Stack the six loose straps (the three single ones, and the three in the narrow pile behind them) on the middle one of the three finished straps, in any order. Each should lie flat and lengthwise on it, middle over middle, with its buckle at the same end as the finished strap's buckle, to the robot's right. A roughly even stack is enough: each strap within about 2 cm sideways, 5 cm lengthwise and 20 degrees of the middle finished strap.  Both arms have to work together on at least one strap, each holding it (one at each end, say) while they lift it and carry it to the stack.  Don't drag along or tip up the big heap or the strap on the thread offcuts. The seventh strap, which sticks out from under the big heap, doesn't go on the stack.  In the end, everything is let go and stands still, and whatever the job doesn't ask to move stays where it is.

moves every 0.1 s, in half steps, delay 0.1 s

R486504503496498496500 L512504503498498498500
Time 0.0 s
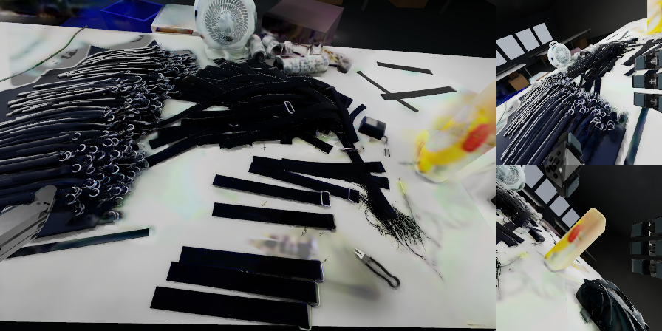C554 R629577283495533594400501494114e631578197 L399578288492536593600499509114e372563220

R476510504492496493500 L526508508498494496500
R445518512485486483493 L553514513495484492495e515516481
R421526519476478470493 L577520519491476487495e532524476
R409528520468472462495 L597526522487466479494
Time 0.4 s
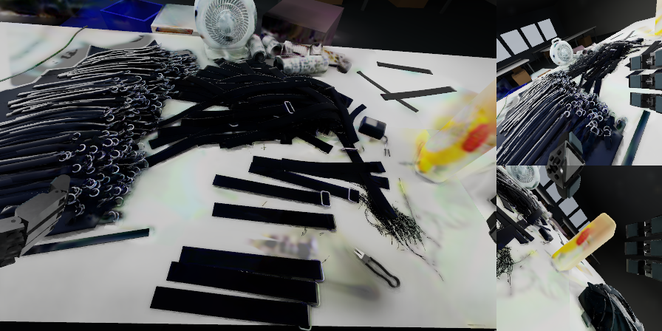C554 R621580285492542590402511486107e631578197 L407580290486539591598495517110e376566218

R407528520465468458493 L607528525484458475492
R404528522459462453494 L613530525482454473493
R404528522457460447491 L613528525482450471491
R405528520455458445493 L615528525480446469492
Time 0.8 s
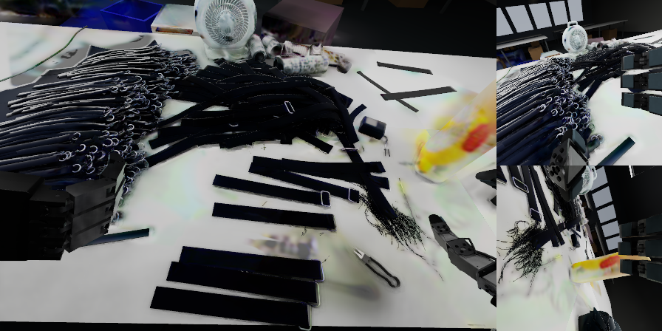C554 R599586291491569572417534457092e641576195 L429587295468555577586483548092e396574212

R407530520453460445491 L615530523478444469490
R407530520453460447493 L609530525478446471493
R404528522453458449491 L611530525478446469491
R404532522455460449494 L608530527480448471495
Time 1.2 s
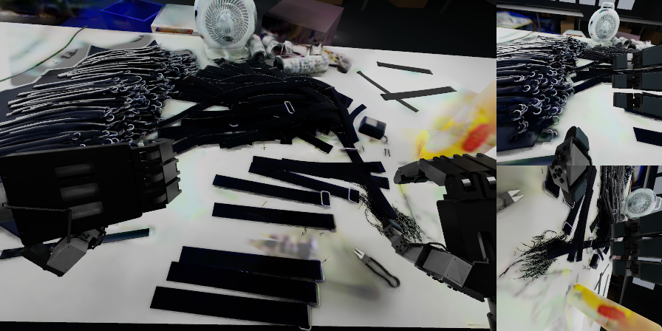C554 R578593295508590542453541422074e653573197 L453593300456574551555477580073e426576201

R401532520457462453491 L613528523480452473492
R413530518462472463496 L607536521483460477496
R435516508477482486494e398522461 L565522510491478487494e526486472
R457510507484490495500e429512487 L564526508491480487500e510492477
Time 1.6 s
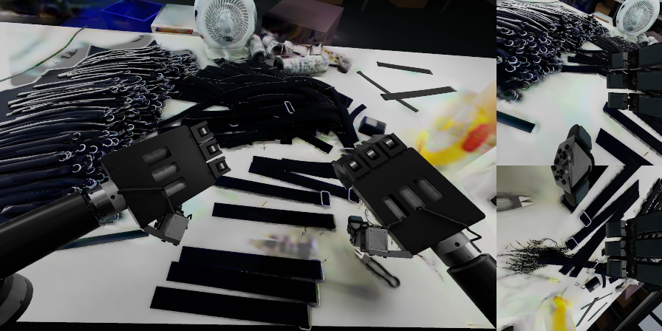C554 R560598300533592523485529405059e641576198 L475599304459587528524481595059e451567191

R455518507485486485500 L541520513496484494500
R431542506481486489500 L542532505496492494500
R419560509480488493500 L554552507496492496500e486506499
R437564512492494495500e463504548 L554562503496496496500e470516504
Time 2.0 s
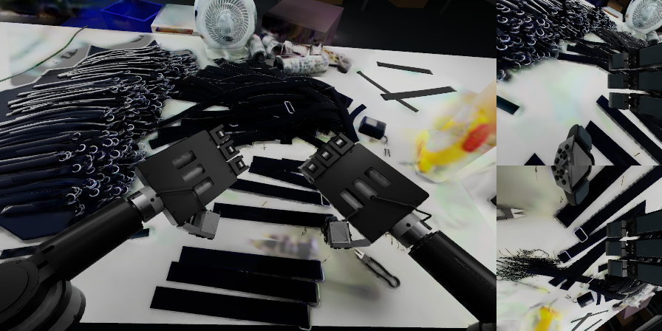C554 R549606302541590516497519402060e629578202 L485606306460589521514483598059e452566189

R454574505e463502510 L542566503
R476552506 L528550500
R488538503 L518530499e474512506
R496518502 L510514501e474512504
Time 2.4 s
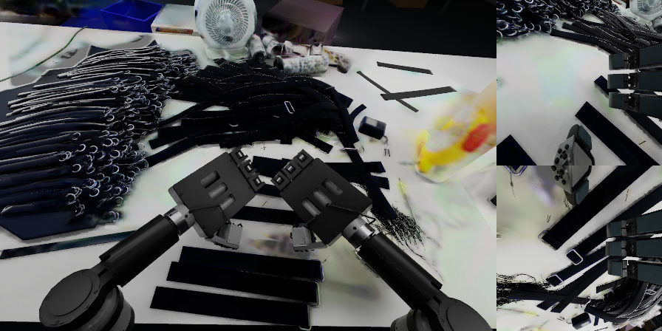C554 R540619303541590514498516401060e623579207 L492619306461590520514484598059e448568189

R504502502 L504502500
R504502498
R504502498
hold
L504498500
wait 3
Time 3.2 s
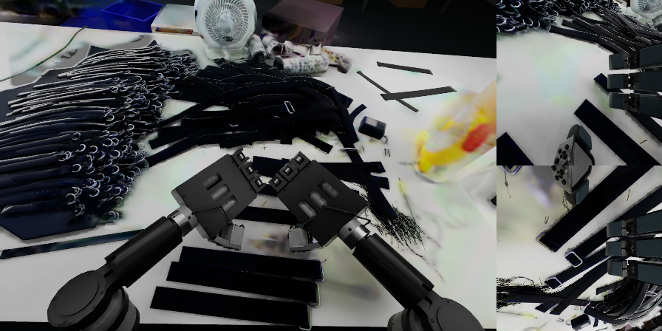C554 R539620303542590515499517401060e623579208 L492620306461590520513484598059e445570190

R500510498 L502506502
R502518494 L504512504
R504520494 L504516504
R504518496 L504514504e475510512
R504514498 L504512502e471512510
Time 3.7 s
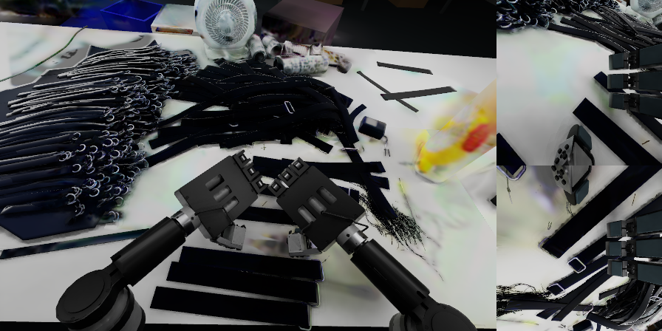C554 R539623301541590514498516401060e624579209 L493622307461590520513484598059e445570191

R502512500 L500512500
R502510500 L500510500
R502508500 L500508500
R502504500 Le488504503
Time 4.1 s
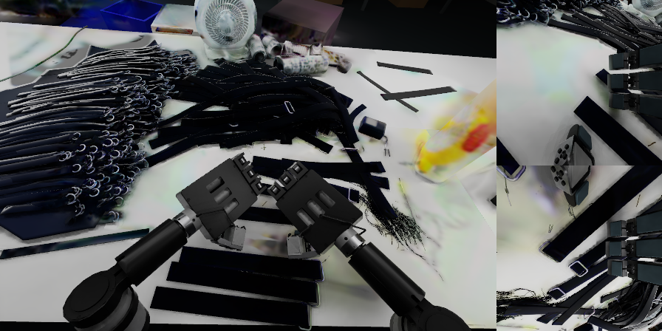C554 R539625301540591514498516401060e626578211 L493625307461590520513484598059e442571192

Le488504503
hold
hold
hold
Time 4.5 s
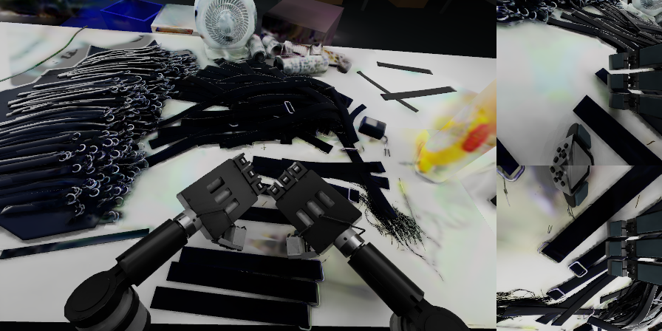C554 R539625301540591514499516401060e625578211 L494625307462590520513484598059e441571193

hold
R500498504494504498500 L500498502494498502500
R500494506488506499500 L500496506488496501500
R494500502490504503488 L497500510494498502489
R496508504496500504488 L499504510500500502489
R499508508494502502494 L501506508496496500495
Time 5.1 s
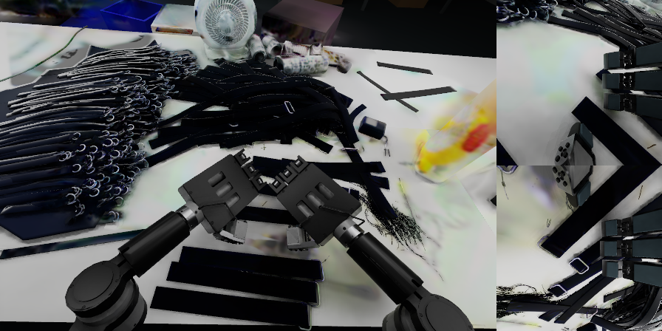C554 R540625303542590509496512401047e620578208 L494625308461591514512489599047e440572195

R501510508490504499491 L499508508490494501492e491502519
R500510504488506503496 L500510506490496501495e488502523
R496508502490506503493 L499508508492496501494
R498508502490504503493 L500504504492496501495
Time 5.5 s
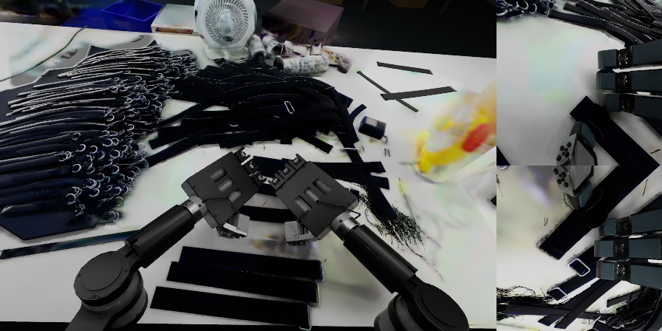C554 R540627305542590503493506400032e616578208 L494627309461592507508496600033e440571198

R500500500500500500500 L500500500500500500500
R500500500500500500509 L500500500500500500510
R506492502500500496508 L500502498496498500508
R500492500
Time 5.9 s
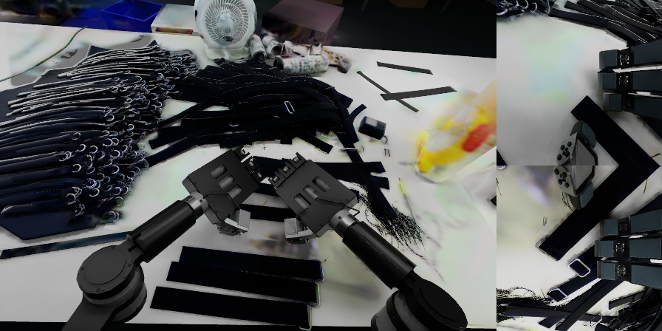C554 R541627305543590501493504400032e615578208 L494627310460591505507498600032e440571200

hold
R496498496504498502508 L500496500506504498508
R495498492508496505508 L500492498512506499508
R498500496506496500500 L498496496506502498500
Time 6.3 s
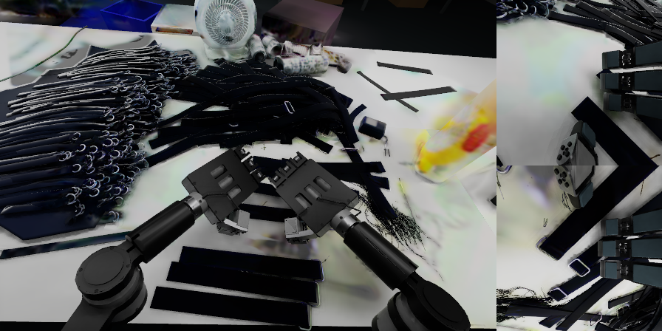C554 R539626305541591502493505400039e615578207 L494626310460591509509494599039e440571199

hold
R500504502494502500494 L500504502494498500494
R500506502490504501494 L502506504490496501494
R500506500490506503494 L500506504492496503494
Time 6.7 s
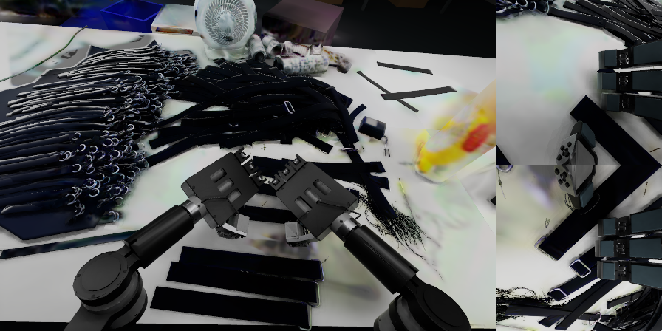C554 R540627304542591502494505400032e615578206 L494627309461592507509496600033e439572199

R498506500492504501492 L498506502494496504492
hold
Le492502503
R502488500499500508500 L498488502499500492500e486506503
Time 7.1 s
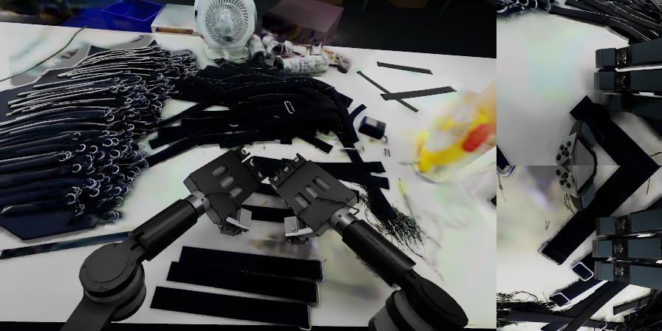C554 R540628304541591497491500400025e614578207 L494627310460592503507500600025e440571200

R502476500501500516500 L498476502499500486500
R498462498502500528500 L498464500498500474500
R502456500504500536500 L500456498496500462500
R502464500504500530500 L502462498496500466500
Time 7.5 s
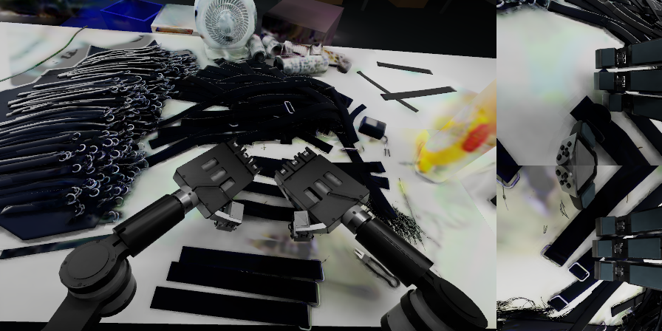C554 R539621305524597497491499400025e615578203 L494621310474597502507500600025e437572200

R504474500502500524500e449484445 L502470498498500474500
R498486498499500514500 L500484500499500486500
R496496498 L500498500
hold
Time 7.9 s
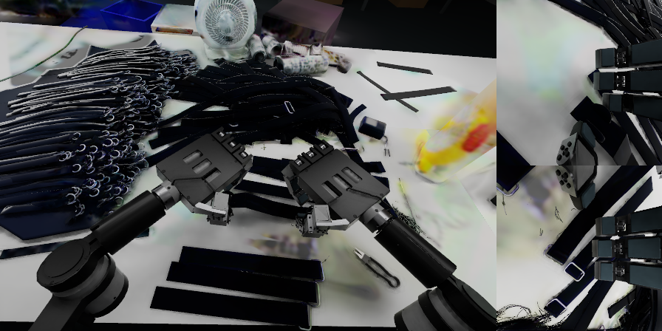C554 R539616304510600498491499400025e609576194 L494616310490599501507500600025e435573200

Re492498493
Re492498493
hold
hold
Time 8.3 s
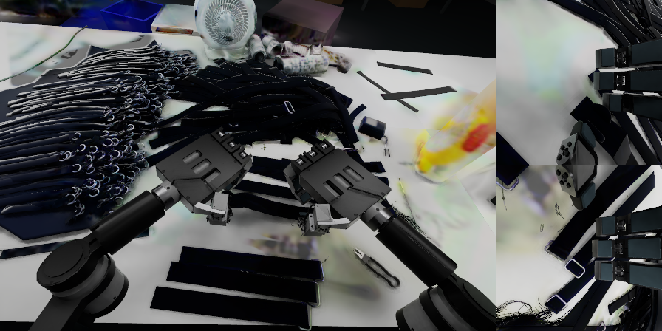C554 R540616305511599498491499400025e609576194 L494616310490599501507500600025e435573200

hold
hold
hold
hold
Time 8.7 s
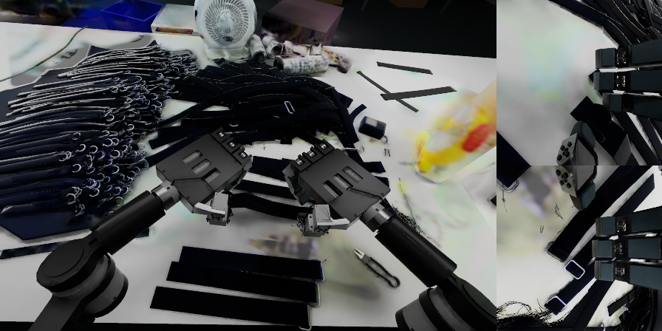C554 R539616305511599499491499400025e609576194 L494616310490599501507500600025e435573200

R500502500500500496500 L500512498499500512500
R500504500499500492500 L498524498501500522500
R498502504499498484514 L498536500502500532500
R504506502499498482514 L498524500503500522500
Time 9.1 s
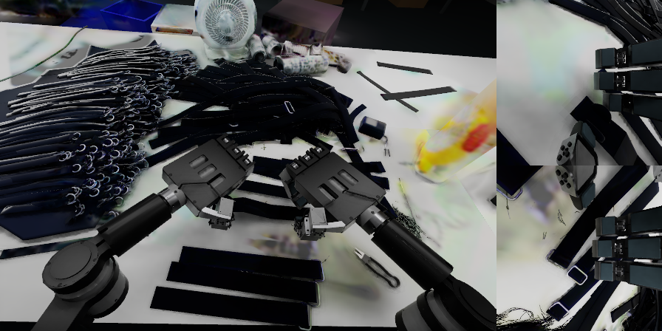C554 R538617303514599497492498400030e613577198 L493621309478598500507501600025e435573200

R510512503495498478500e555502584 L498526500502502524500
R500510502496498474509 L500530500502500524500
R500510502494498472511 L500524500503500520500
R500508500495500480506 L500514500499500510500
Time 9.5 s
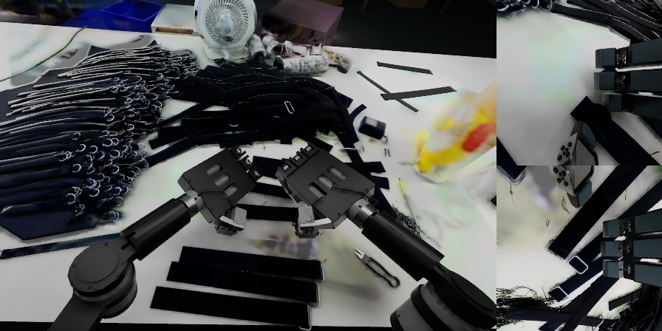C554 R540619305533594496493498400047e624578214 L493627309462592502507501600025e437572200

R500506502497500488500 L500506502
R500502502500500494500e504496526
Re509498517
hold
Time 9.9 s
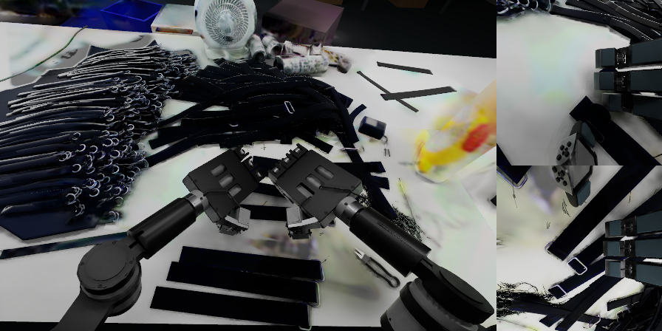C554 R538620304539592494494496400052e622577220 L494627310460592502507501600025e439572201

hold
hold
hold
hold
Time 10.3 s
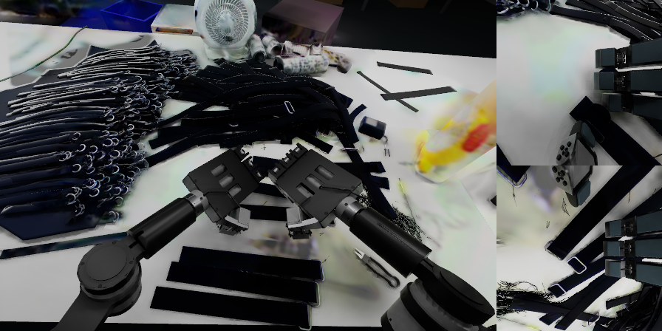C554 R539620304540592495494497400052e622577221 L494627310460592502507501600025e439572201

hold
hold
R506514502
R510526507498500498500
R508522505
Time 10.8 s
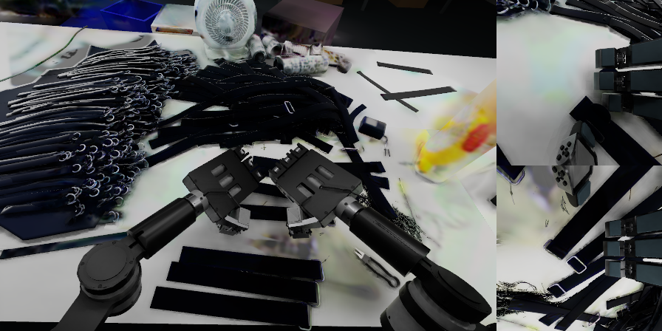C554 R539621305540592495493497400052e623577221 L494627310460592502507501600025e439572201

R502514500
R500510500
R500508500
hold
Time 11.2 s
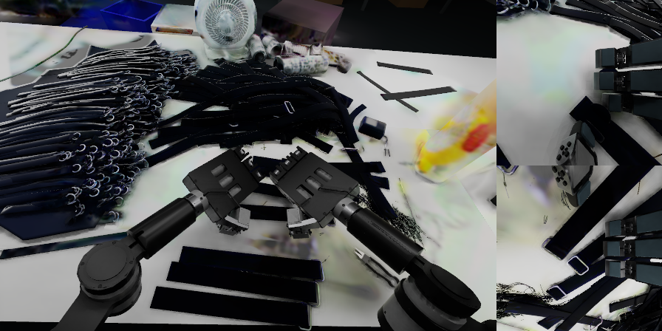C554 R540624306541591494493497400052e623577221 L494627310460592502507501600025e439572201

hold
hold
hold
hold
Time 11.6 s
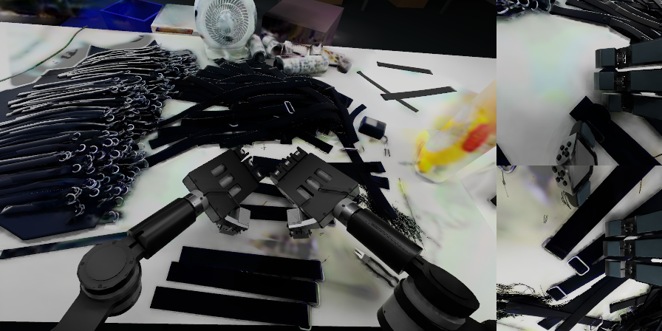C554 R541625306541591495493497400052e623577221 L494627310460592502507501600025e439572201

R500502500
R500506500
R500504500
hold
hold
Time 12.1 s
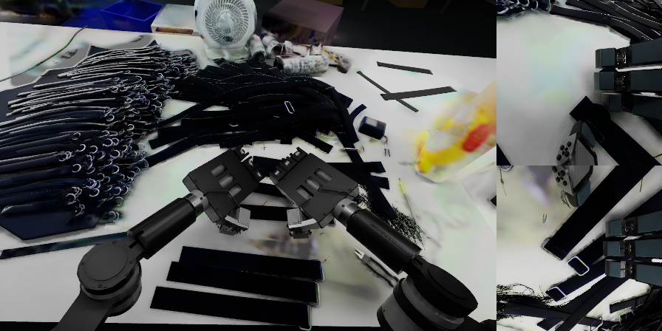C554 R541625306541591495493497400052e623577220 L494627310460592502507501600025e439572201

hold
R502500498516492499500
R502498498534486498500
R506502504522490495493
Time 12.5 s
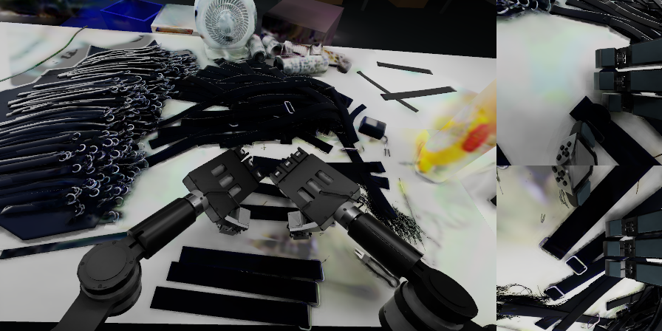C554 R540625306539592502496504400052e624578218 L494627310460592502507501600025e439572201

R506510504506496494493
R502510506496502500496
R500506506494502500495
R500508504492504499495
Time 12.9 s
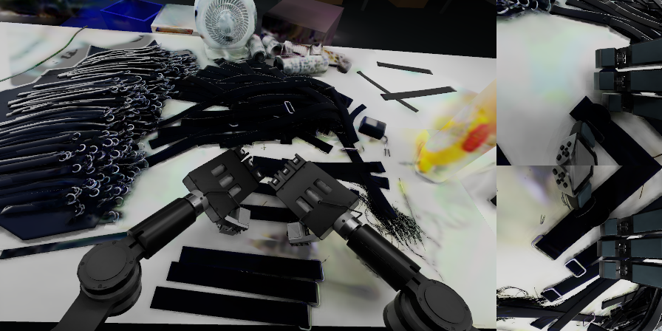C554 R540627306540591507499508400039e624578216 L494627310460592502507501600025e439572201

R500508504490504499493
R502506502490504501494
R500500500500500500500
R500500500500500500510
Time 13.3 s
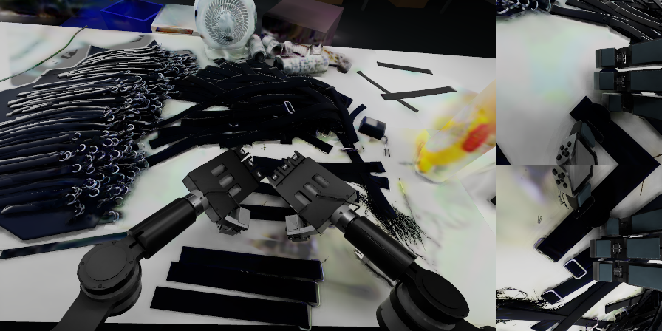C554 R540627307540592501496503400025e622578217 L494627310460592502507501600025e439572201

R504494500498500498508
R500488500
R500496500
hold
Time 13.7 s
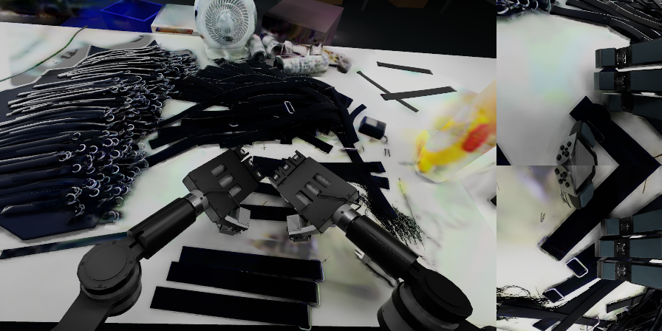C554 R541627306541591500496502400032e623578217 L494627310460592502507501600025e439572201

hold
hold
hold
R496494498506500500510
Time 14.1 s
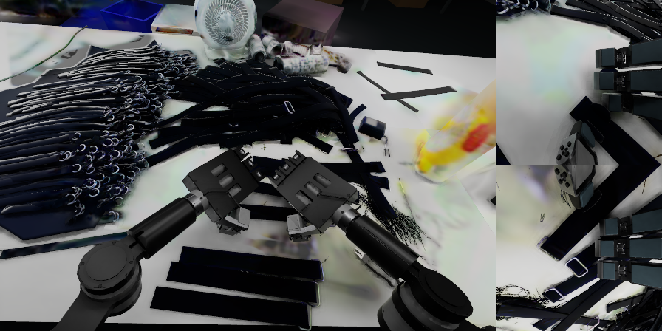C554 R541627306541591500496502400032e623578217 L494627310460592502507501600025e439572201

R496490494510498501510
R498496496512496499506
R500504498510496499505
R502504500506498496500
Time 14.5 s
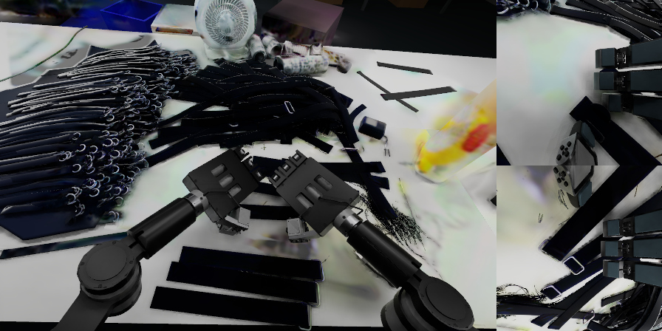C554 R539625306540591507498509400046e623578215 L494627310460592502507501600025e439572201

R502504500
hold
R500502500
hold
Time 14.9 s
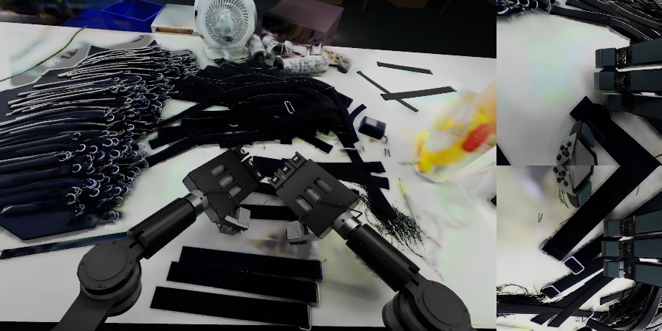C554 R540626306541591509498511401046e624578215 L494627310460592502507501600025e439572201

hold
hold
hold
R500500502498500500500
R500500502494502502500
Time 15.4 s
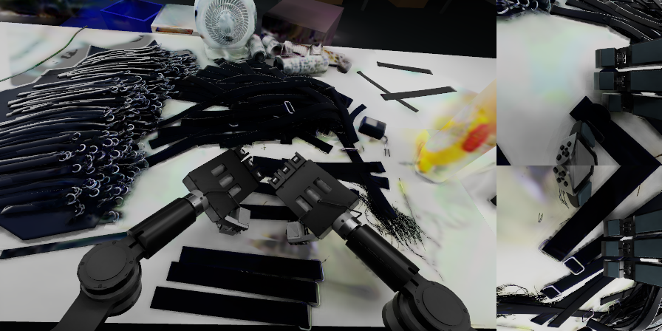C554 R540626306542591509498511401046e624578215 L494627310460592502507501600025e439572201

R500502502492504501496
R500504500492504501500
R498504500492504501500
R498504502494502502500
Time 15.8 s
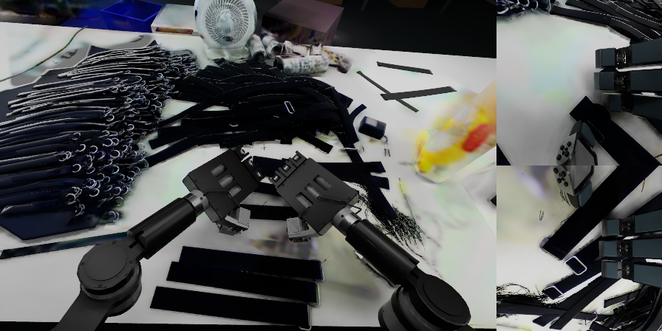C554 R541627307542591504496506400042e622578215 L494627310460592502507501600025e439572201

R498504502496502502495
R500504502498502500495
R500504502
R500504502
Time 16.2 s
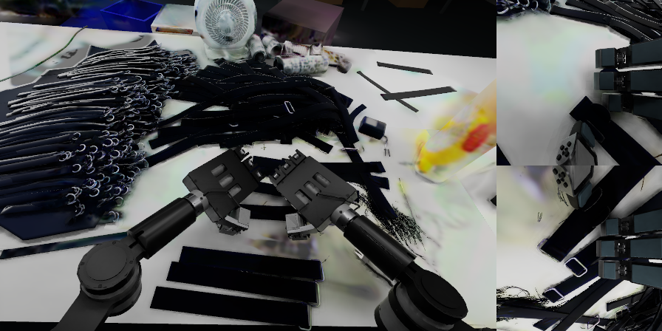C554 R540627307541591501494503400036e621578216 L494627310460592502507501600025e439572201

R502502502500500500489
R502502500500500500489
hold
hold
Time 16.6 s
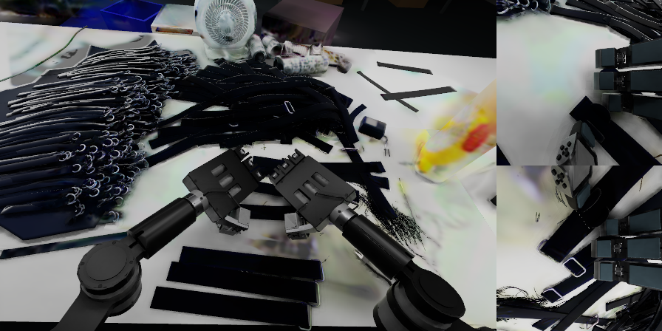C554 R540627308541591501495504400025e620578216 L494627310460592502507501600025e439572201

hold
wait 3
R500490500499500508500 L500488500501500492500
R500478500499500516500 L500476500499500486500
R502466500500500526500 L500464500498500474500
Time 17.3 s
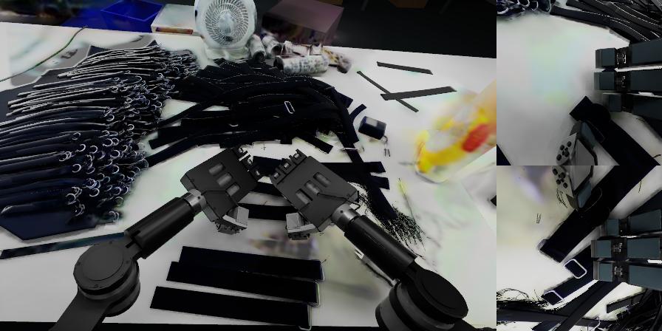C554 R540626307537593500494502400025e622578215 L493626310462593502507500600025e437572201

R502456500504500536500 L500456500498500462500
R504462502504498530500 L502462498498500464500
R506470502507498522500 L502470498498500472500
R508488503505500508500 L502484498497500484500
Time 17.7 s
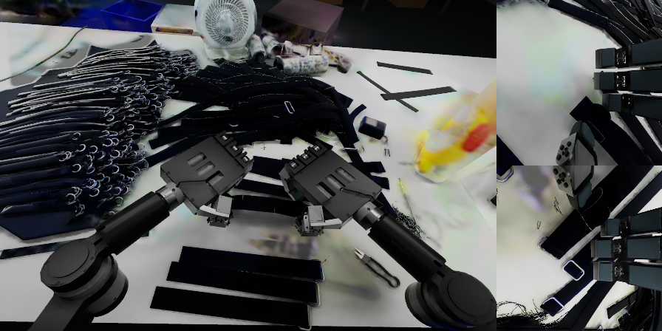C554 R540619306513599500494500400025e631577214 L493618310485599501507500600025e434574200

R510496507 L500496500
hold
hold
hold
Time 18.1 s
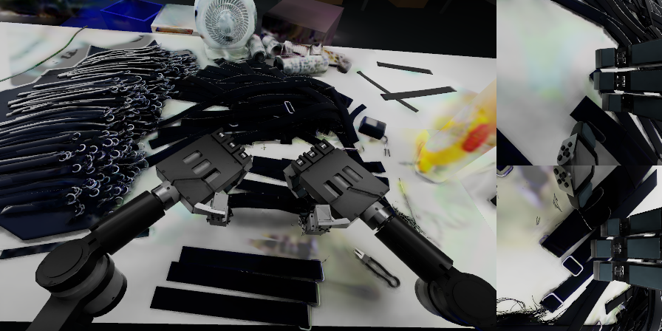C554 R541618307512599502494503400025e636577217 L494616310490600500507500600025e433574200

hold
R496492496 L498492496
R495484490 L495484490
R486466473 L485468477502502502500
R479456459498502502500 L480456463
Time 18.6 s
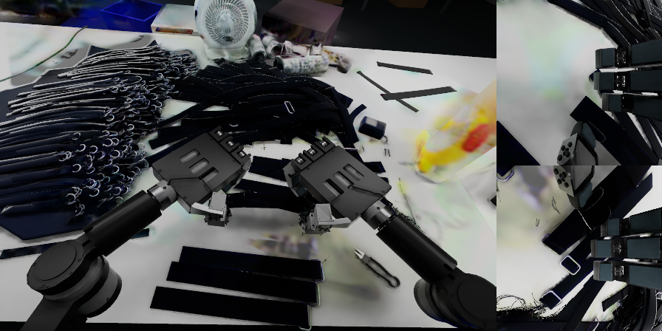C554 R540614306513599503494504400025e633577214 L493613308490600500507500600024e431574198

R464458438496504506500 L469458448502504502500
R459466423496504504500 L462470435
R459482417498506502500 L461488427500506502500
R456496413500506502500 L459500425500506502500
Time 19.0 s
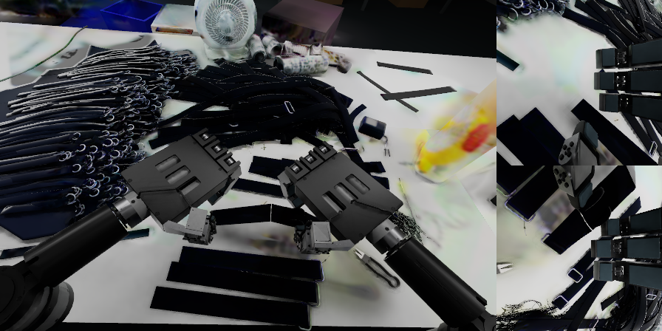C554 R533606293511599502491503400025e624578199 L487605296490599501510500600024e423576187

R459504417 L459506425500504500500
R459506417500504498500 L459508421498504500500e467494426
R465518428 L464522430498504500500e476490432
R468528436500502500500 L470532440
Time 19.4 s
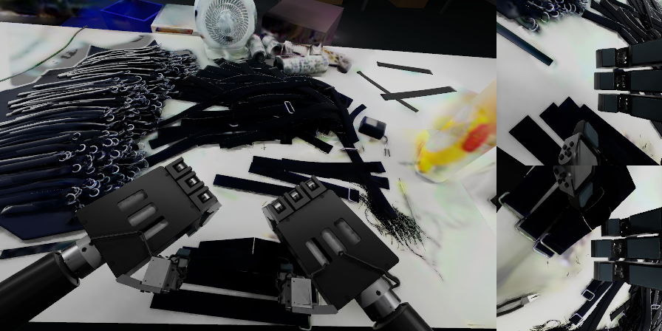C554 R524607275511599501488502401025e621578190 L478606281489599502513500599024e415576174

R481542459 L481544457
R491552481 L490554475
R497558492 L497558488
R500558500 L500556496
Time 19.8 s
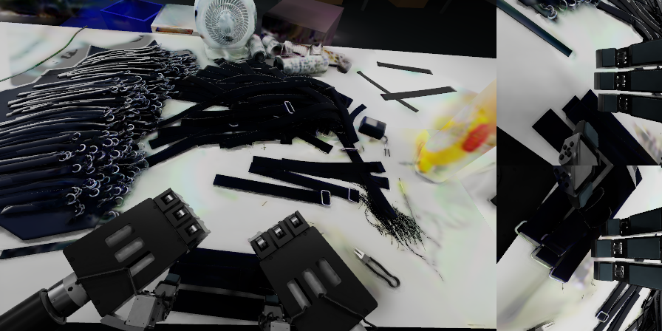C554 R519617266510599500487501401025e620578191 L474616273488599502514500599024e413574166

R502542502 L502540500
R502528500 L502526500
R500512502 L500512500
hold
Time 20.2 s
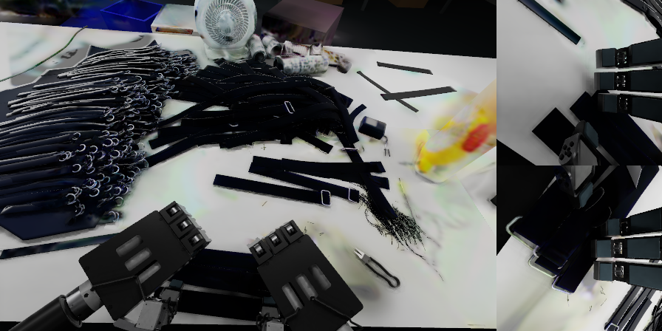C554 R519625266511599500487502401025e621578195 L474625272489599501514501599024e416574166

hold
hold
R502498500500500500511 L500500500500502500512
R500498500500500500511 L500498500500502500512
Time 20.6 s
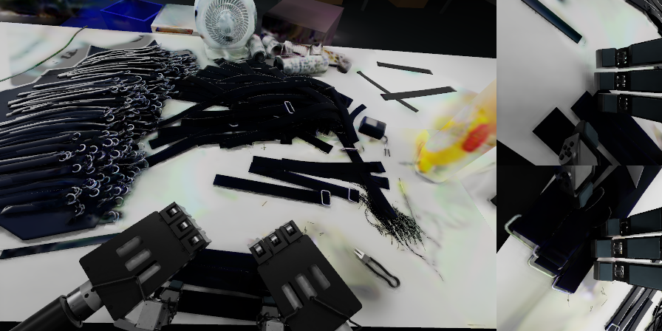C554 R519625266511599501487502401029e621579195 L474625272489599501514501599029e416574166

R500492500500500500509 L500490500500500500509
R500484500500500500507 L500484500500500500507
R502474502 L502476504
R502468506 L501470508502500502500
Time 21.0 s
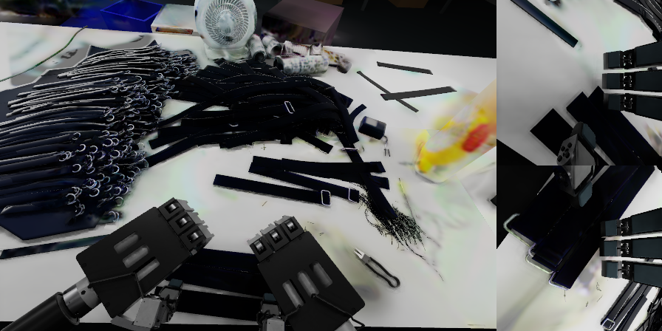C554 R520622267511599502487503401042e621578194 L474622273490599501514500599042e415574167

R510450529498502494500 L510452531506502506500
R517434549497502490500 L519438553507502510500
R523458576495502490500 L526460588511502515506
R533484604495502488500 L533486612515504517506
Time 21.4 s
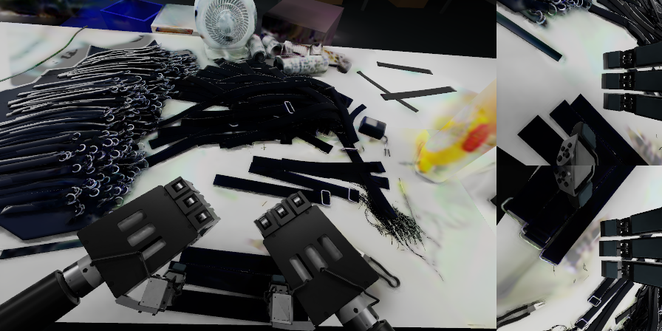C554 R523612275519598501486503401041e617577191 L477613281485599504515498599045e415576174

R535494610495502486505 L539496617513504519500
R533496612493504486505 L540498619513502519505e561492604
R533500614493504486500e476500597 L540498623515502517509e564484602
R531506610493502490500 L541502617513502515500
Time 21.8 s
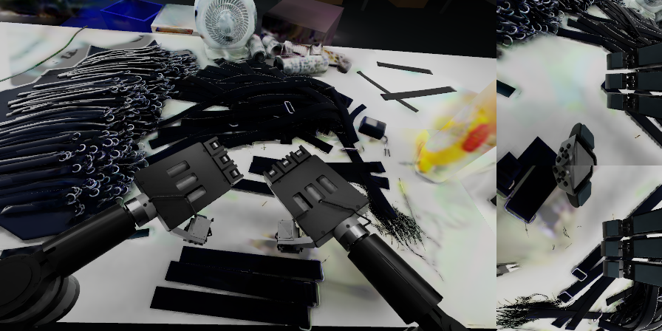C554 R531612299532595496485501401046e607577200 L485612306471595515518490598053e424576195

R532520600497502490500 L536516601509502513500
R527536582497502492500e518492589 L529532584505502508500
R517530553498502494500e524494568 L518524557504500504500
R514526531500500494500 L512522529
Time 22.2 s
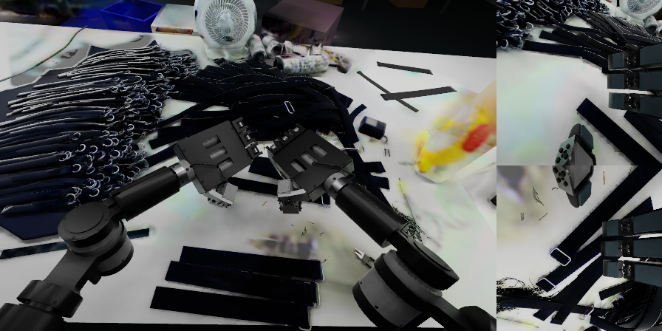C554 R537618317538592492483498401046e608576219 L491617326463590522521485597056e434571213

R505510514 L505510514
hold
hold
hold
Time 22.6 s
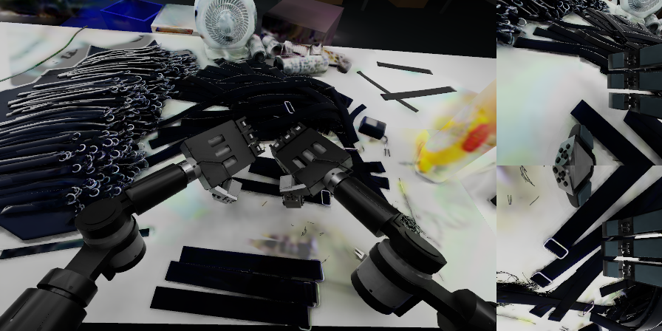C554 R540620321541591492483499402046e609575223 L493619328462590522520485597056e436569216

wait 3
R502510500506498498500 L498510500502502500500
R504522498512496497500 L496520502
R504526498514494495500 L496522500
R506526498516494495500 L494520500498502500500
R504518500510496497500 L498516500
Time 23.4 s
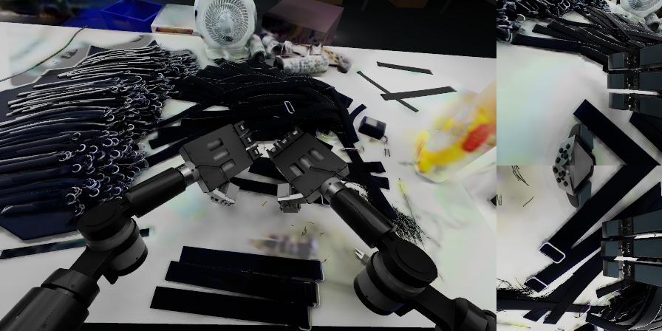C554 R538623321540592501486507401046e611576221 L492623328463590523521484596056e436568217

R506512502504498494500 L500512500
R502508500 L500508500
R500506500 L500506500
hold
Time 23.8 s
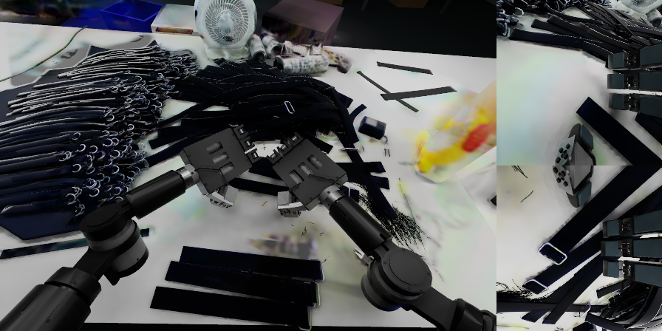C554 R539626321542591504487511401046e613576221 L491625329463590523522485596056e436568218

hold
hold
hold
R500500500496502502500 L502500504496498502496
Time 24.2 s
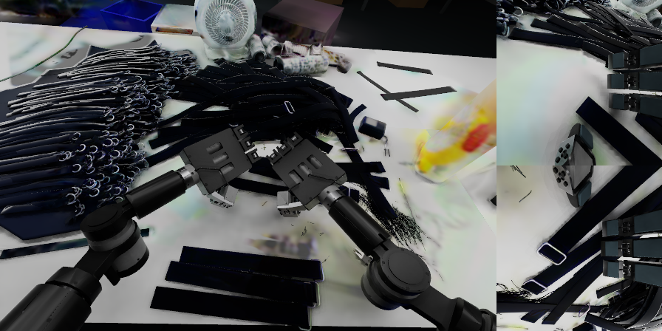C554 R539626321542591505487511401046e613576222 L491625329463590523522485596056e437568219

R500498502494504502500 L501500508490496501500
R498500504492504501496 L499502508490494501496
R500504502490504501500 L502504506492496501494
R498506500492504503500 L502506506490496501496
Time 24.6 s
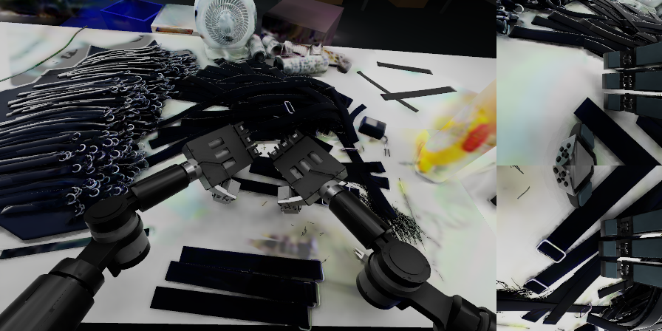C554 R540626322542591500485507401041e610576221 L492626330462591516519491598044e437567221

R498506502492504503500 L500506506490496503500
R500504502494502502495 L498506506494496504500
R498504500494502502495 L500504504496498502500
R500504502 L502504502496498500495
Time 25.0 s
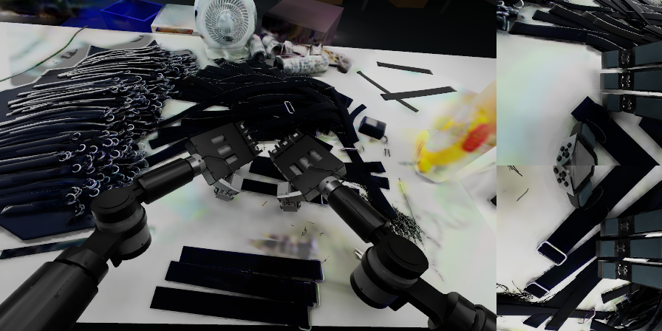C554 R540627322541591495483502402036e607575221 L492627331461591509516497599039e437565224

R500504500 L500504502496498500495
R502504500498500500489 L500504502496498502494
R502504500498500500489 L498504500498500502493
hold
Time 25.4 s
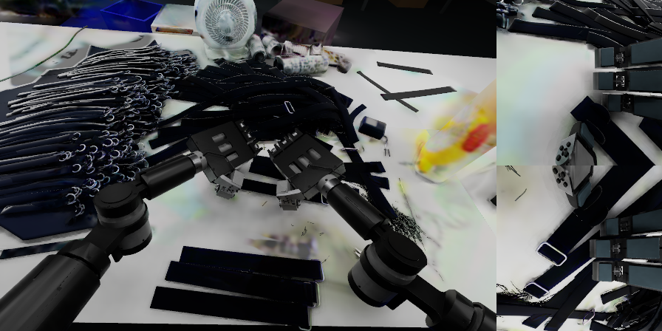C554 R540627323541591494482501402025e607575222 L492627332460592506515500599025e438564225

hold
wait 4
L500500500
L500502502
hold
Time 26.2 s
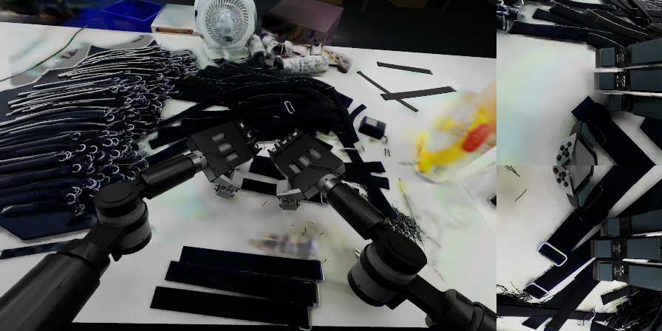C554 R539627323540591493482501402025e607575222 L492627332460592506515500599025e437564226

hold
R502490498501500508500 L500488500498500494500
R502478498503500514500 L500476500497500486500
R502466500504500526500 L500464498496500472500
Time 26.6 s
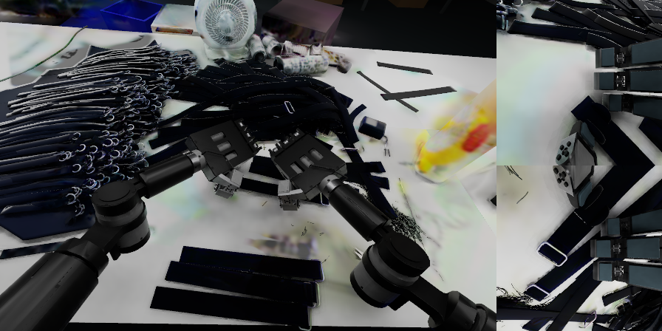C554 R539626322537593494482500402024e609575221 L492626332463593506515500599025e437564226

R502456500506500536500 L500456498494500464500
R508464503506500528500 L502460498494500466500
R510474505507500518500 L502468498494500472500
R508486505503500508500 L502484498497500486500
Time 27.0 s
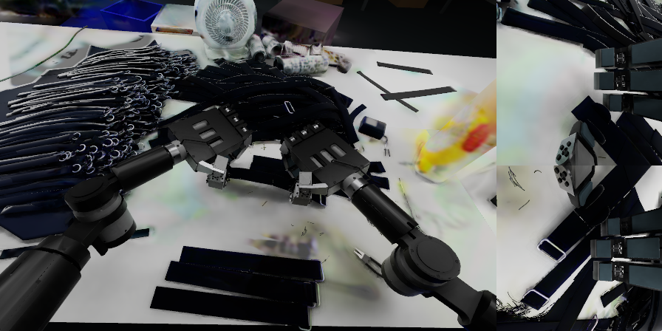C554 R539619322513599496481498402024e620577221 L492617332485599502515500599025e434566226

R510498507
hold
hold
hold
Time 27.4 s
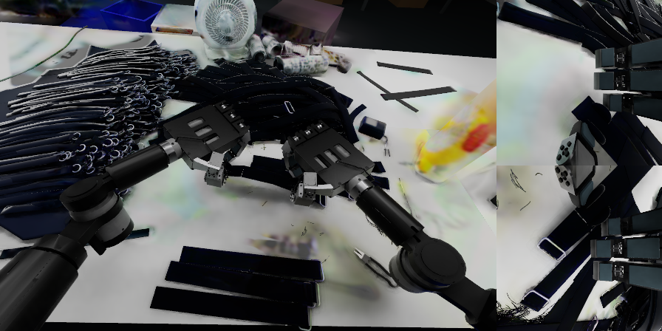C554 R540618322511599497482499402024e623577222 L492616332489599502516500599025e433566226

hold
hold
hold
hold
R498492494 L496494494
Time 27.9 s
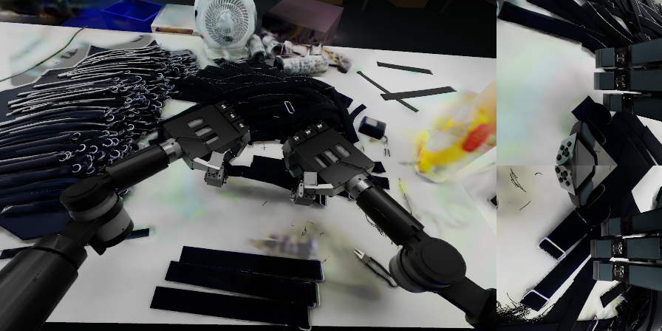C554 R540618322511599497482499402024e623577221 L492616332489599502515500599025e433566225

R497484488 L495486488
R488468471 L488470471
R481458453 L483460453
R470460432498498506500 L474462434500498502500
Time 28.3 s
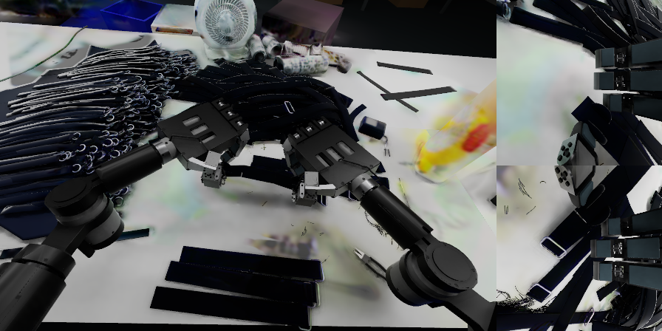C554 R539612319514599499482502402024e619577215 L491611327491600501515500599025e430569220

R465464420498498506500 L469466422
R467478416 L468484414
R466492412498498502500 L466496410500498502500
R470502412 L466504408e480516403
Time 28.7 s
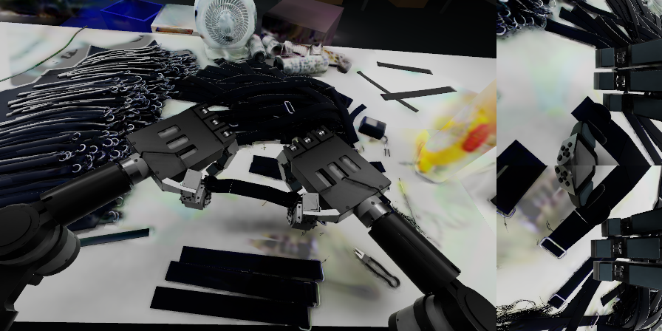C554 R532606302511599498483500401024e616578203 L484604310490599501514500599025e422575204

R468504412500498500500 L468508408500498502500e484508401
R470506412e510498463 L468510408
R470506414500496500500e512498467 L468510408500498500500
R469512418 L470516414
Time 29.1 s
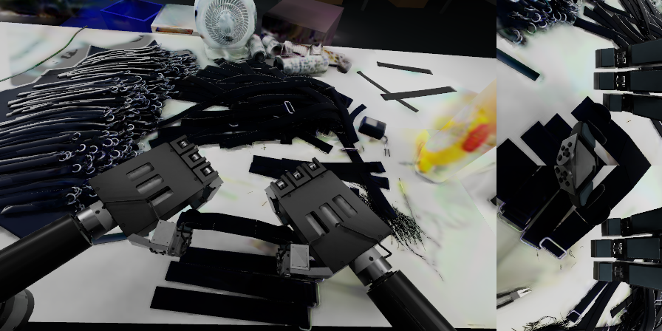C554 R526607283511599498484500401024e617578193 L477605291488599502513500599025e417577184

R471520422 L471522416498498498500
R481534447 L482536441
R488546467 L490548463
R497554486 L495554480
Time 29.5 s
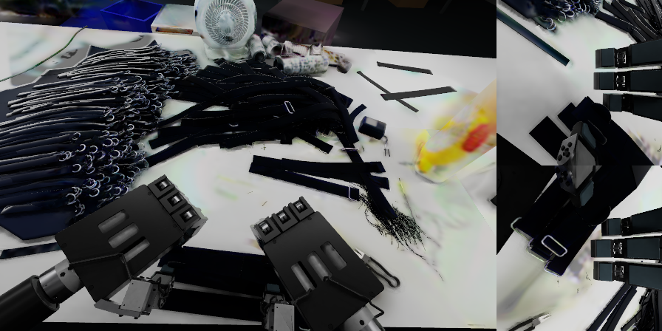C554 R519612268509600497486499401024e618577189 L472612276488599502512500599025e413575168

R500556498 L499558492
R502542502 L502542498
R502528500 L502524500
R502512500 L502510500
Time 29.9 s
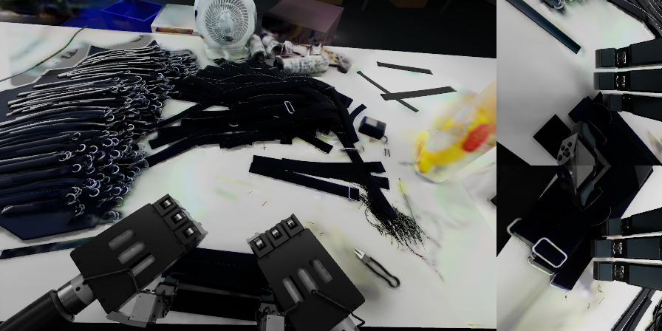C554 R519623267510599497486499401024e620578193 L472622274489599501512500599025e415574166

Le510500499
hold
hold
hold
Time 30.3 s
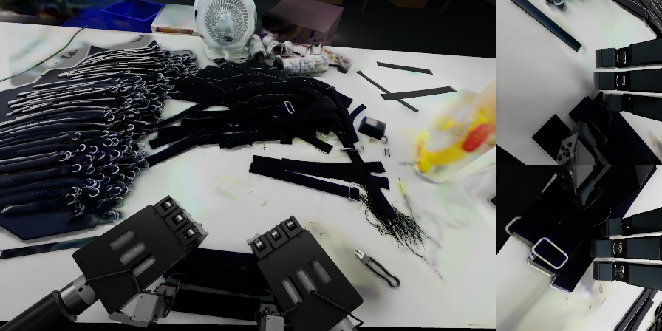C554 R519624267510599498486499401024e620578194 L472623274489599501512500599025e417574166

hold
R500506500 L500506500
R500510500 L500510500
R500506502500500498511 L500506500500500500511
R500502502500500498511 L500500500500500500511
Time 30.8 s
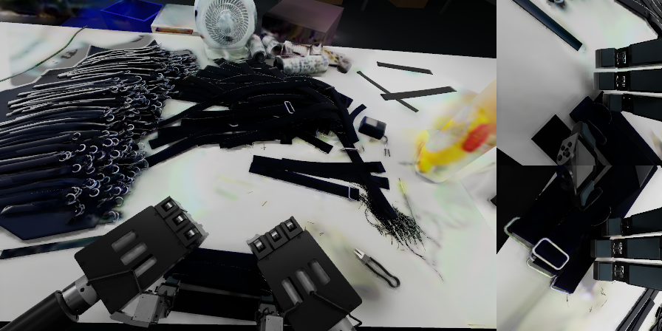C554 R519625267510599498486499401029e620578194 L472624274489599501512500599029e417574166

hold
hold
hold
hold
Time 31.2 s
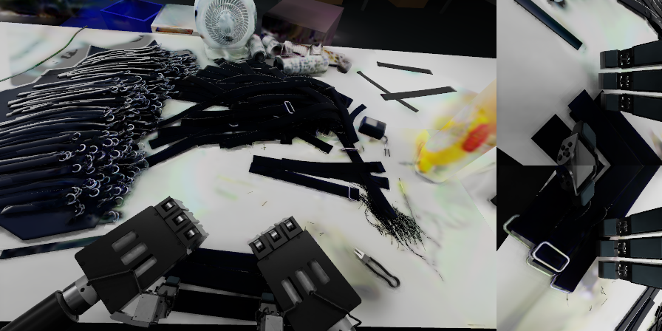C554 R519625267511599498486500401034e620578194 L472624274490599501512501599035e417574166

R500490500500500500508 L500492500500500500508
R500482500500500500508 L500482502500500500508
R504476502 L500478504500500502500
R508470507 L497476508500500504500
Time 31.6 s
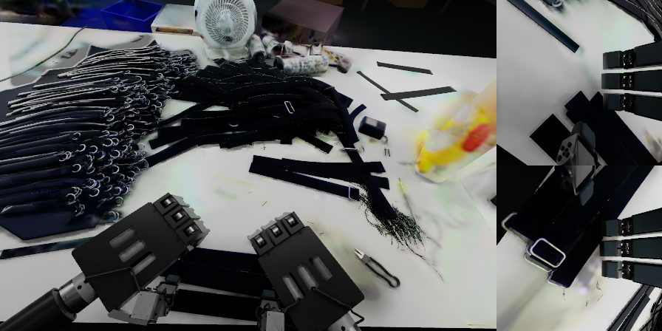C554 R520622268511599499486500401042e620578194 L472621275490600501512501599041e416574167

R524452528502496498500 L493452522501502510500
R539434547502496494500 L488430531503504514500
R560456568507494492500 L461428546507508520500
R575484587509494493500 L440432556506508524500
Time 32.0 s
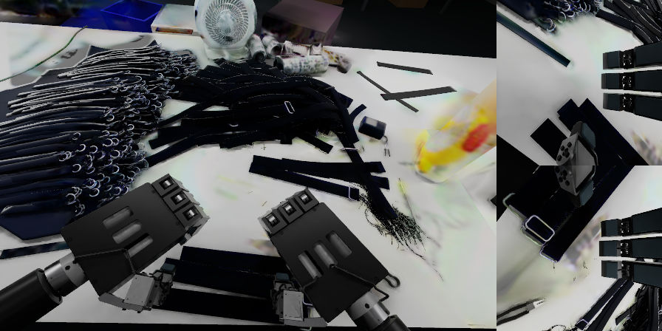C554 R526611275515599501489503401041e623578192 L471610279484599500514502599041e410576173

R582498594511492489505 L422446559506508526500e463510584
R584500596513490489505 L408456560508510529500
R584500596517490487500 L418464553505508522500
R588500596519490485500 L429468545503504516500
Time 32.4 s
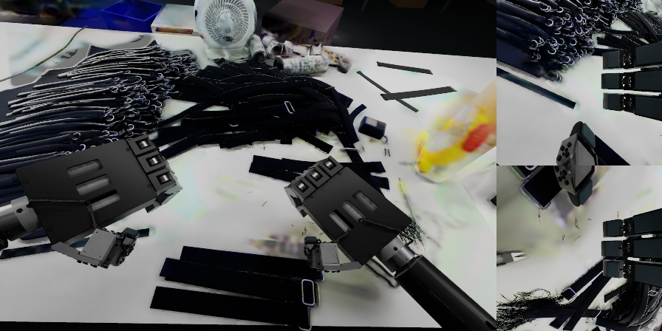C554 R543611294521597510496511401046e635577203 L454599291466594506520501598041e400578189

R592498600521488483500 L450480531503502510500
R590500600521488481500 L471488518
R592500600515490481505 L488494507
R592494602511492485505 L498498502
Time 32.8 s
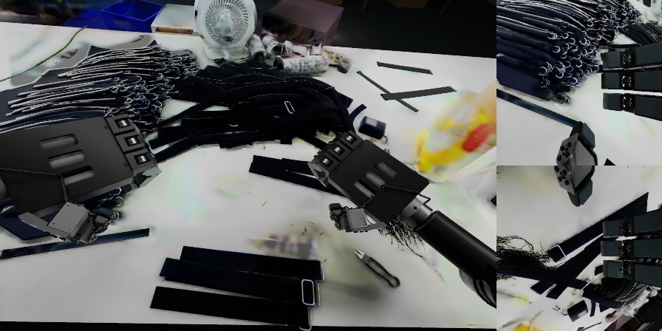C554 R560611314529593524506523403048e655569225 L445595297460591508521500598041e394577197

R588502600503496486500
R584510598495498486500
R573524583489502489500
R564534570489504491500e501466546
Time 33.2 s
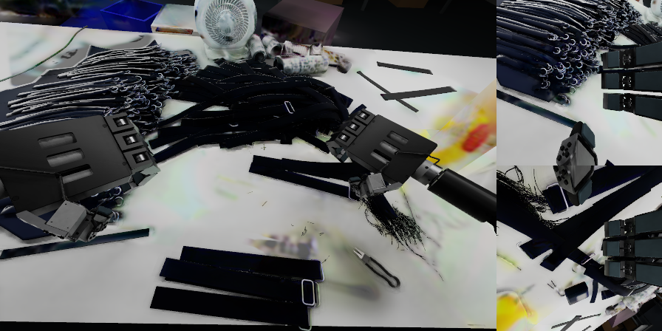C554 R578614334536591523511520403051e666555243 L445595297460591508521500598041e394577198

R543524553490504493500e492486526
R534522536495504492500
R517510517
R502500504
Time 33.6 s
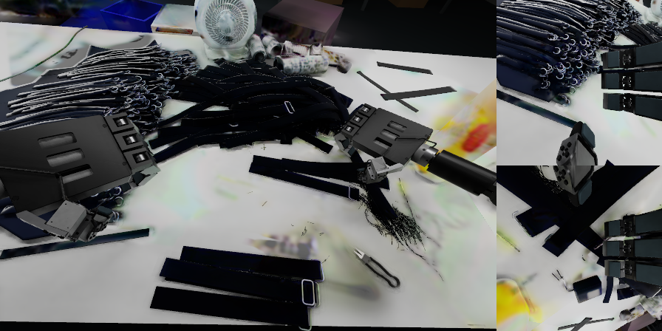C554 R587619343540590515508513401051e666551249 L445595297460591508521500598041e394577198

hold
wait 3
R500504502500500498500
R498508502498502496500
R496514502491508491500
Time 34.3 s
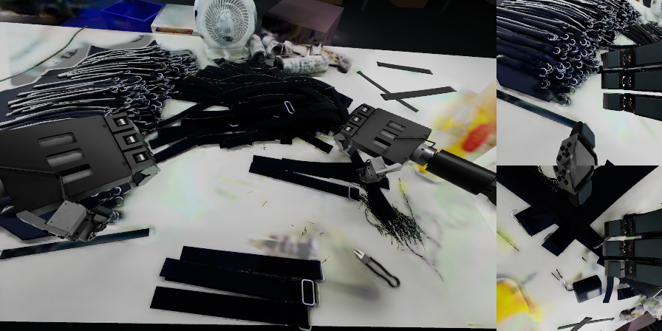C554 R587620344541590515508512401051e665551249 L445595297460591508521500598041e394577198

R496520502487512487500
R496518498489508491500
R494510498494504496500
R498510500
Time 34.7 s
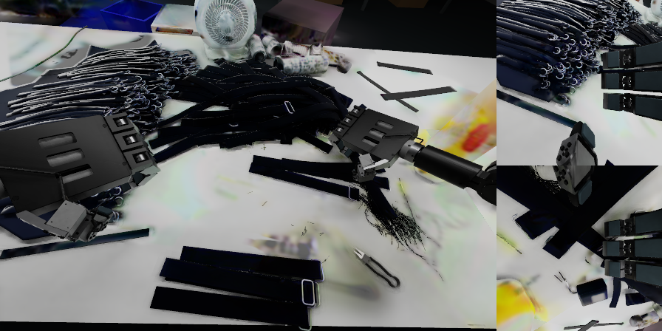C554 R586623344548587506503505400051e660555249 L445595297460591508521500598041e394577198

R500512500
R498508500
R498506500
hold
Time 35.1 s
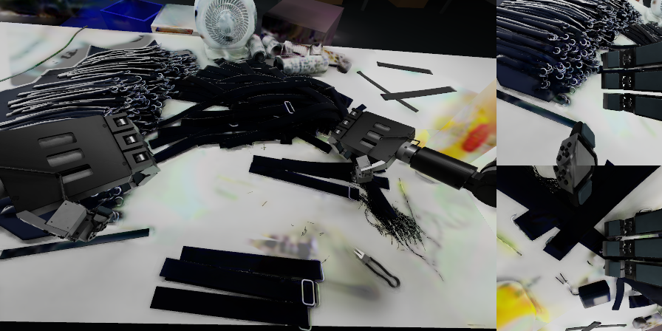C554 R586624345549587505502505400051e659556249 L445595297460591508521500598041e394577198

hold
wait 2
R500502500
R500504500
hold
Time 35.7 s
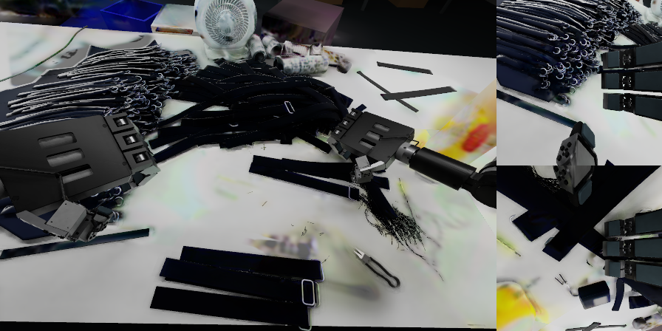C554 R586625345549587506502505400051e658556249 L445595297460591508521500598041e394577198

hold
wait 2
R500500498498502500496
R500498498496502500500
hold
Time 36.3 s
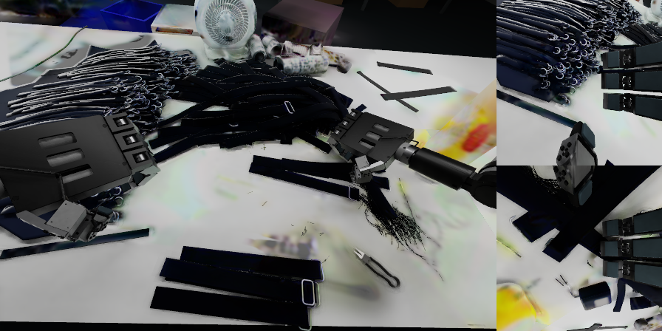C554 R586625344549587504501504400046e658556249 L445595297460591508521500598041e394577198

R502500504
R500502504500502500493
R498500504500502502493
R500502502
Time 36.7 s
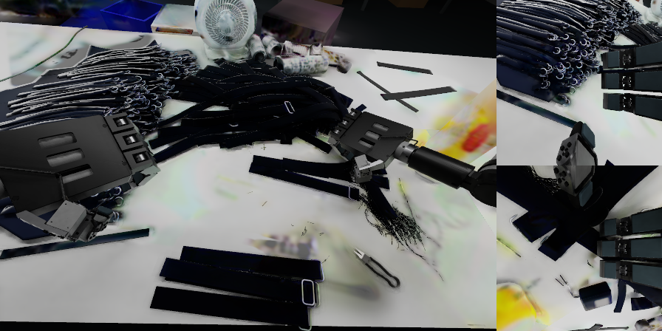C554 R586625345549587504501504400038e658556250 L445595297460591508521500598041e394577198

R500502502
R500502500498500500494
R500502502498500498494
R500502502500500500494
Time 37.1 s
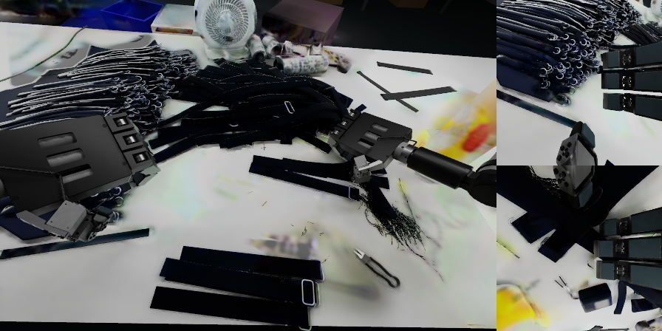C554 R586626345549587503501503400032e657555250 L445595297460591508521500598041e394577198

R500502500500500500493
hold
hold
R502490500
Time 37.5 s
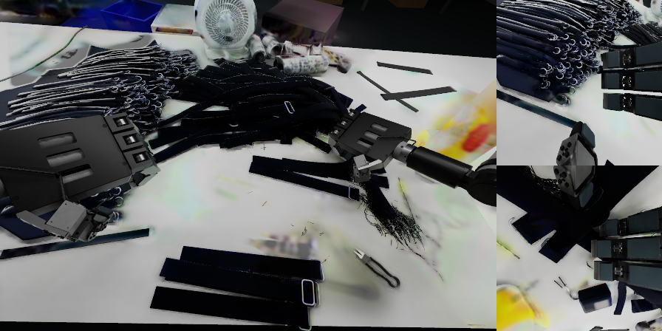C554 R586626345548587503501503400025e657555251 L445595297460591508521500598041e394577198

R500482500
R500462500
R500444500
R502440500e505506486
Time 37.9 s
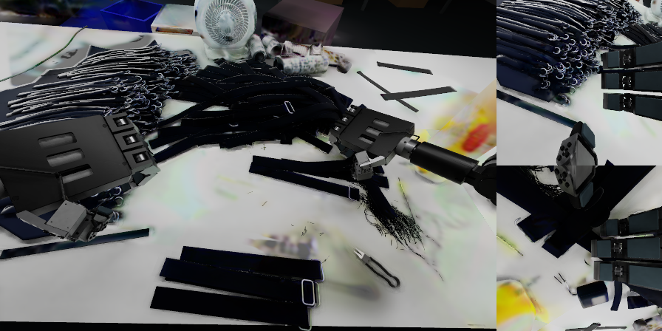C554 R585621345549587503501503400025e658555250 L445595297460591508521500598041e394577198

R502440502e503506488
R498456500
R500474498
R500488500
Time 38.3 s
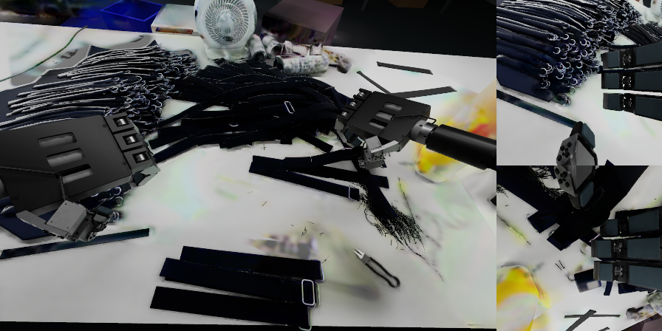C554 R585610345549587503502503400025e659555249 L445595297460591508521500598041e394577198

hold
hold
hold
R500484498
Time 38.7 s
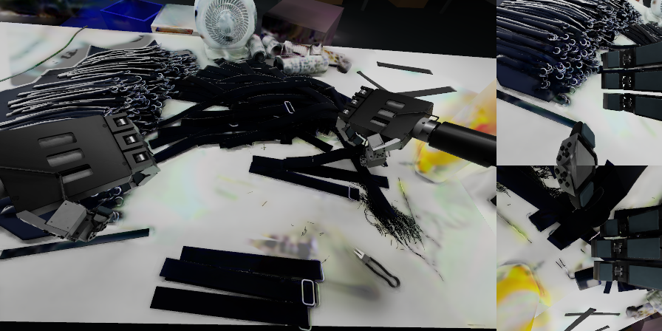C554 R585609345549587503501503400025e660555249 L445595297460591508521500598041e394577198

R498468496
R494436494500502504500
R493406491
R478400473502502506500
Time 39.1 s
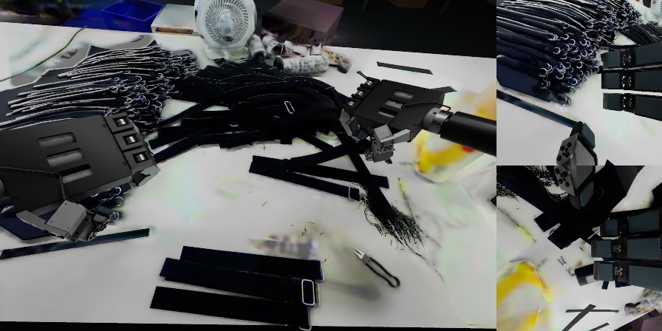C554 R584600343547588502501502400025e660555249 L445595297460591508521500598041e394577198

R459408453501502508500
R438444432502502506500
R425486413500502506500
R418498406499502508500
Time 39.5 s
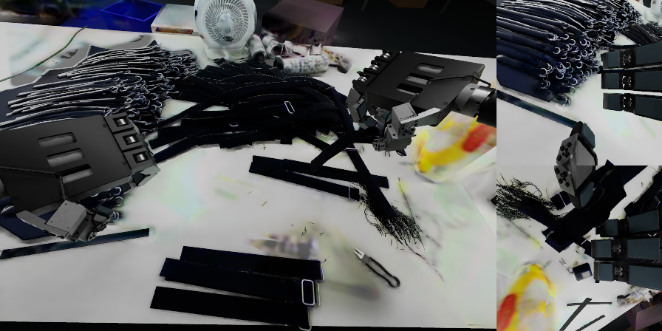C554 R574583332542591502498503400025e657557248 L445595297460591508521500598041e394577198

R418504406499502510500
R418504406499502510500
R418504406499504510500
R416504406499504510500e418552433
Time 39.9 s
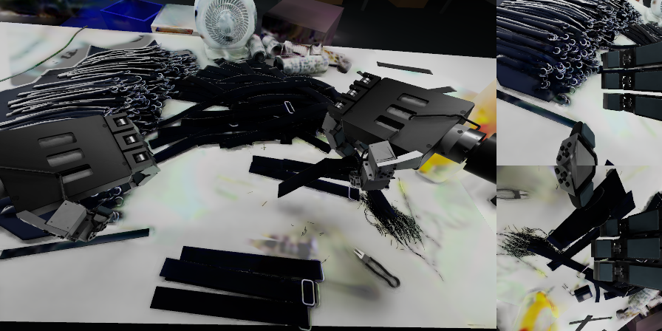C554 R556584311535593501497502400025e644567239 L445595297460591508521500598041e394577198

R416504406499502510500e417546422
R414504404499502510500
R414504402499502510500
R414502402499502508500
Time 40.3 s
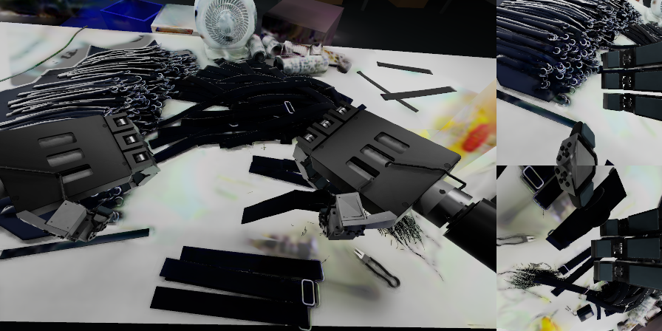C554 R538585292528596500494502400025e628575224 L445595297460591508521500598041e394577198

R416502404500502506500
R422518411500502506500
R427534415500502506500e449498390
R461566447e488496413
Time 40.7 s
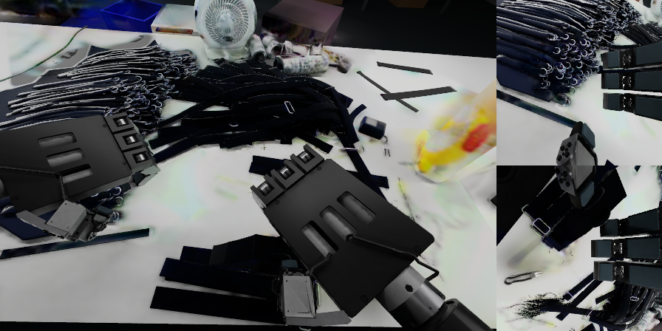C554 R520588272523597500493502400025e615578206 L445595297460591508521500598041e394577198

R495598482
R510608497
R512608501
R510590501
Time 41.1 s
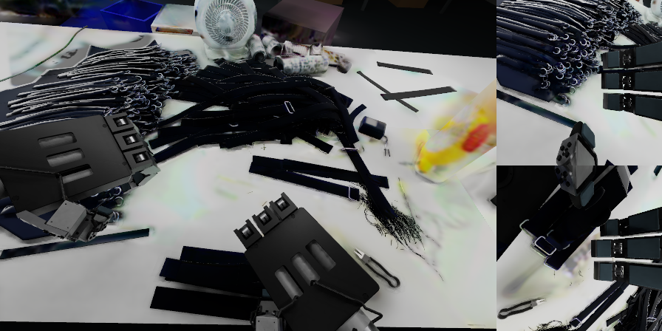C554 R517607266521598499493500400025e616578194 L445595297460591508521500598041e394577198

R510576501e500496472
R506556500e493496478
R504538502
R500518500
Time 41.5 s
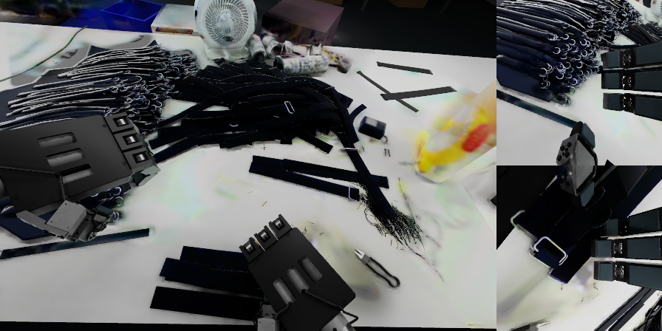C554 R519624266523597499493501400025e617577190 L445595297460591508521500598041e394577198

hold
hold
hold
hold
R502498500500500500511
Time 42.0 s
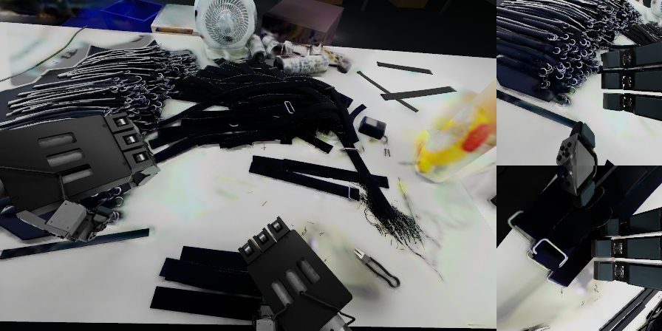C554 R519625266523597499493501400025e617577190 L445595297460591508521500598041e394577198

R500498500500500500511
R500492500500500500509
R500484500500500500507
R504474504
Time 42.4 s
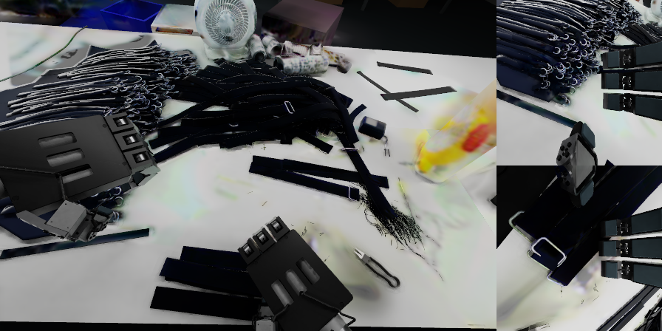C554 R519623266523597500493501400042e617577190 L445595297460591508521500598041e394577198

R507470509
R525452524498502498500
R541434541
R562454564498504498500
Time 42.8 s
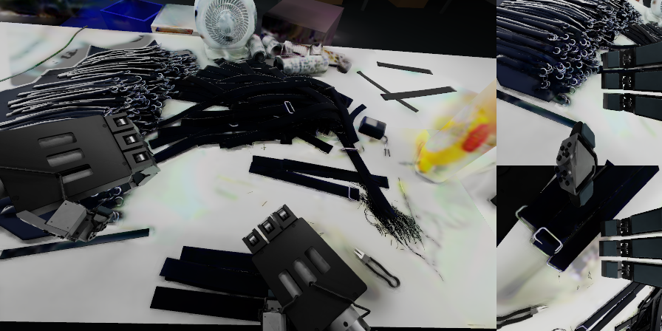C554 R522614269524597499493501400042e619578192 L445595297460591508521500598041e394577198

R581484579498506496500
R591496586500506494500
R591500586501504492500e557494554
R590498588499506492505e551490551
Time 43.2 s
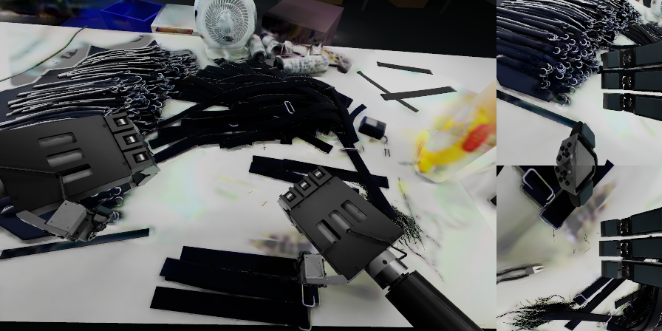C554 R539611286528596498489501401042e630578205 L445595297460591508521500598041e394577198

R588498588499506492505
R587498586501506492500
R590498588501506492500
R589500586501506492500
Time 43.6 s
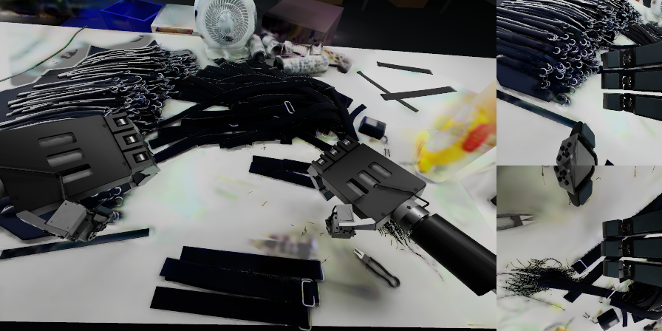C554 R558610305534594496485501401046e641575217 L445595297460591508521500598041e394577198

R588498588500506494500e547474545
R585506584500504494500
R581514579500504496500
R572526571500504496505
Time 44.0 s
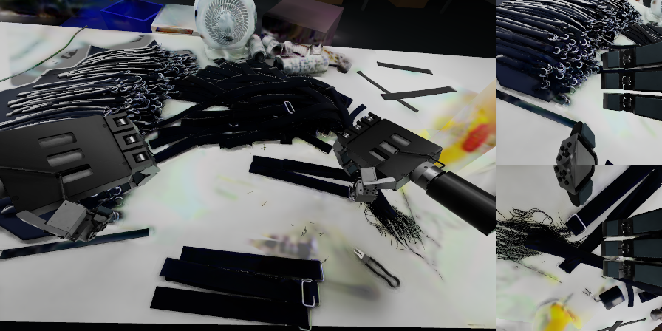C554 R577612323538592494481502402046e651569227 L445595297460591508521500598041e394577198

R562538562500502496505
R539530541
R524522526
R509510511
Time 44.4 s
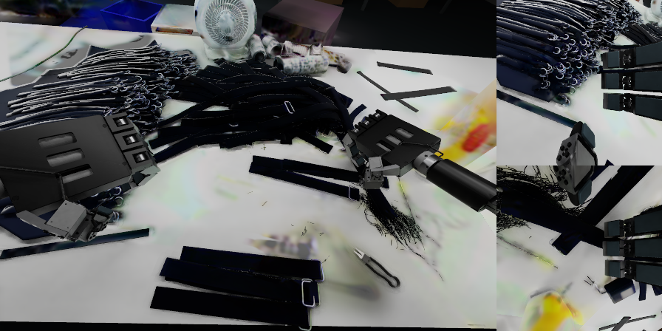C554 R589619335540591494479502402051e656566232 L445595297460591508521500598041e394577198

hold
hold
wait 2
R500508500498502500500
R500518502496502500500
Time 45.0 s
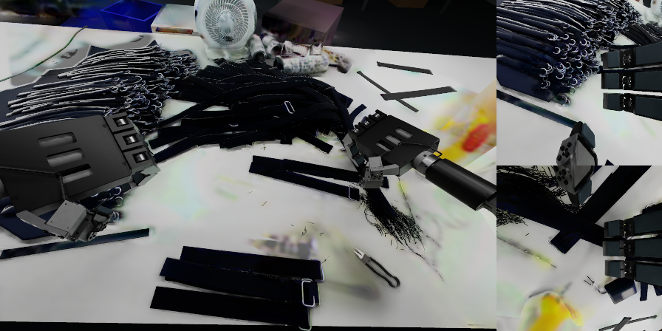C554 R589620335540591493479502402051e656566233 L445595297460591508521500598041e394577198

R502522502496502500500
R500520502496502500500
R500516502
R500512500
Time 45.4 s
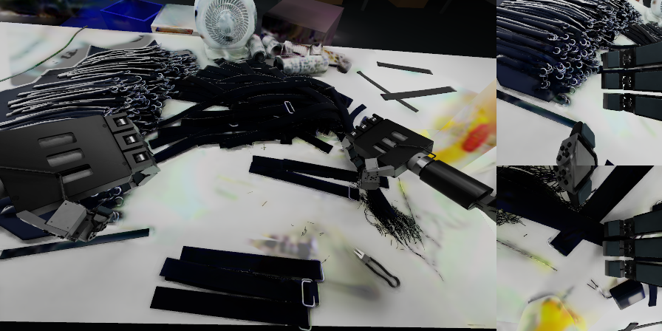C554 R590624336541591490477500403051e654566234 L445595297460591508521500598041e394577198

R498508500
R498506500
hold
hold
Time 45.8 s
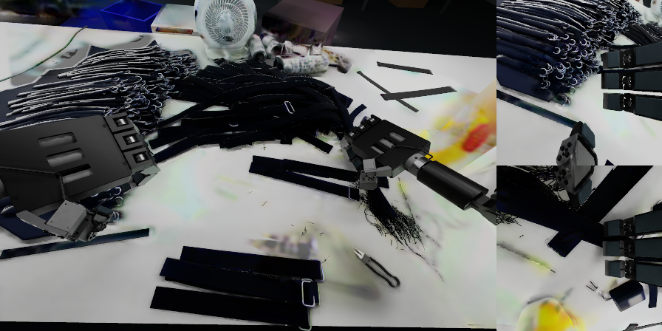C554 R590625337541591491478500403051e653566234 L445595297460591508521500598041e394577198

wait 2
R500498498502500500496
R500498496504498500500
hold
R500500500
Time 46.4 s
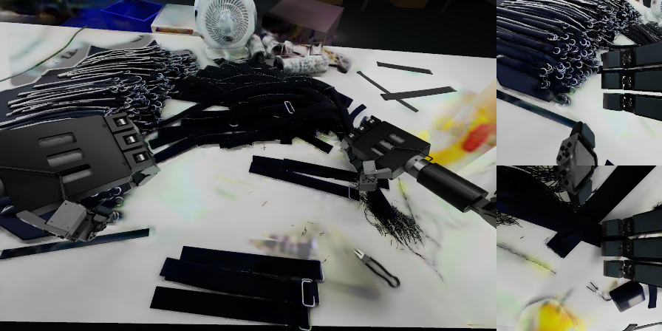C554 R590625336541591492478501402047e653567233 L445595297460591508521500598041e394577198

R502502504500500500493
R502502504500500500493
hold
R500500504
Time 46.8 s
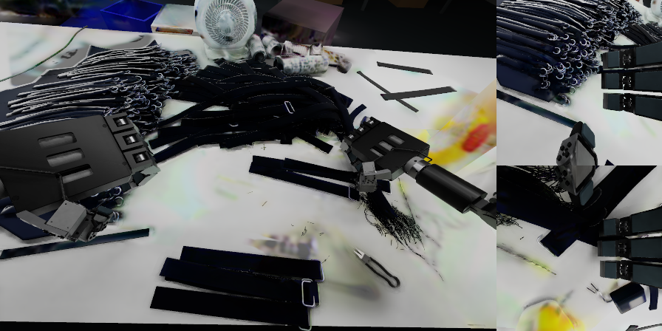C554 R590626336541591492478501402039e653567233 L445595297460591508521500598041e394577198

R500502502502500500494
R500500502502500500494
R502502500500500498494
R500502500500500500493
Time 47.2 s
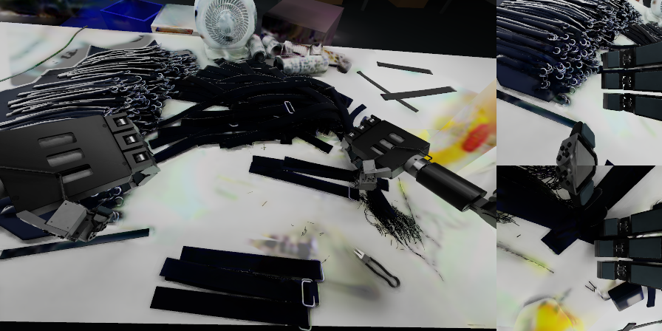C554 R590626337541591493478502402028e653567233 L445595297460591508521500598041e394577198

hold
hold
R500492500
R500482500
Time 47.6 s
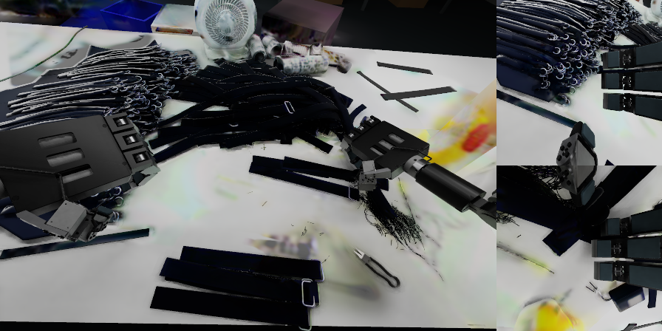C554 R590626337541591492478502402025e653567233 L445595297460591508521500598041e394577198

R500462500
R502446500
R502440502
R500438500
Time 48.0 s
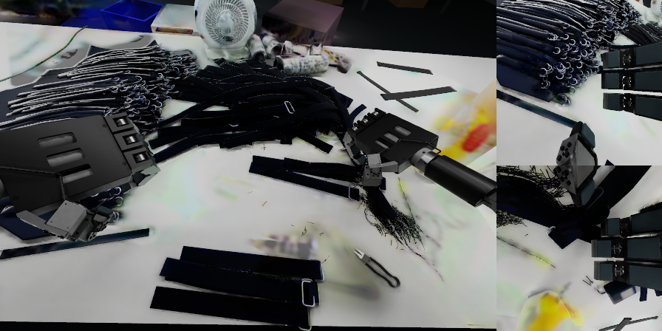C554 R589617336540591492478501402025e656565235 L445595297460591508521500598041e394577198

R500456500
R502476502
R502488502
hold
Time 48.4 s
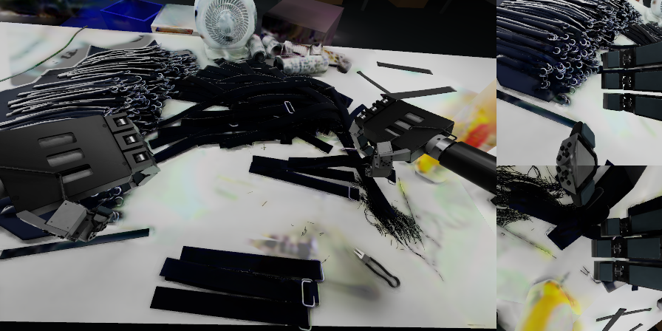C554 R589610336540591492478501402025e658563237 L445595297460591508521500598041e394577198

hold
hold
R498484498
R498468498
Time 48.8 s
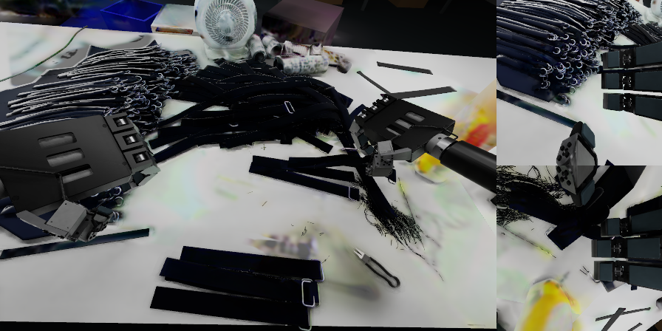C554 R589609336540591492478501402025e658562237 L445595297460591508521500598041e394577198

R494432496500498502500
R492398493
R470398470502498506500
R447408446501498508500
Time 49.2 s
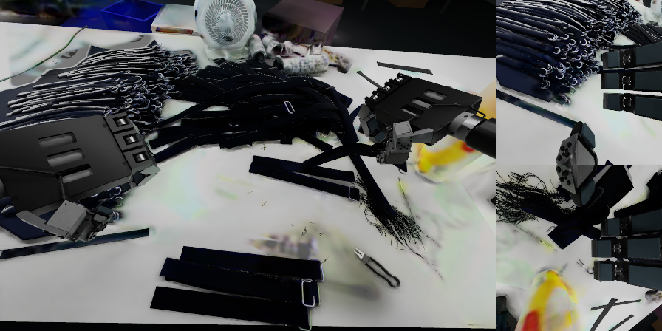C554 R587592334539592493479501402025e659560240 L445595297460591508521500598041e394577198

R429452427500498506500
R410488412502496506500
R406502408501496508500
R406504408499496508500
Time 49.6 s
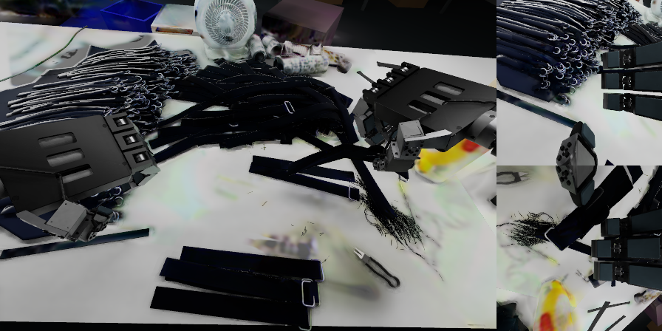C554 R571583319534594495481501402025e651564239 L445595297460591508521500598041e394577198

R408504408499496508500e421548447
R404502406501496508500e416546434
R402506401499496508500
R404504404499496508500
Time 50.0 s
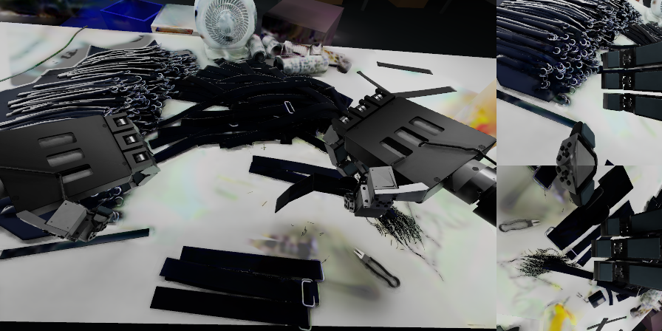C554 R551584299529596496484501401025e635573228 L445595297460591508521500598041e394577198

R406502406502496506500
R406502408502496506500e418518408
R408512408500496506500e425510397
R412522408
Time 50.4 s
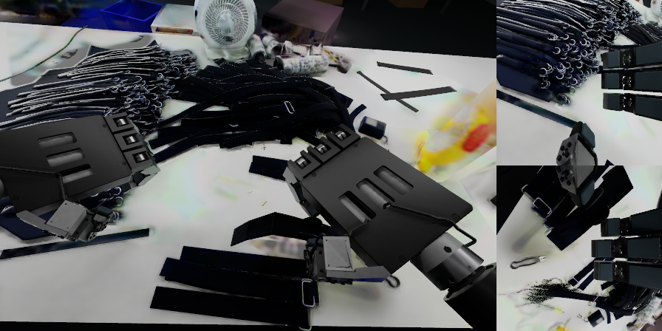C554 R531585279524597498487501401025e620578213 L445595297460591508521500598041e394577198

R450560443
R484596475
R507610492
R512612499e531498460
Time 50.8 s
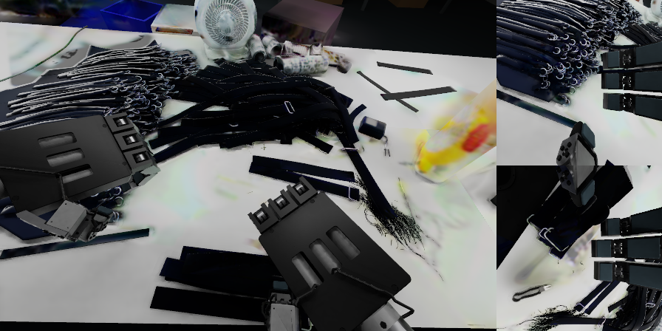C554 R521599268522597497488500401025e616578199 L445595297460591508521500598041e394577198

R510598499e518498463
R510586497
R506560500
R502540500
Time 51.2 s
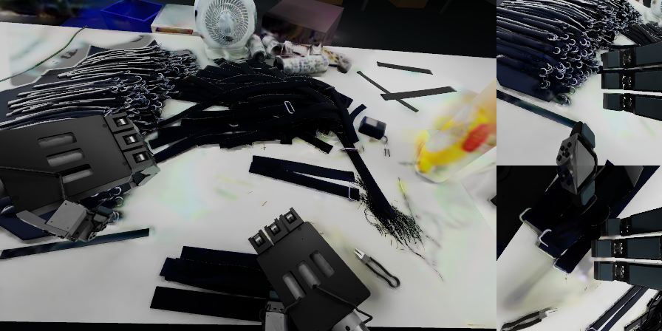C554 R522619267523597497488500401025e620578194 L445595297460591508521500598041e394577198

R500518500
R500504500
hold
hold
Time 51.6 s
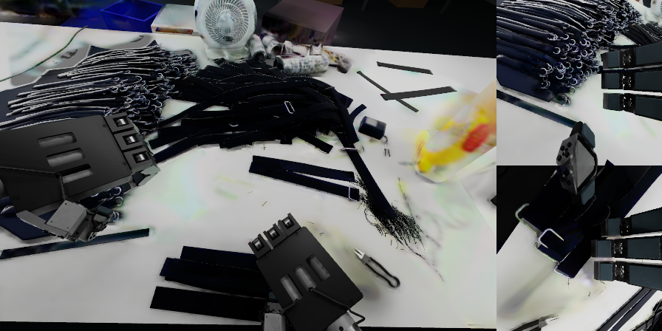C554 R523624267524597497488500401025e620578194 L445595297460591508521500598041e394577198

hold
hold
R500500500500500502511
R500498500500500502511
R502490500502500500509
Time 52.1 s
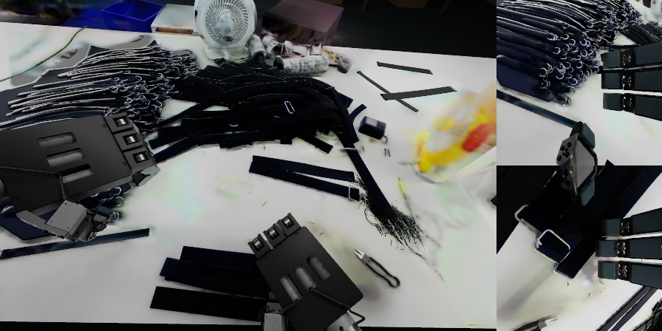C554 R523623267523597497488500401034e620578194 L445595297460591508521500598041e394577198

R500484500500500500507
R502474506
R505466508
R520448533502502498500
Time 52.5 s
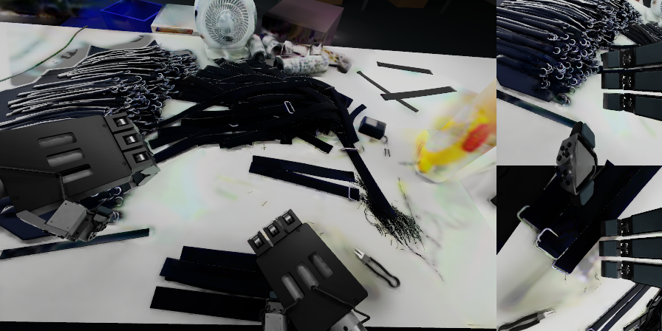C554 R523619267523597498489501401041e620578195 L445595297460591508521500598041e394577198

R534434558502502496500
R549460585500502496500
R559488606500502494500
R567500613503504492500e532496566
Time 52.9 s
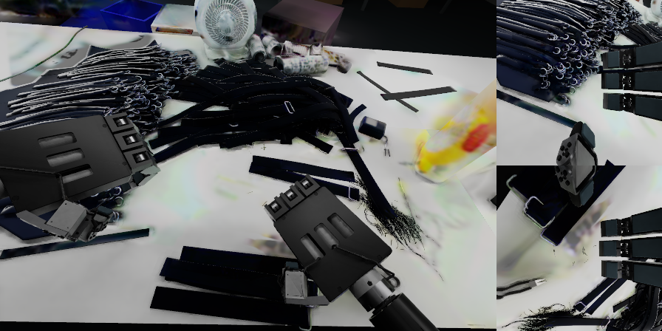C554 R531609281527596499488502401041e624578204 L445595297460591508521500598041e394577198

R567498615505504492500e530492560
R565498614505502492505
R563500610503502492505
R567498613503504490500
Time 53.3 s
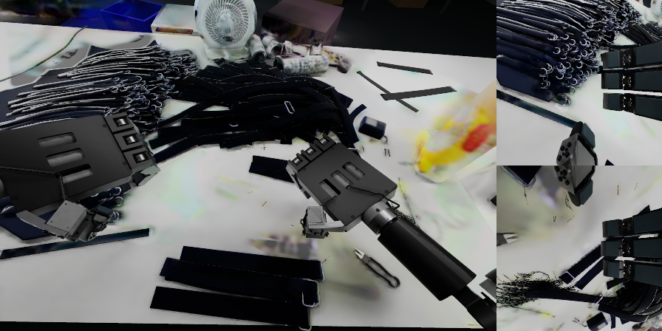C554 R546610306534594501486506401046e631576220 L445595297460591508521500598041e394577198

R569498615505504490500
R559510606502502494500e519480551
R554524596502502496500
R540542571
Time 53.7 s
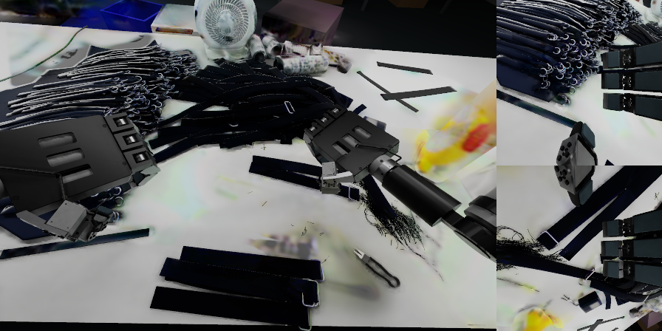C554 R559612330541591502484510402046e636572233 L445595297460591508521500598041e394577198

R529554550502500498500
R514546525
R504534506
R498518500
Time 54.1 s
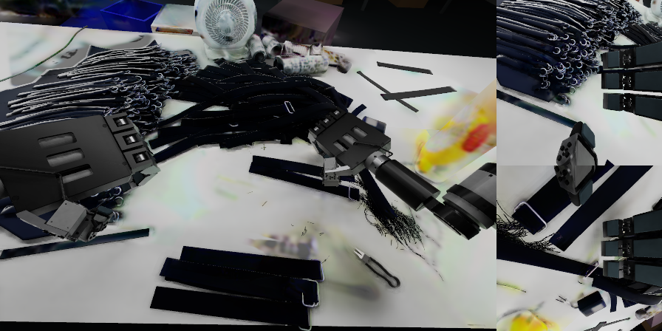C554 R566622339542590503484511402046e636571236 L445595297460591508521500598041e394577198

hold
hold
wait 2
R492506501
R486514501500502500500
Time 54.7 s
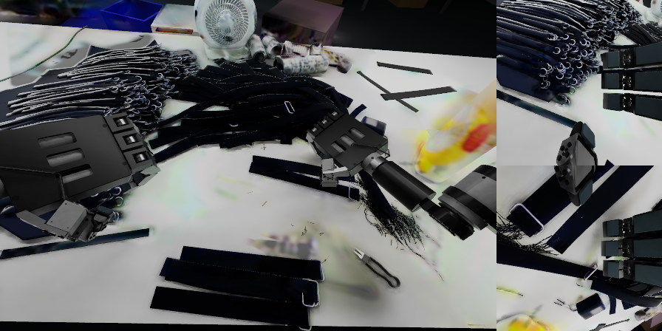C554 R565623340542591503484511402046e634571235 L445595297460591508521500598041e394577198

R490514499
R496512498
R498508500
R500506500
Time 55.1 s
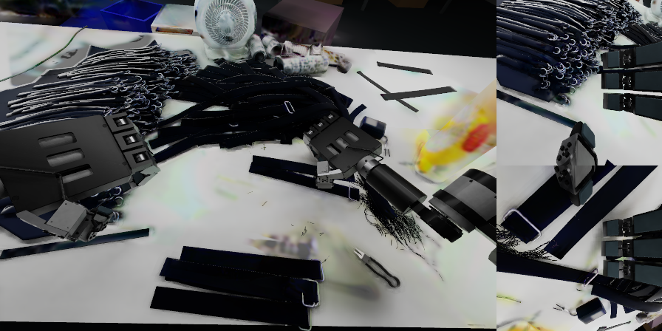C554 R563625340542591503483511402046e631572234 L445595297460591508521500598041e394577198

hold
hold
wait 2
R500500502496502500500
R500500502492504501500
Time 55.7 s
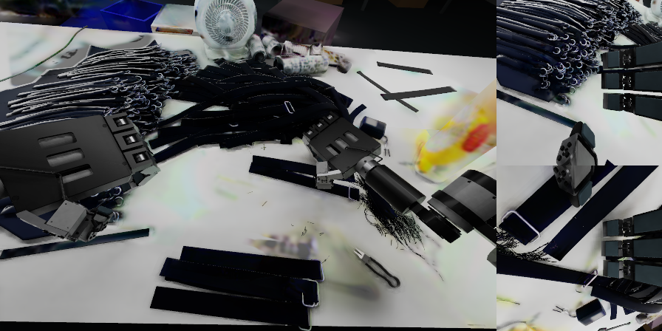C554 R563626340542591503483511402046e630572234 L445595297460591508521500598041e394577198

R500500504492504501496
R500504502492504501500
R500504504492504501500
R500504504492504501500
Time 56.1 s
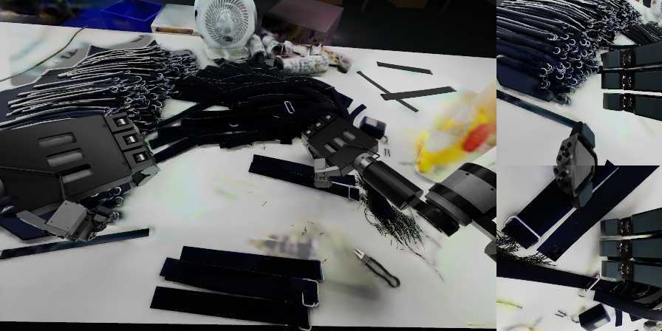C554 R562626340541591496480505402042e630571237 L445595297460591508521500598041e394577198

R500502502494502502495
R502504502496502502495
R502504502
R500504500496502500500
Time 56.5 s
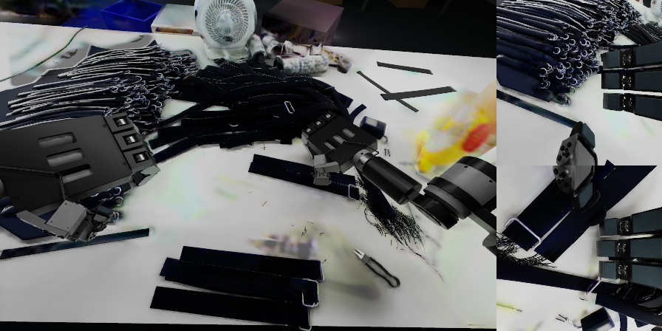C554 R562627340539592493479501402036e630570239 L445595297460591508521500598041e394577198

R500502500498500500488
R500502500498500500488
hold
hold
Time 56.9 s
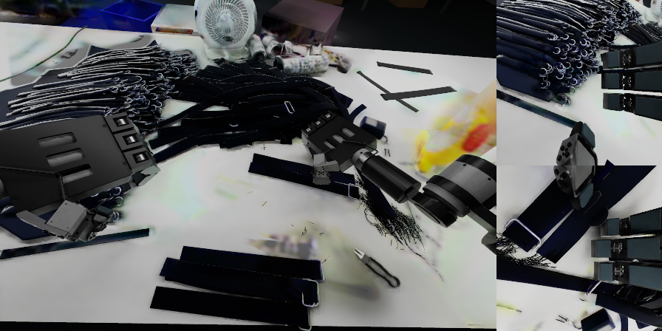C554 R562627341539592492478500402024e630570240 L445595297460591508521500598041e394577198

R502492500
R502484500
R500462500
R500444500
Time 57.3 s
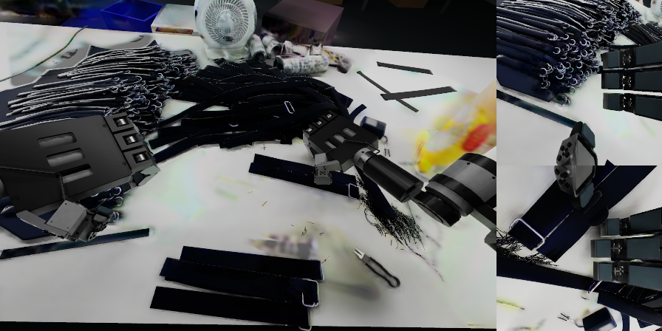C554 R563626340540591490478499402024e631570240 L445595297460591508521500598041e394577198

R500438500
R500440500
R500458500
R500476500
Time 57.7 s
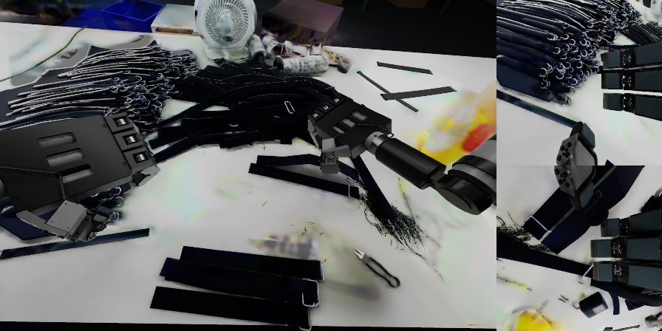C554 R563613340539591491478500402024e634568243 L445595297460591508521500598041e394577198

R500488500
hold
hold
hold
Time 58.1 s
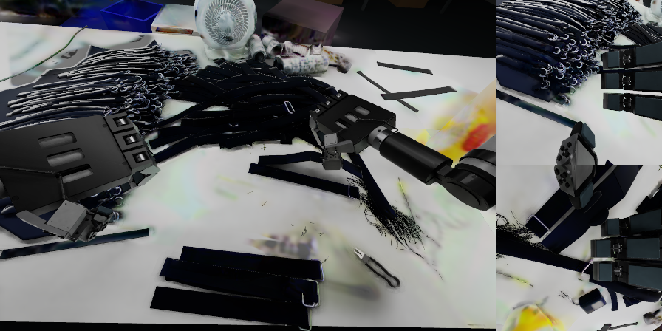C554 R563611340539591490478499403024e634567244 L445595297460591508521500598041e394577198

hold
hold
hold
R500486498
R498470498
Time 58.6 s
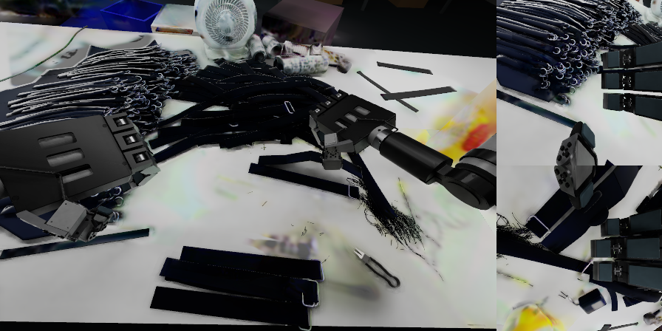C554 R563610340540591490478499403024e635567245 L445595297460591508521500598041e394577198

R498438496502498502500
R495408492502498504500
R487396479500498506500
R476392464502496506500
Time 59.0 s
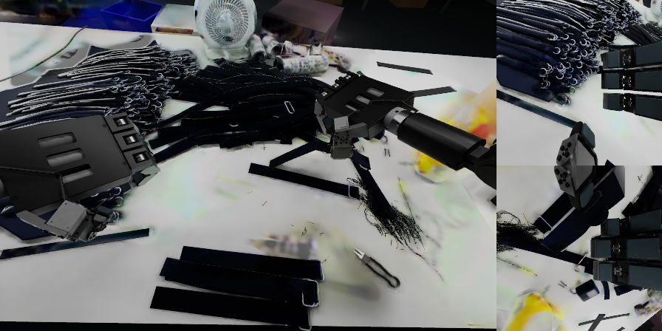C554 R562595338538592491479500402024e636565247 L445595297460591508521500598041e394577198

R458430431501496508500
R442474404501496508500
R435496394502494506500
R435502396502494506500
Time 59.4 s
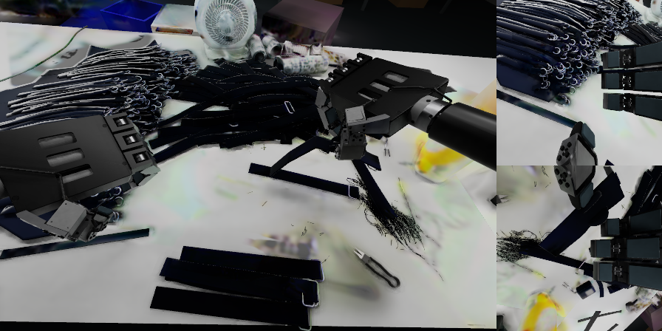C554 R553582323533594494482500402024e633567245 L445595297460591508521500598041e394577198

R435504394501494508500e453538429
R435504394501496508500e449536421
R433506391499496508500
R435504394500494506500
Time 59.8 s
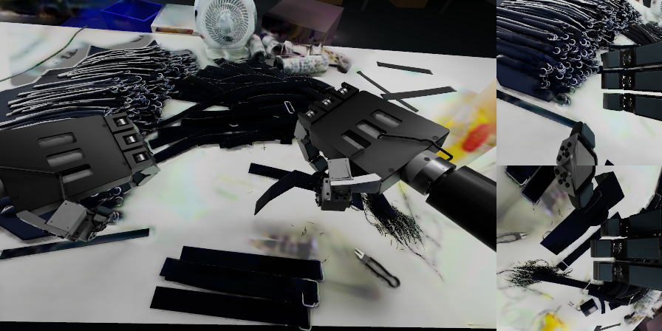C554 R539583300528596497486501401024e624574230 L445595297460591508521500598041e394577198

R433504391500496506500
R433504391502496506500e448516400
R440522400502496504500e463512395
R448540408
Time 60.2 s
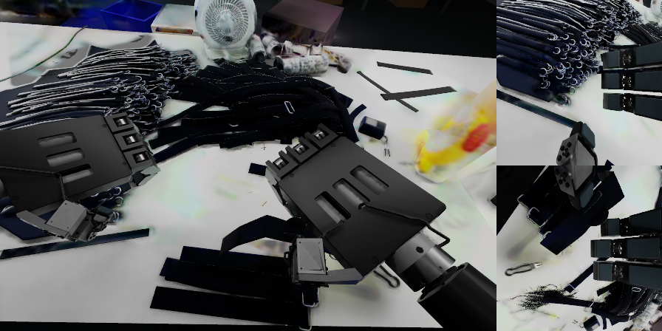C554 R524584278524597498489501401024e615578214 L445595297460591508521500598041e394577198

R474570444
R499596482
R510606495
R514608501e529500462
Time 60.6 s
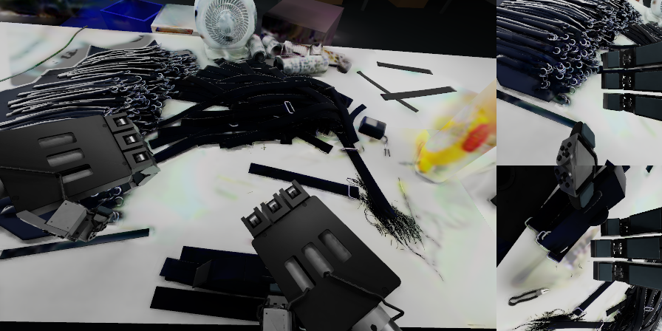C554 R519600267522598498489500401024e616578201 L445595297460591508521500598041e394577198

R510590499e516498465
R506572498
R504554500
R502538500
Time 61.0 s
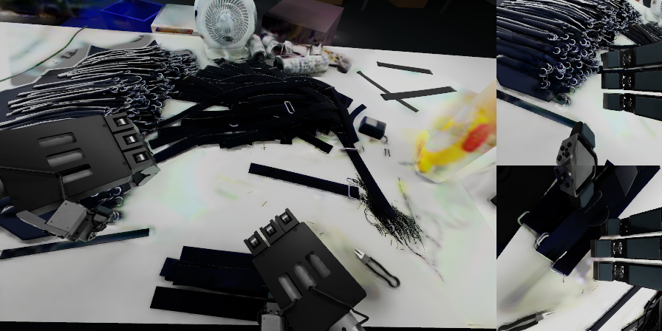C554 R521619267523597497489500401024e619578195 L445595297460591508521500598041e394577198

R500518500
R500504500
hold
hold
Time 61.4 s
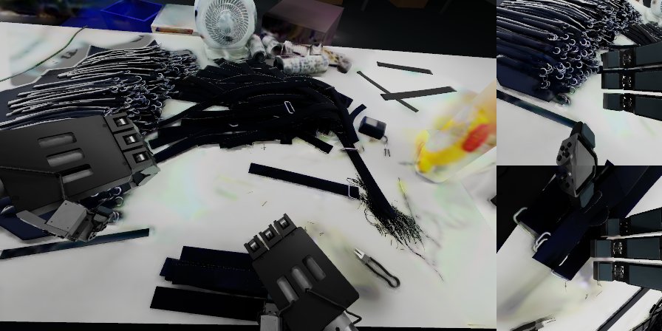C554 R521623267523597498489500401024e619578195 L445595297460591508521500598041e394577198

hold
hold
R500500500500500502512
R500498500500500502512
R500490500500500500509
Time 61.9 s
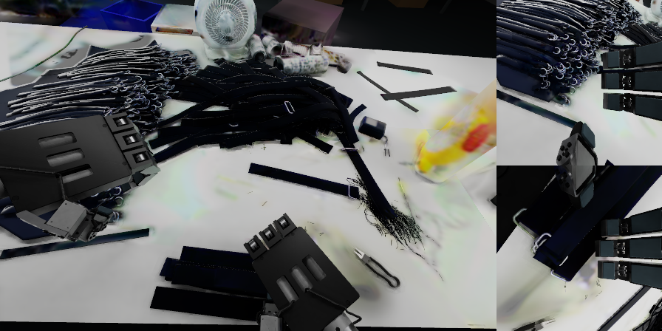C554 R521623267523597498490500401034e620578195 L445595297460591508521500598041e394577198

R500484500500500500507
R502476502
R505470508
R518452527500502498500
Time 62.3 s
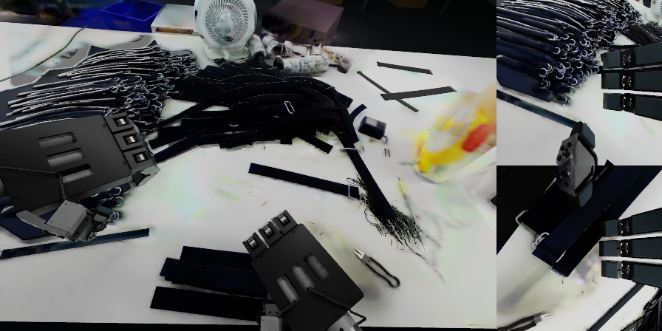C554 R521618267523597498490501400041e620578196 L445595297460591508521500598041e394577198

R529434544500504496500
R545458571500506496500
R562486594502506494500
R570498601503506490500e527498548
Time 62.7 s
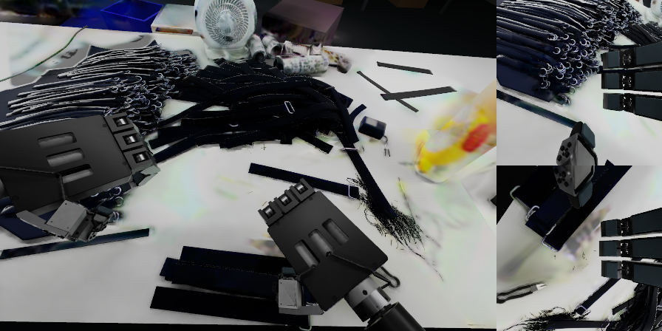C554 R529609279527596499488502401041e622579203 L445595297460591508521500598041e394577198

R568498601503508490500e521496545
R568500601503508492505
R570500603505508492505
R570500603505508492500
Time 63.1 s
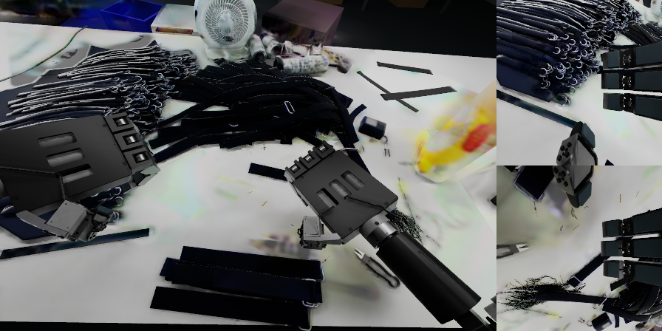C554 R544609301534594499482506402046e628577215 L445595297460591508521500598041e394577198

R568500601503508490500
R560518590503506492500e512490537
R553532582502504494500e509492523
R535544554
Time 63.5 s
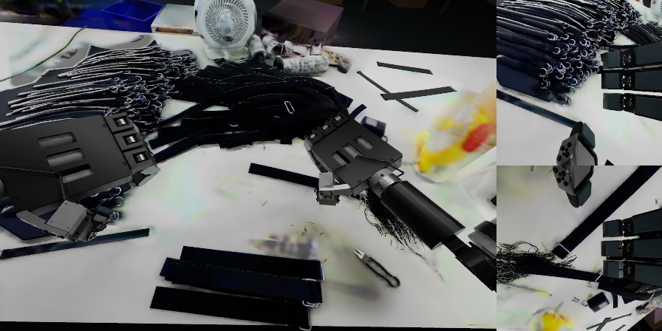C554 R557611322540591500478510403046e631575225 L445595297460591508521500598041e394577198

R524554536502502498500
R511544517
R502534504
R500516500
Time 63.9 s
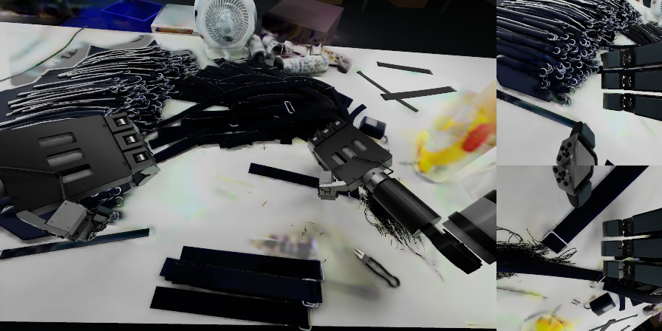C554 R563621329543590501477511403046e631575226 L445595297460591508521500598041e394577198

hold
hold
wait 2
R500506498500502502500
R498514496
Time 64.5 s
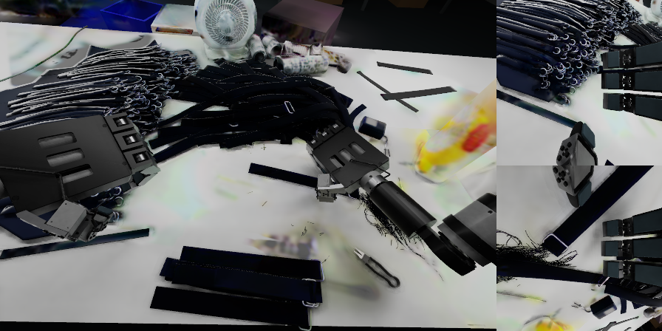C554 R563623329542591500477511403046e630575225 L445595297460591508521500598041e394577198

R498514496
R500510498
R500508500
R500508500
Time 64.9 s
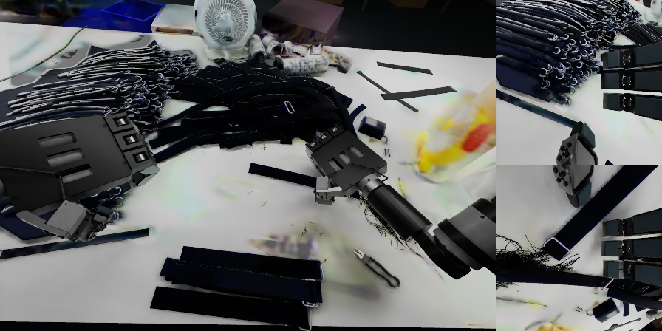C554 R563625328542591500476511404046e629576223 L445595297460591508521500598041e394577198

hold
hold
hold
hold
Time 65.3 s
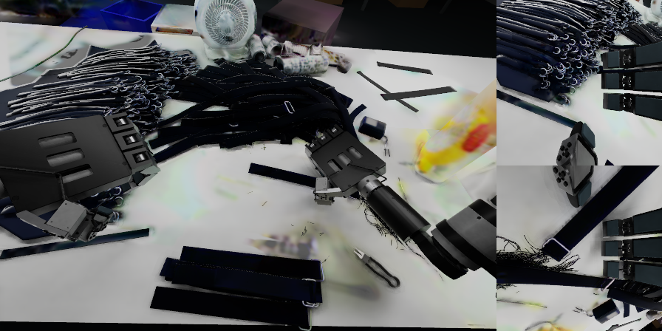C554 R563626328542591501476512404046e628576223 L445595297460591508521500598041e394577198

R500500500496504500500
R500500502492504501500
R500502504492504503496
R500504504492504503500
R502504502492504501500
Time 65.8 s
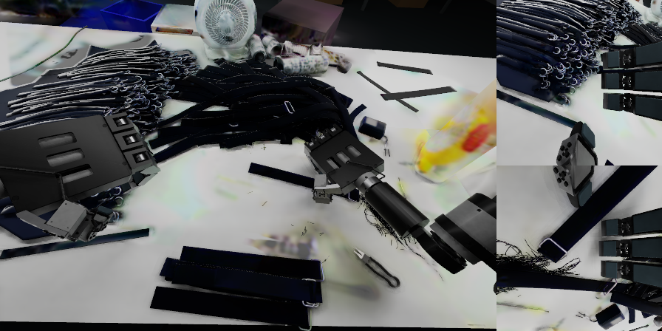C554 R562626328540591495474506404041e628575225 L445595297460591508521500598041e394577198

R502506500492504501500
R500504502494502502495
R500504502496502502495
R500504502
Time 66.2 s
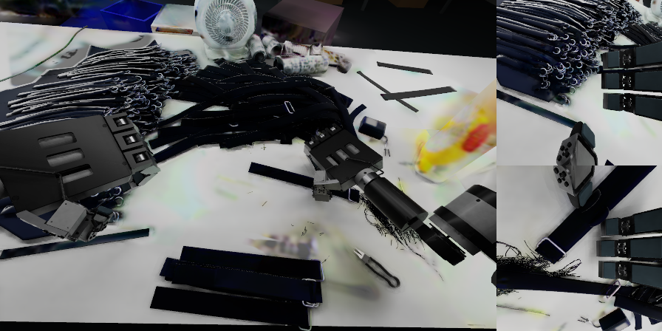C554 R562627329538592490472501404036e627575228 L445595297460591508521500598041e394577198

R502504500496502500500
R502502500498502500488
R500502500498500500488
hold
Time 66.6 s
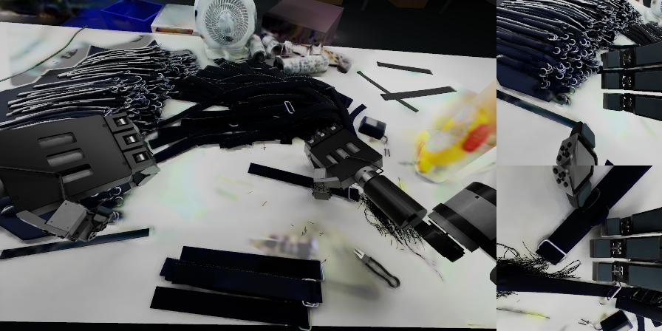C554 R561627329537592489471500404024e627574228 L445595297460591508521500598041e394577198

hold
R502492500
R502484500
R502462500
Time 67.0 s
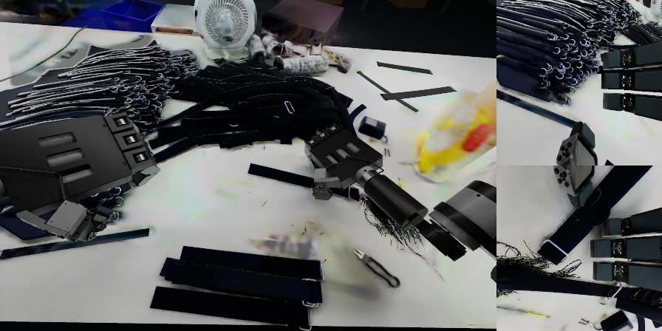C554 R562627329538592488471499404023e628574229 L445595297460591508521500598041e394577198

R500446498
R500442498
R500440500
R500458500e498498506
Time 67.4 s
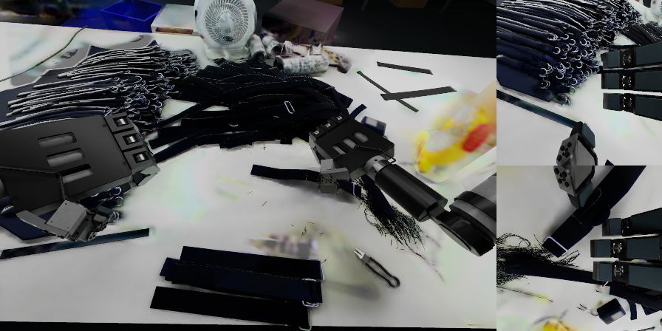C554 R562616328538592488471499404023e630573231 L445595297460591508521500598041e394577198

R502476498e494500500
R500490498
hold
hold
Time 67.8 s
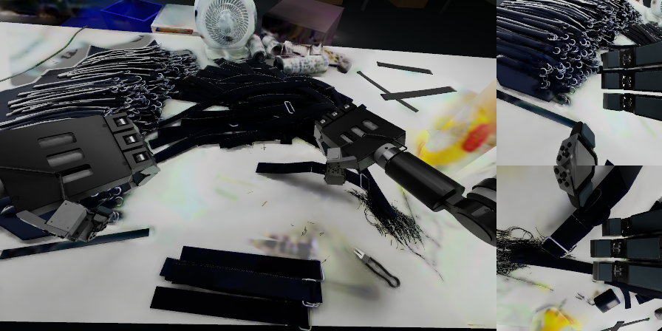C554 R563611330539591488471500404023e630573233 L445595297460591508521500598041e394577198

hold
R498484498
R498468496
R496434494502498502500
R494402496502496504500
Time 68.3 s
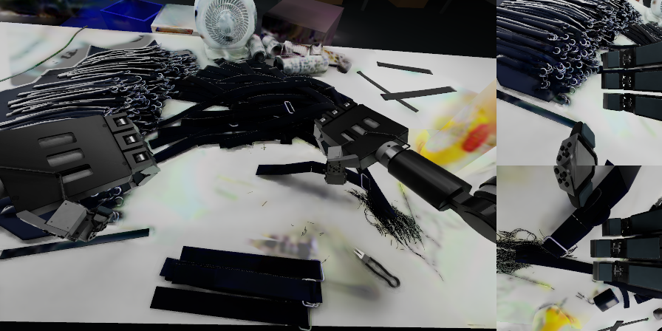C554 R562606328538592488472499404023e630572234 L445595297460591508521500598041e394577198

R485392479500494506500
R472388464501494508500
R450432433501492508500
R432476405501492508500
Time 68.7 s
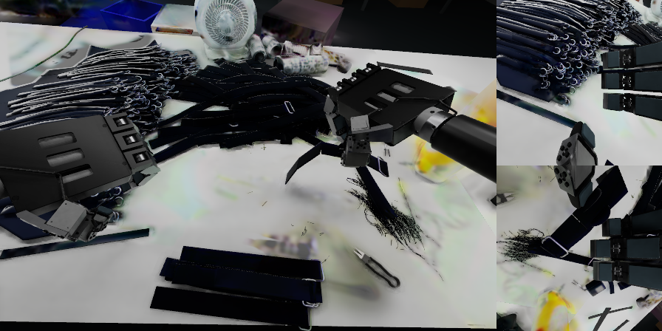C554 R558584323535593491475500403023e629571237 L445595297460591508521500598041e394577198

R423496395501490508500e452528431
R425504395502490506500e451528423
R421506391499492508500
R425504397501492508500
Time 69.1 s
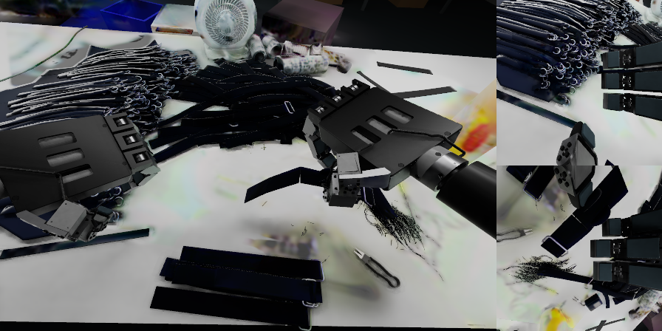C554 R542582301529595495482500402023e620575225 L445595297460591508521500598041e394577198

R423506393501492508500
R425504395502492506500
R428516401502494504500e458500401
R430530401500496504500e465496392
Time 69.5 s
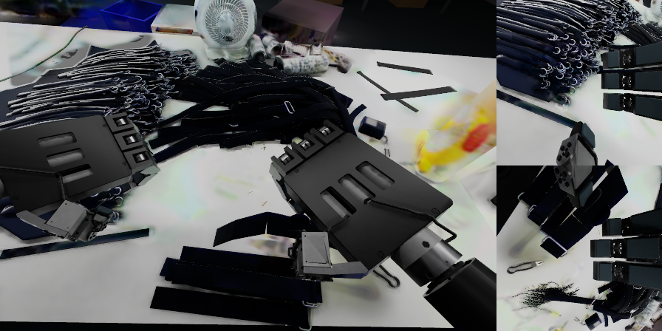C554 R526583279524597498487501401023e613578209 L445595297460591508521500598041e394577198

R462566435
R492596473
R510608493
R514612499
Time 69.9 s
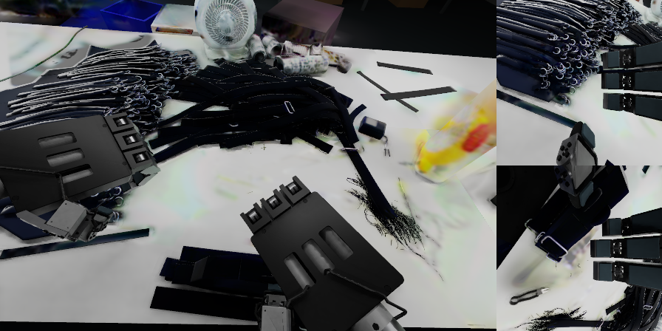C554 R518598267521598497488500401023e612577194 L445595297460591508521500598041e394577198

R510594501e514496467
R510582499e504494470
R508560501
R502536502
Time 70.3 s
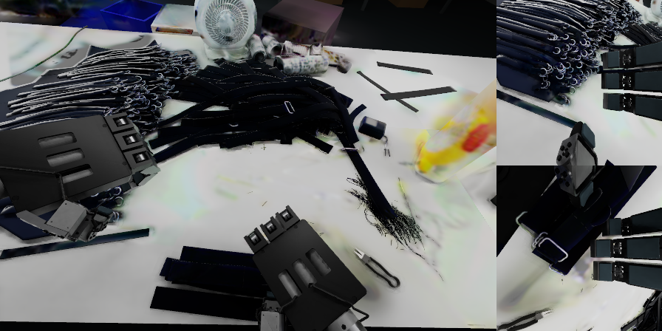C554 R521619267522597497488500401024e616577189 L445595297460591508521500598041e394577198

R502518500
hold
hold
hold
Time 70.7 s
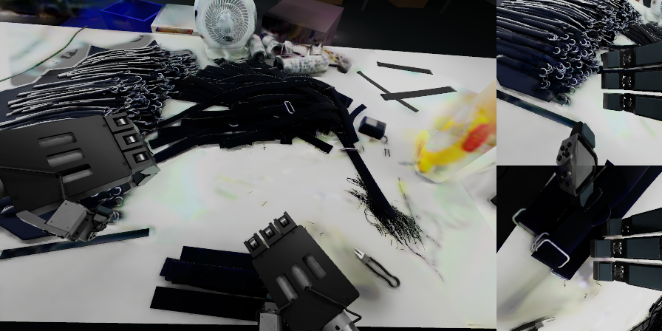C554 R521622267523597497489500401024e616577189 L445595297460591508521500598041e394577198

R500498500500500500512
R500498500500500500512
R500492500500500500509
R500484500500500500507
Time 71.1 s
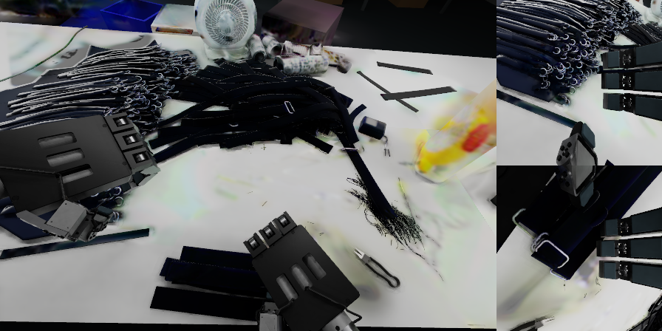C554 R521622267523597498489500401038e616577189 L445595297460591508521500598041e394577198

R500472502
R502464504
R523438512
R543414519
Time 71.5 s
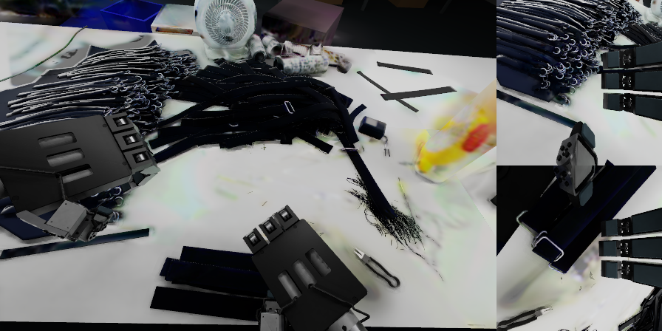C554 R521614268523597498489501401041e618577189 L445595297460591508521500598041e394577198

R577430521498500502509
R610456527500500502509
R624468530500500500505e615488517
R630480528e621478516
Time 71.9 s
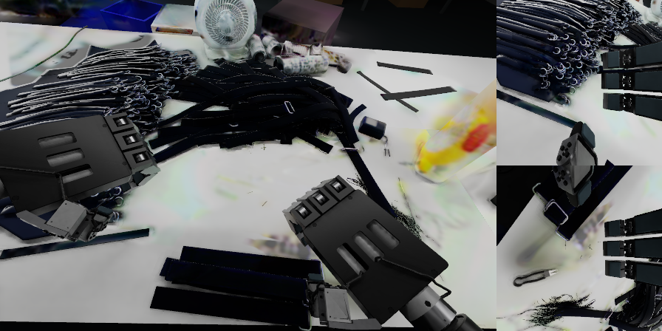C554 R540600273522598498489501401052e633577195 L445595297460591508521500598041e394577198

R617480526
R611482525
R579488517500500498505
R549492511
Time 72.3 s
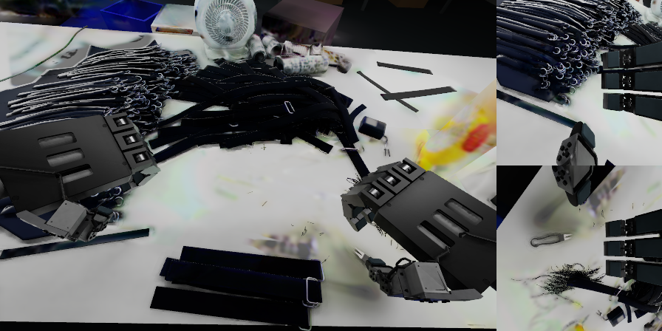C554 R564596279523597498488500401055e656571198 L445595297460591508521500598041e394577198

R522496503e519488491
R504500498e503498486
hold
hold
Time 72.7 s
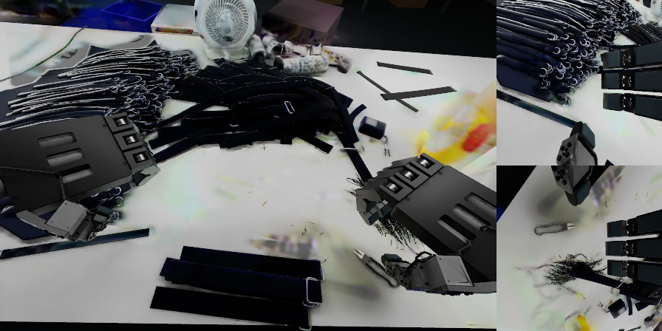C554 R569595280523597498488501401058e661568198 L445595297460591508521500598041e394577198

hold
hold
hold
hold
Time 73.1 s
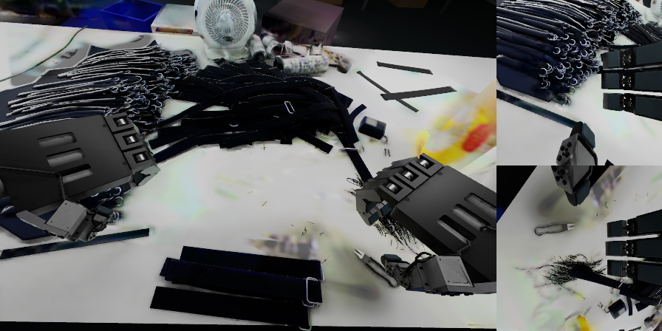C554 R569595280523597498489501401058e661568198 L445595297460591508521500598041e394577198

hold
hold
hold
hold
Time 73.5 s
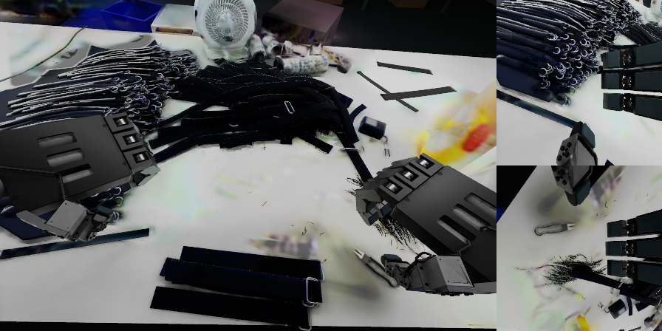C554 R569595280523597498489501401058e661568198 L445595297460591508521500598041e394577198

hold
hold
hold
hold
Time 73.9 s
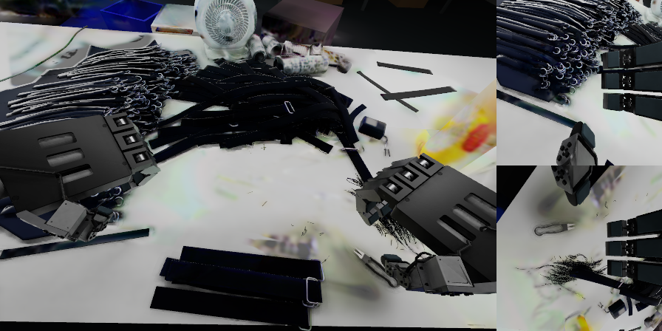C554 R569595280523597498489501401058e661568198 L445595297460591508521500598041e394577198

done
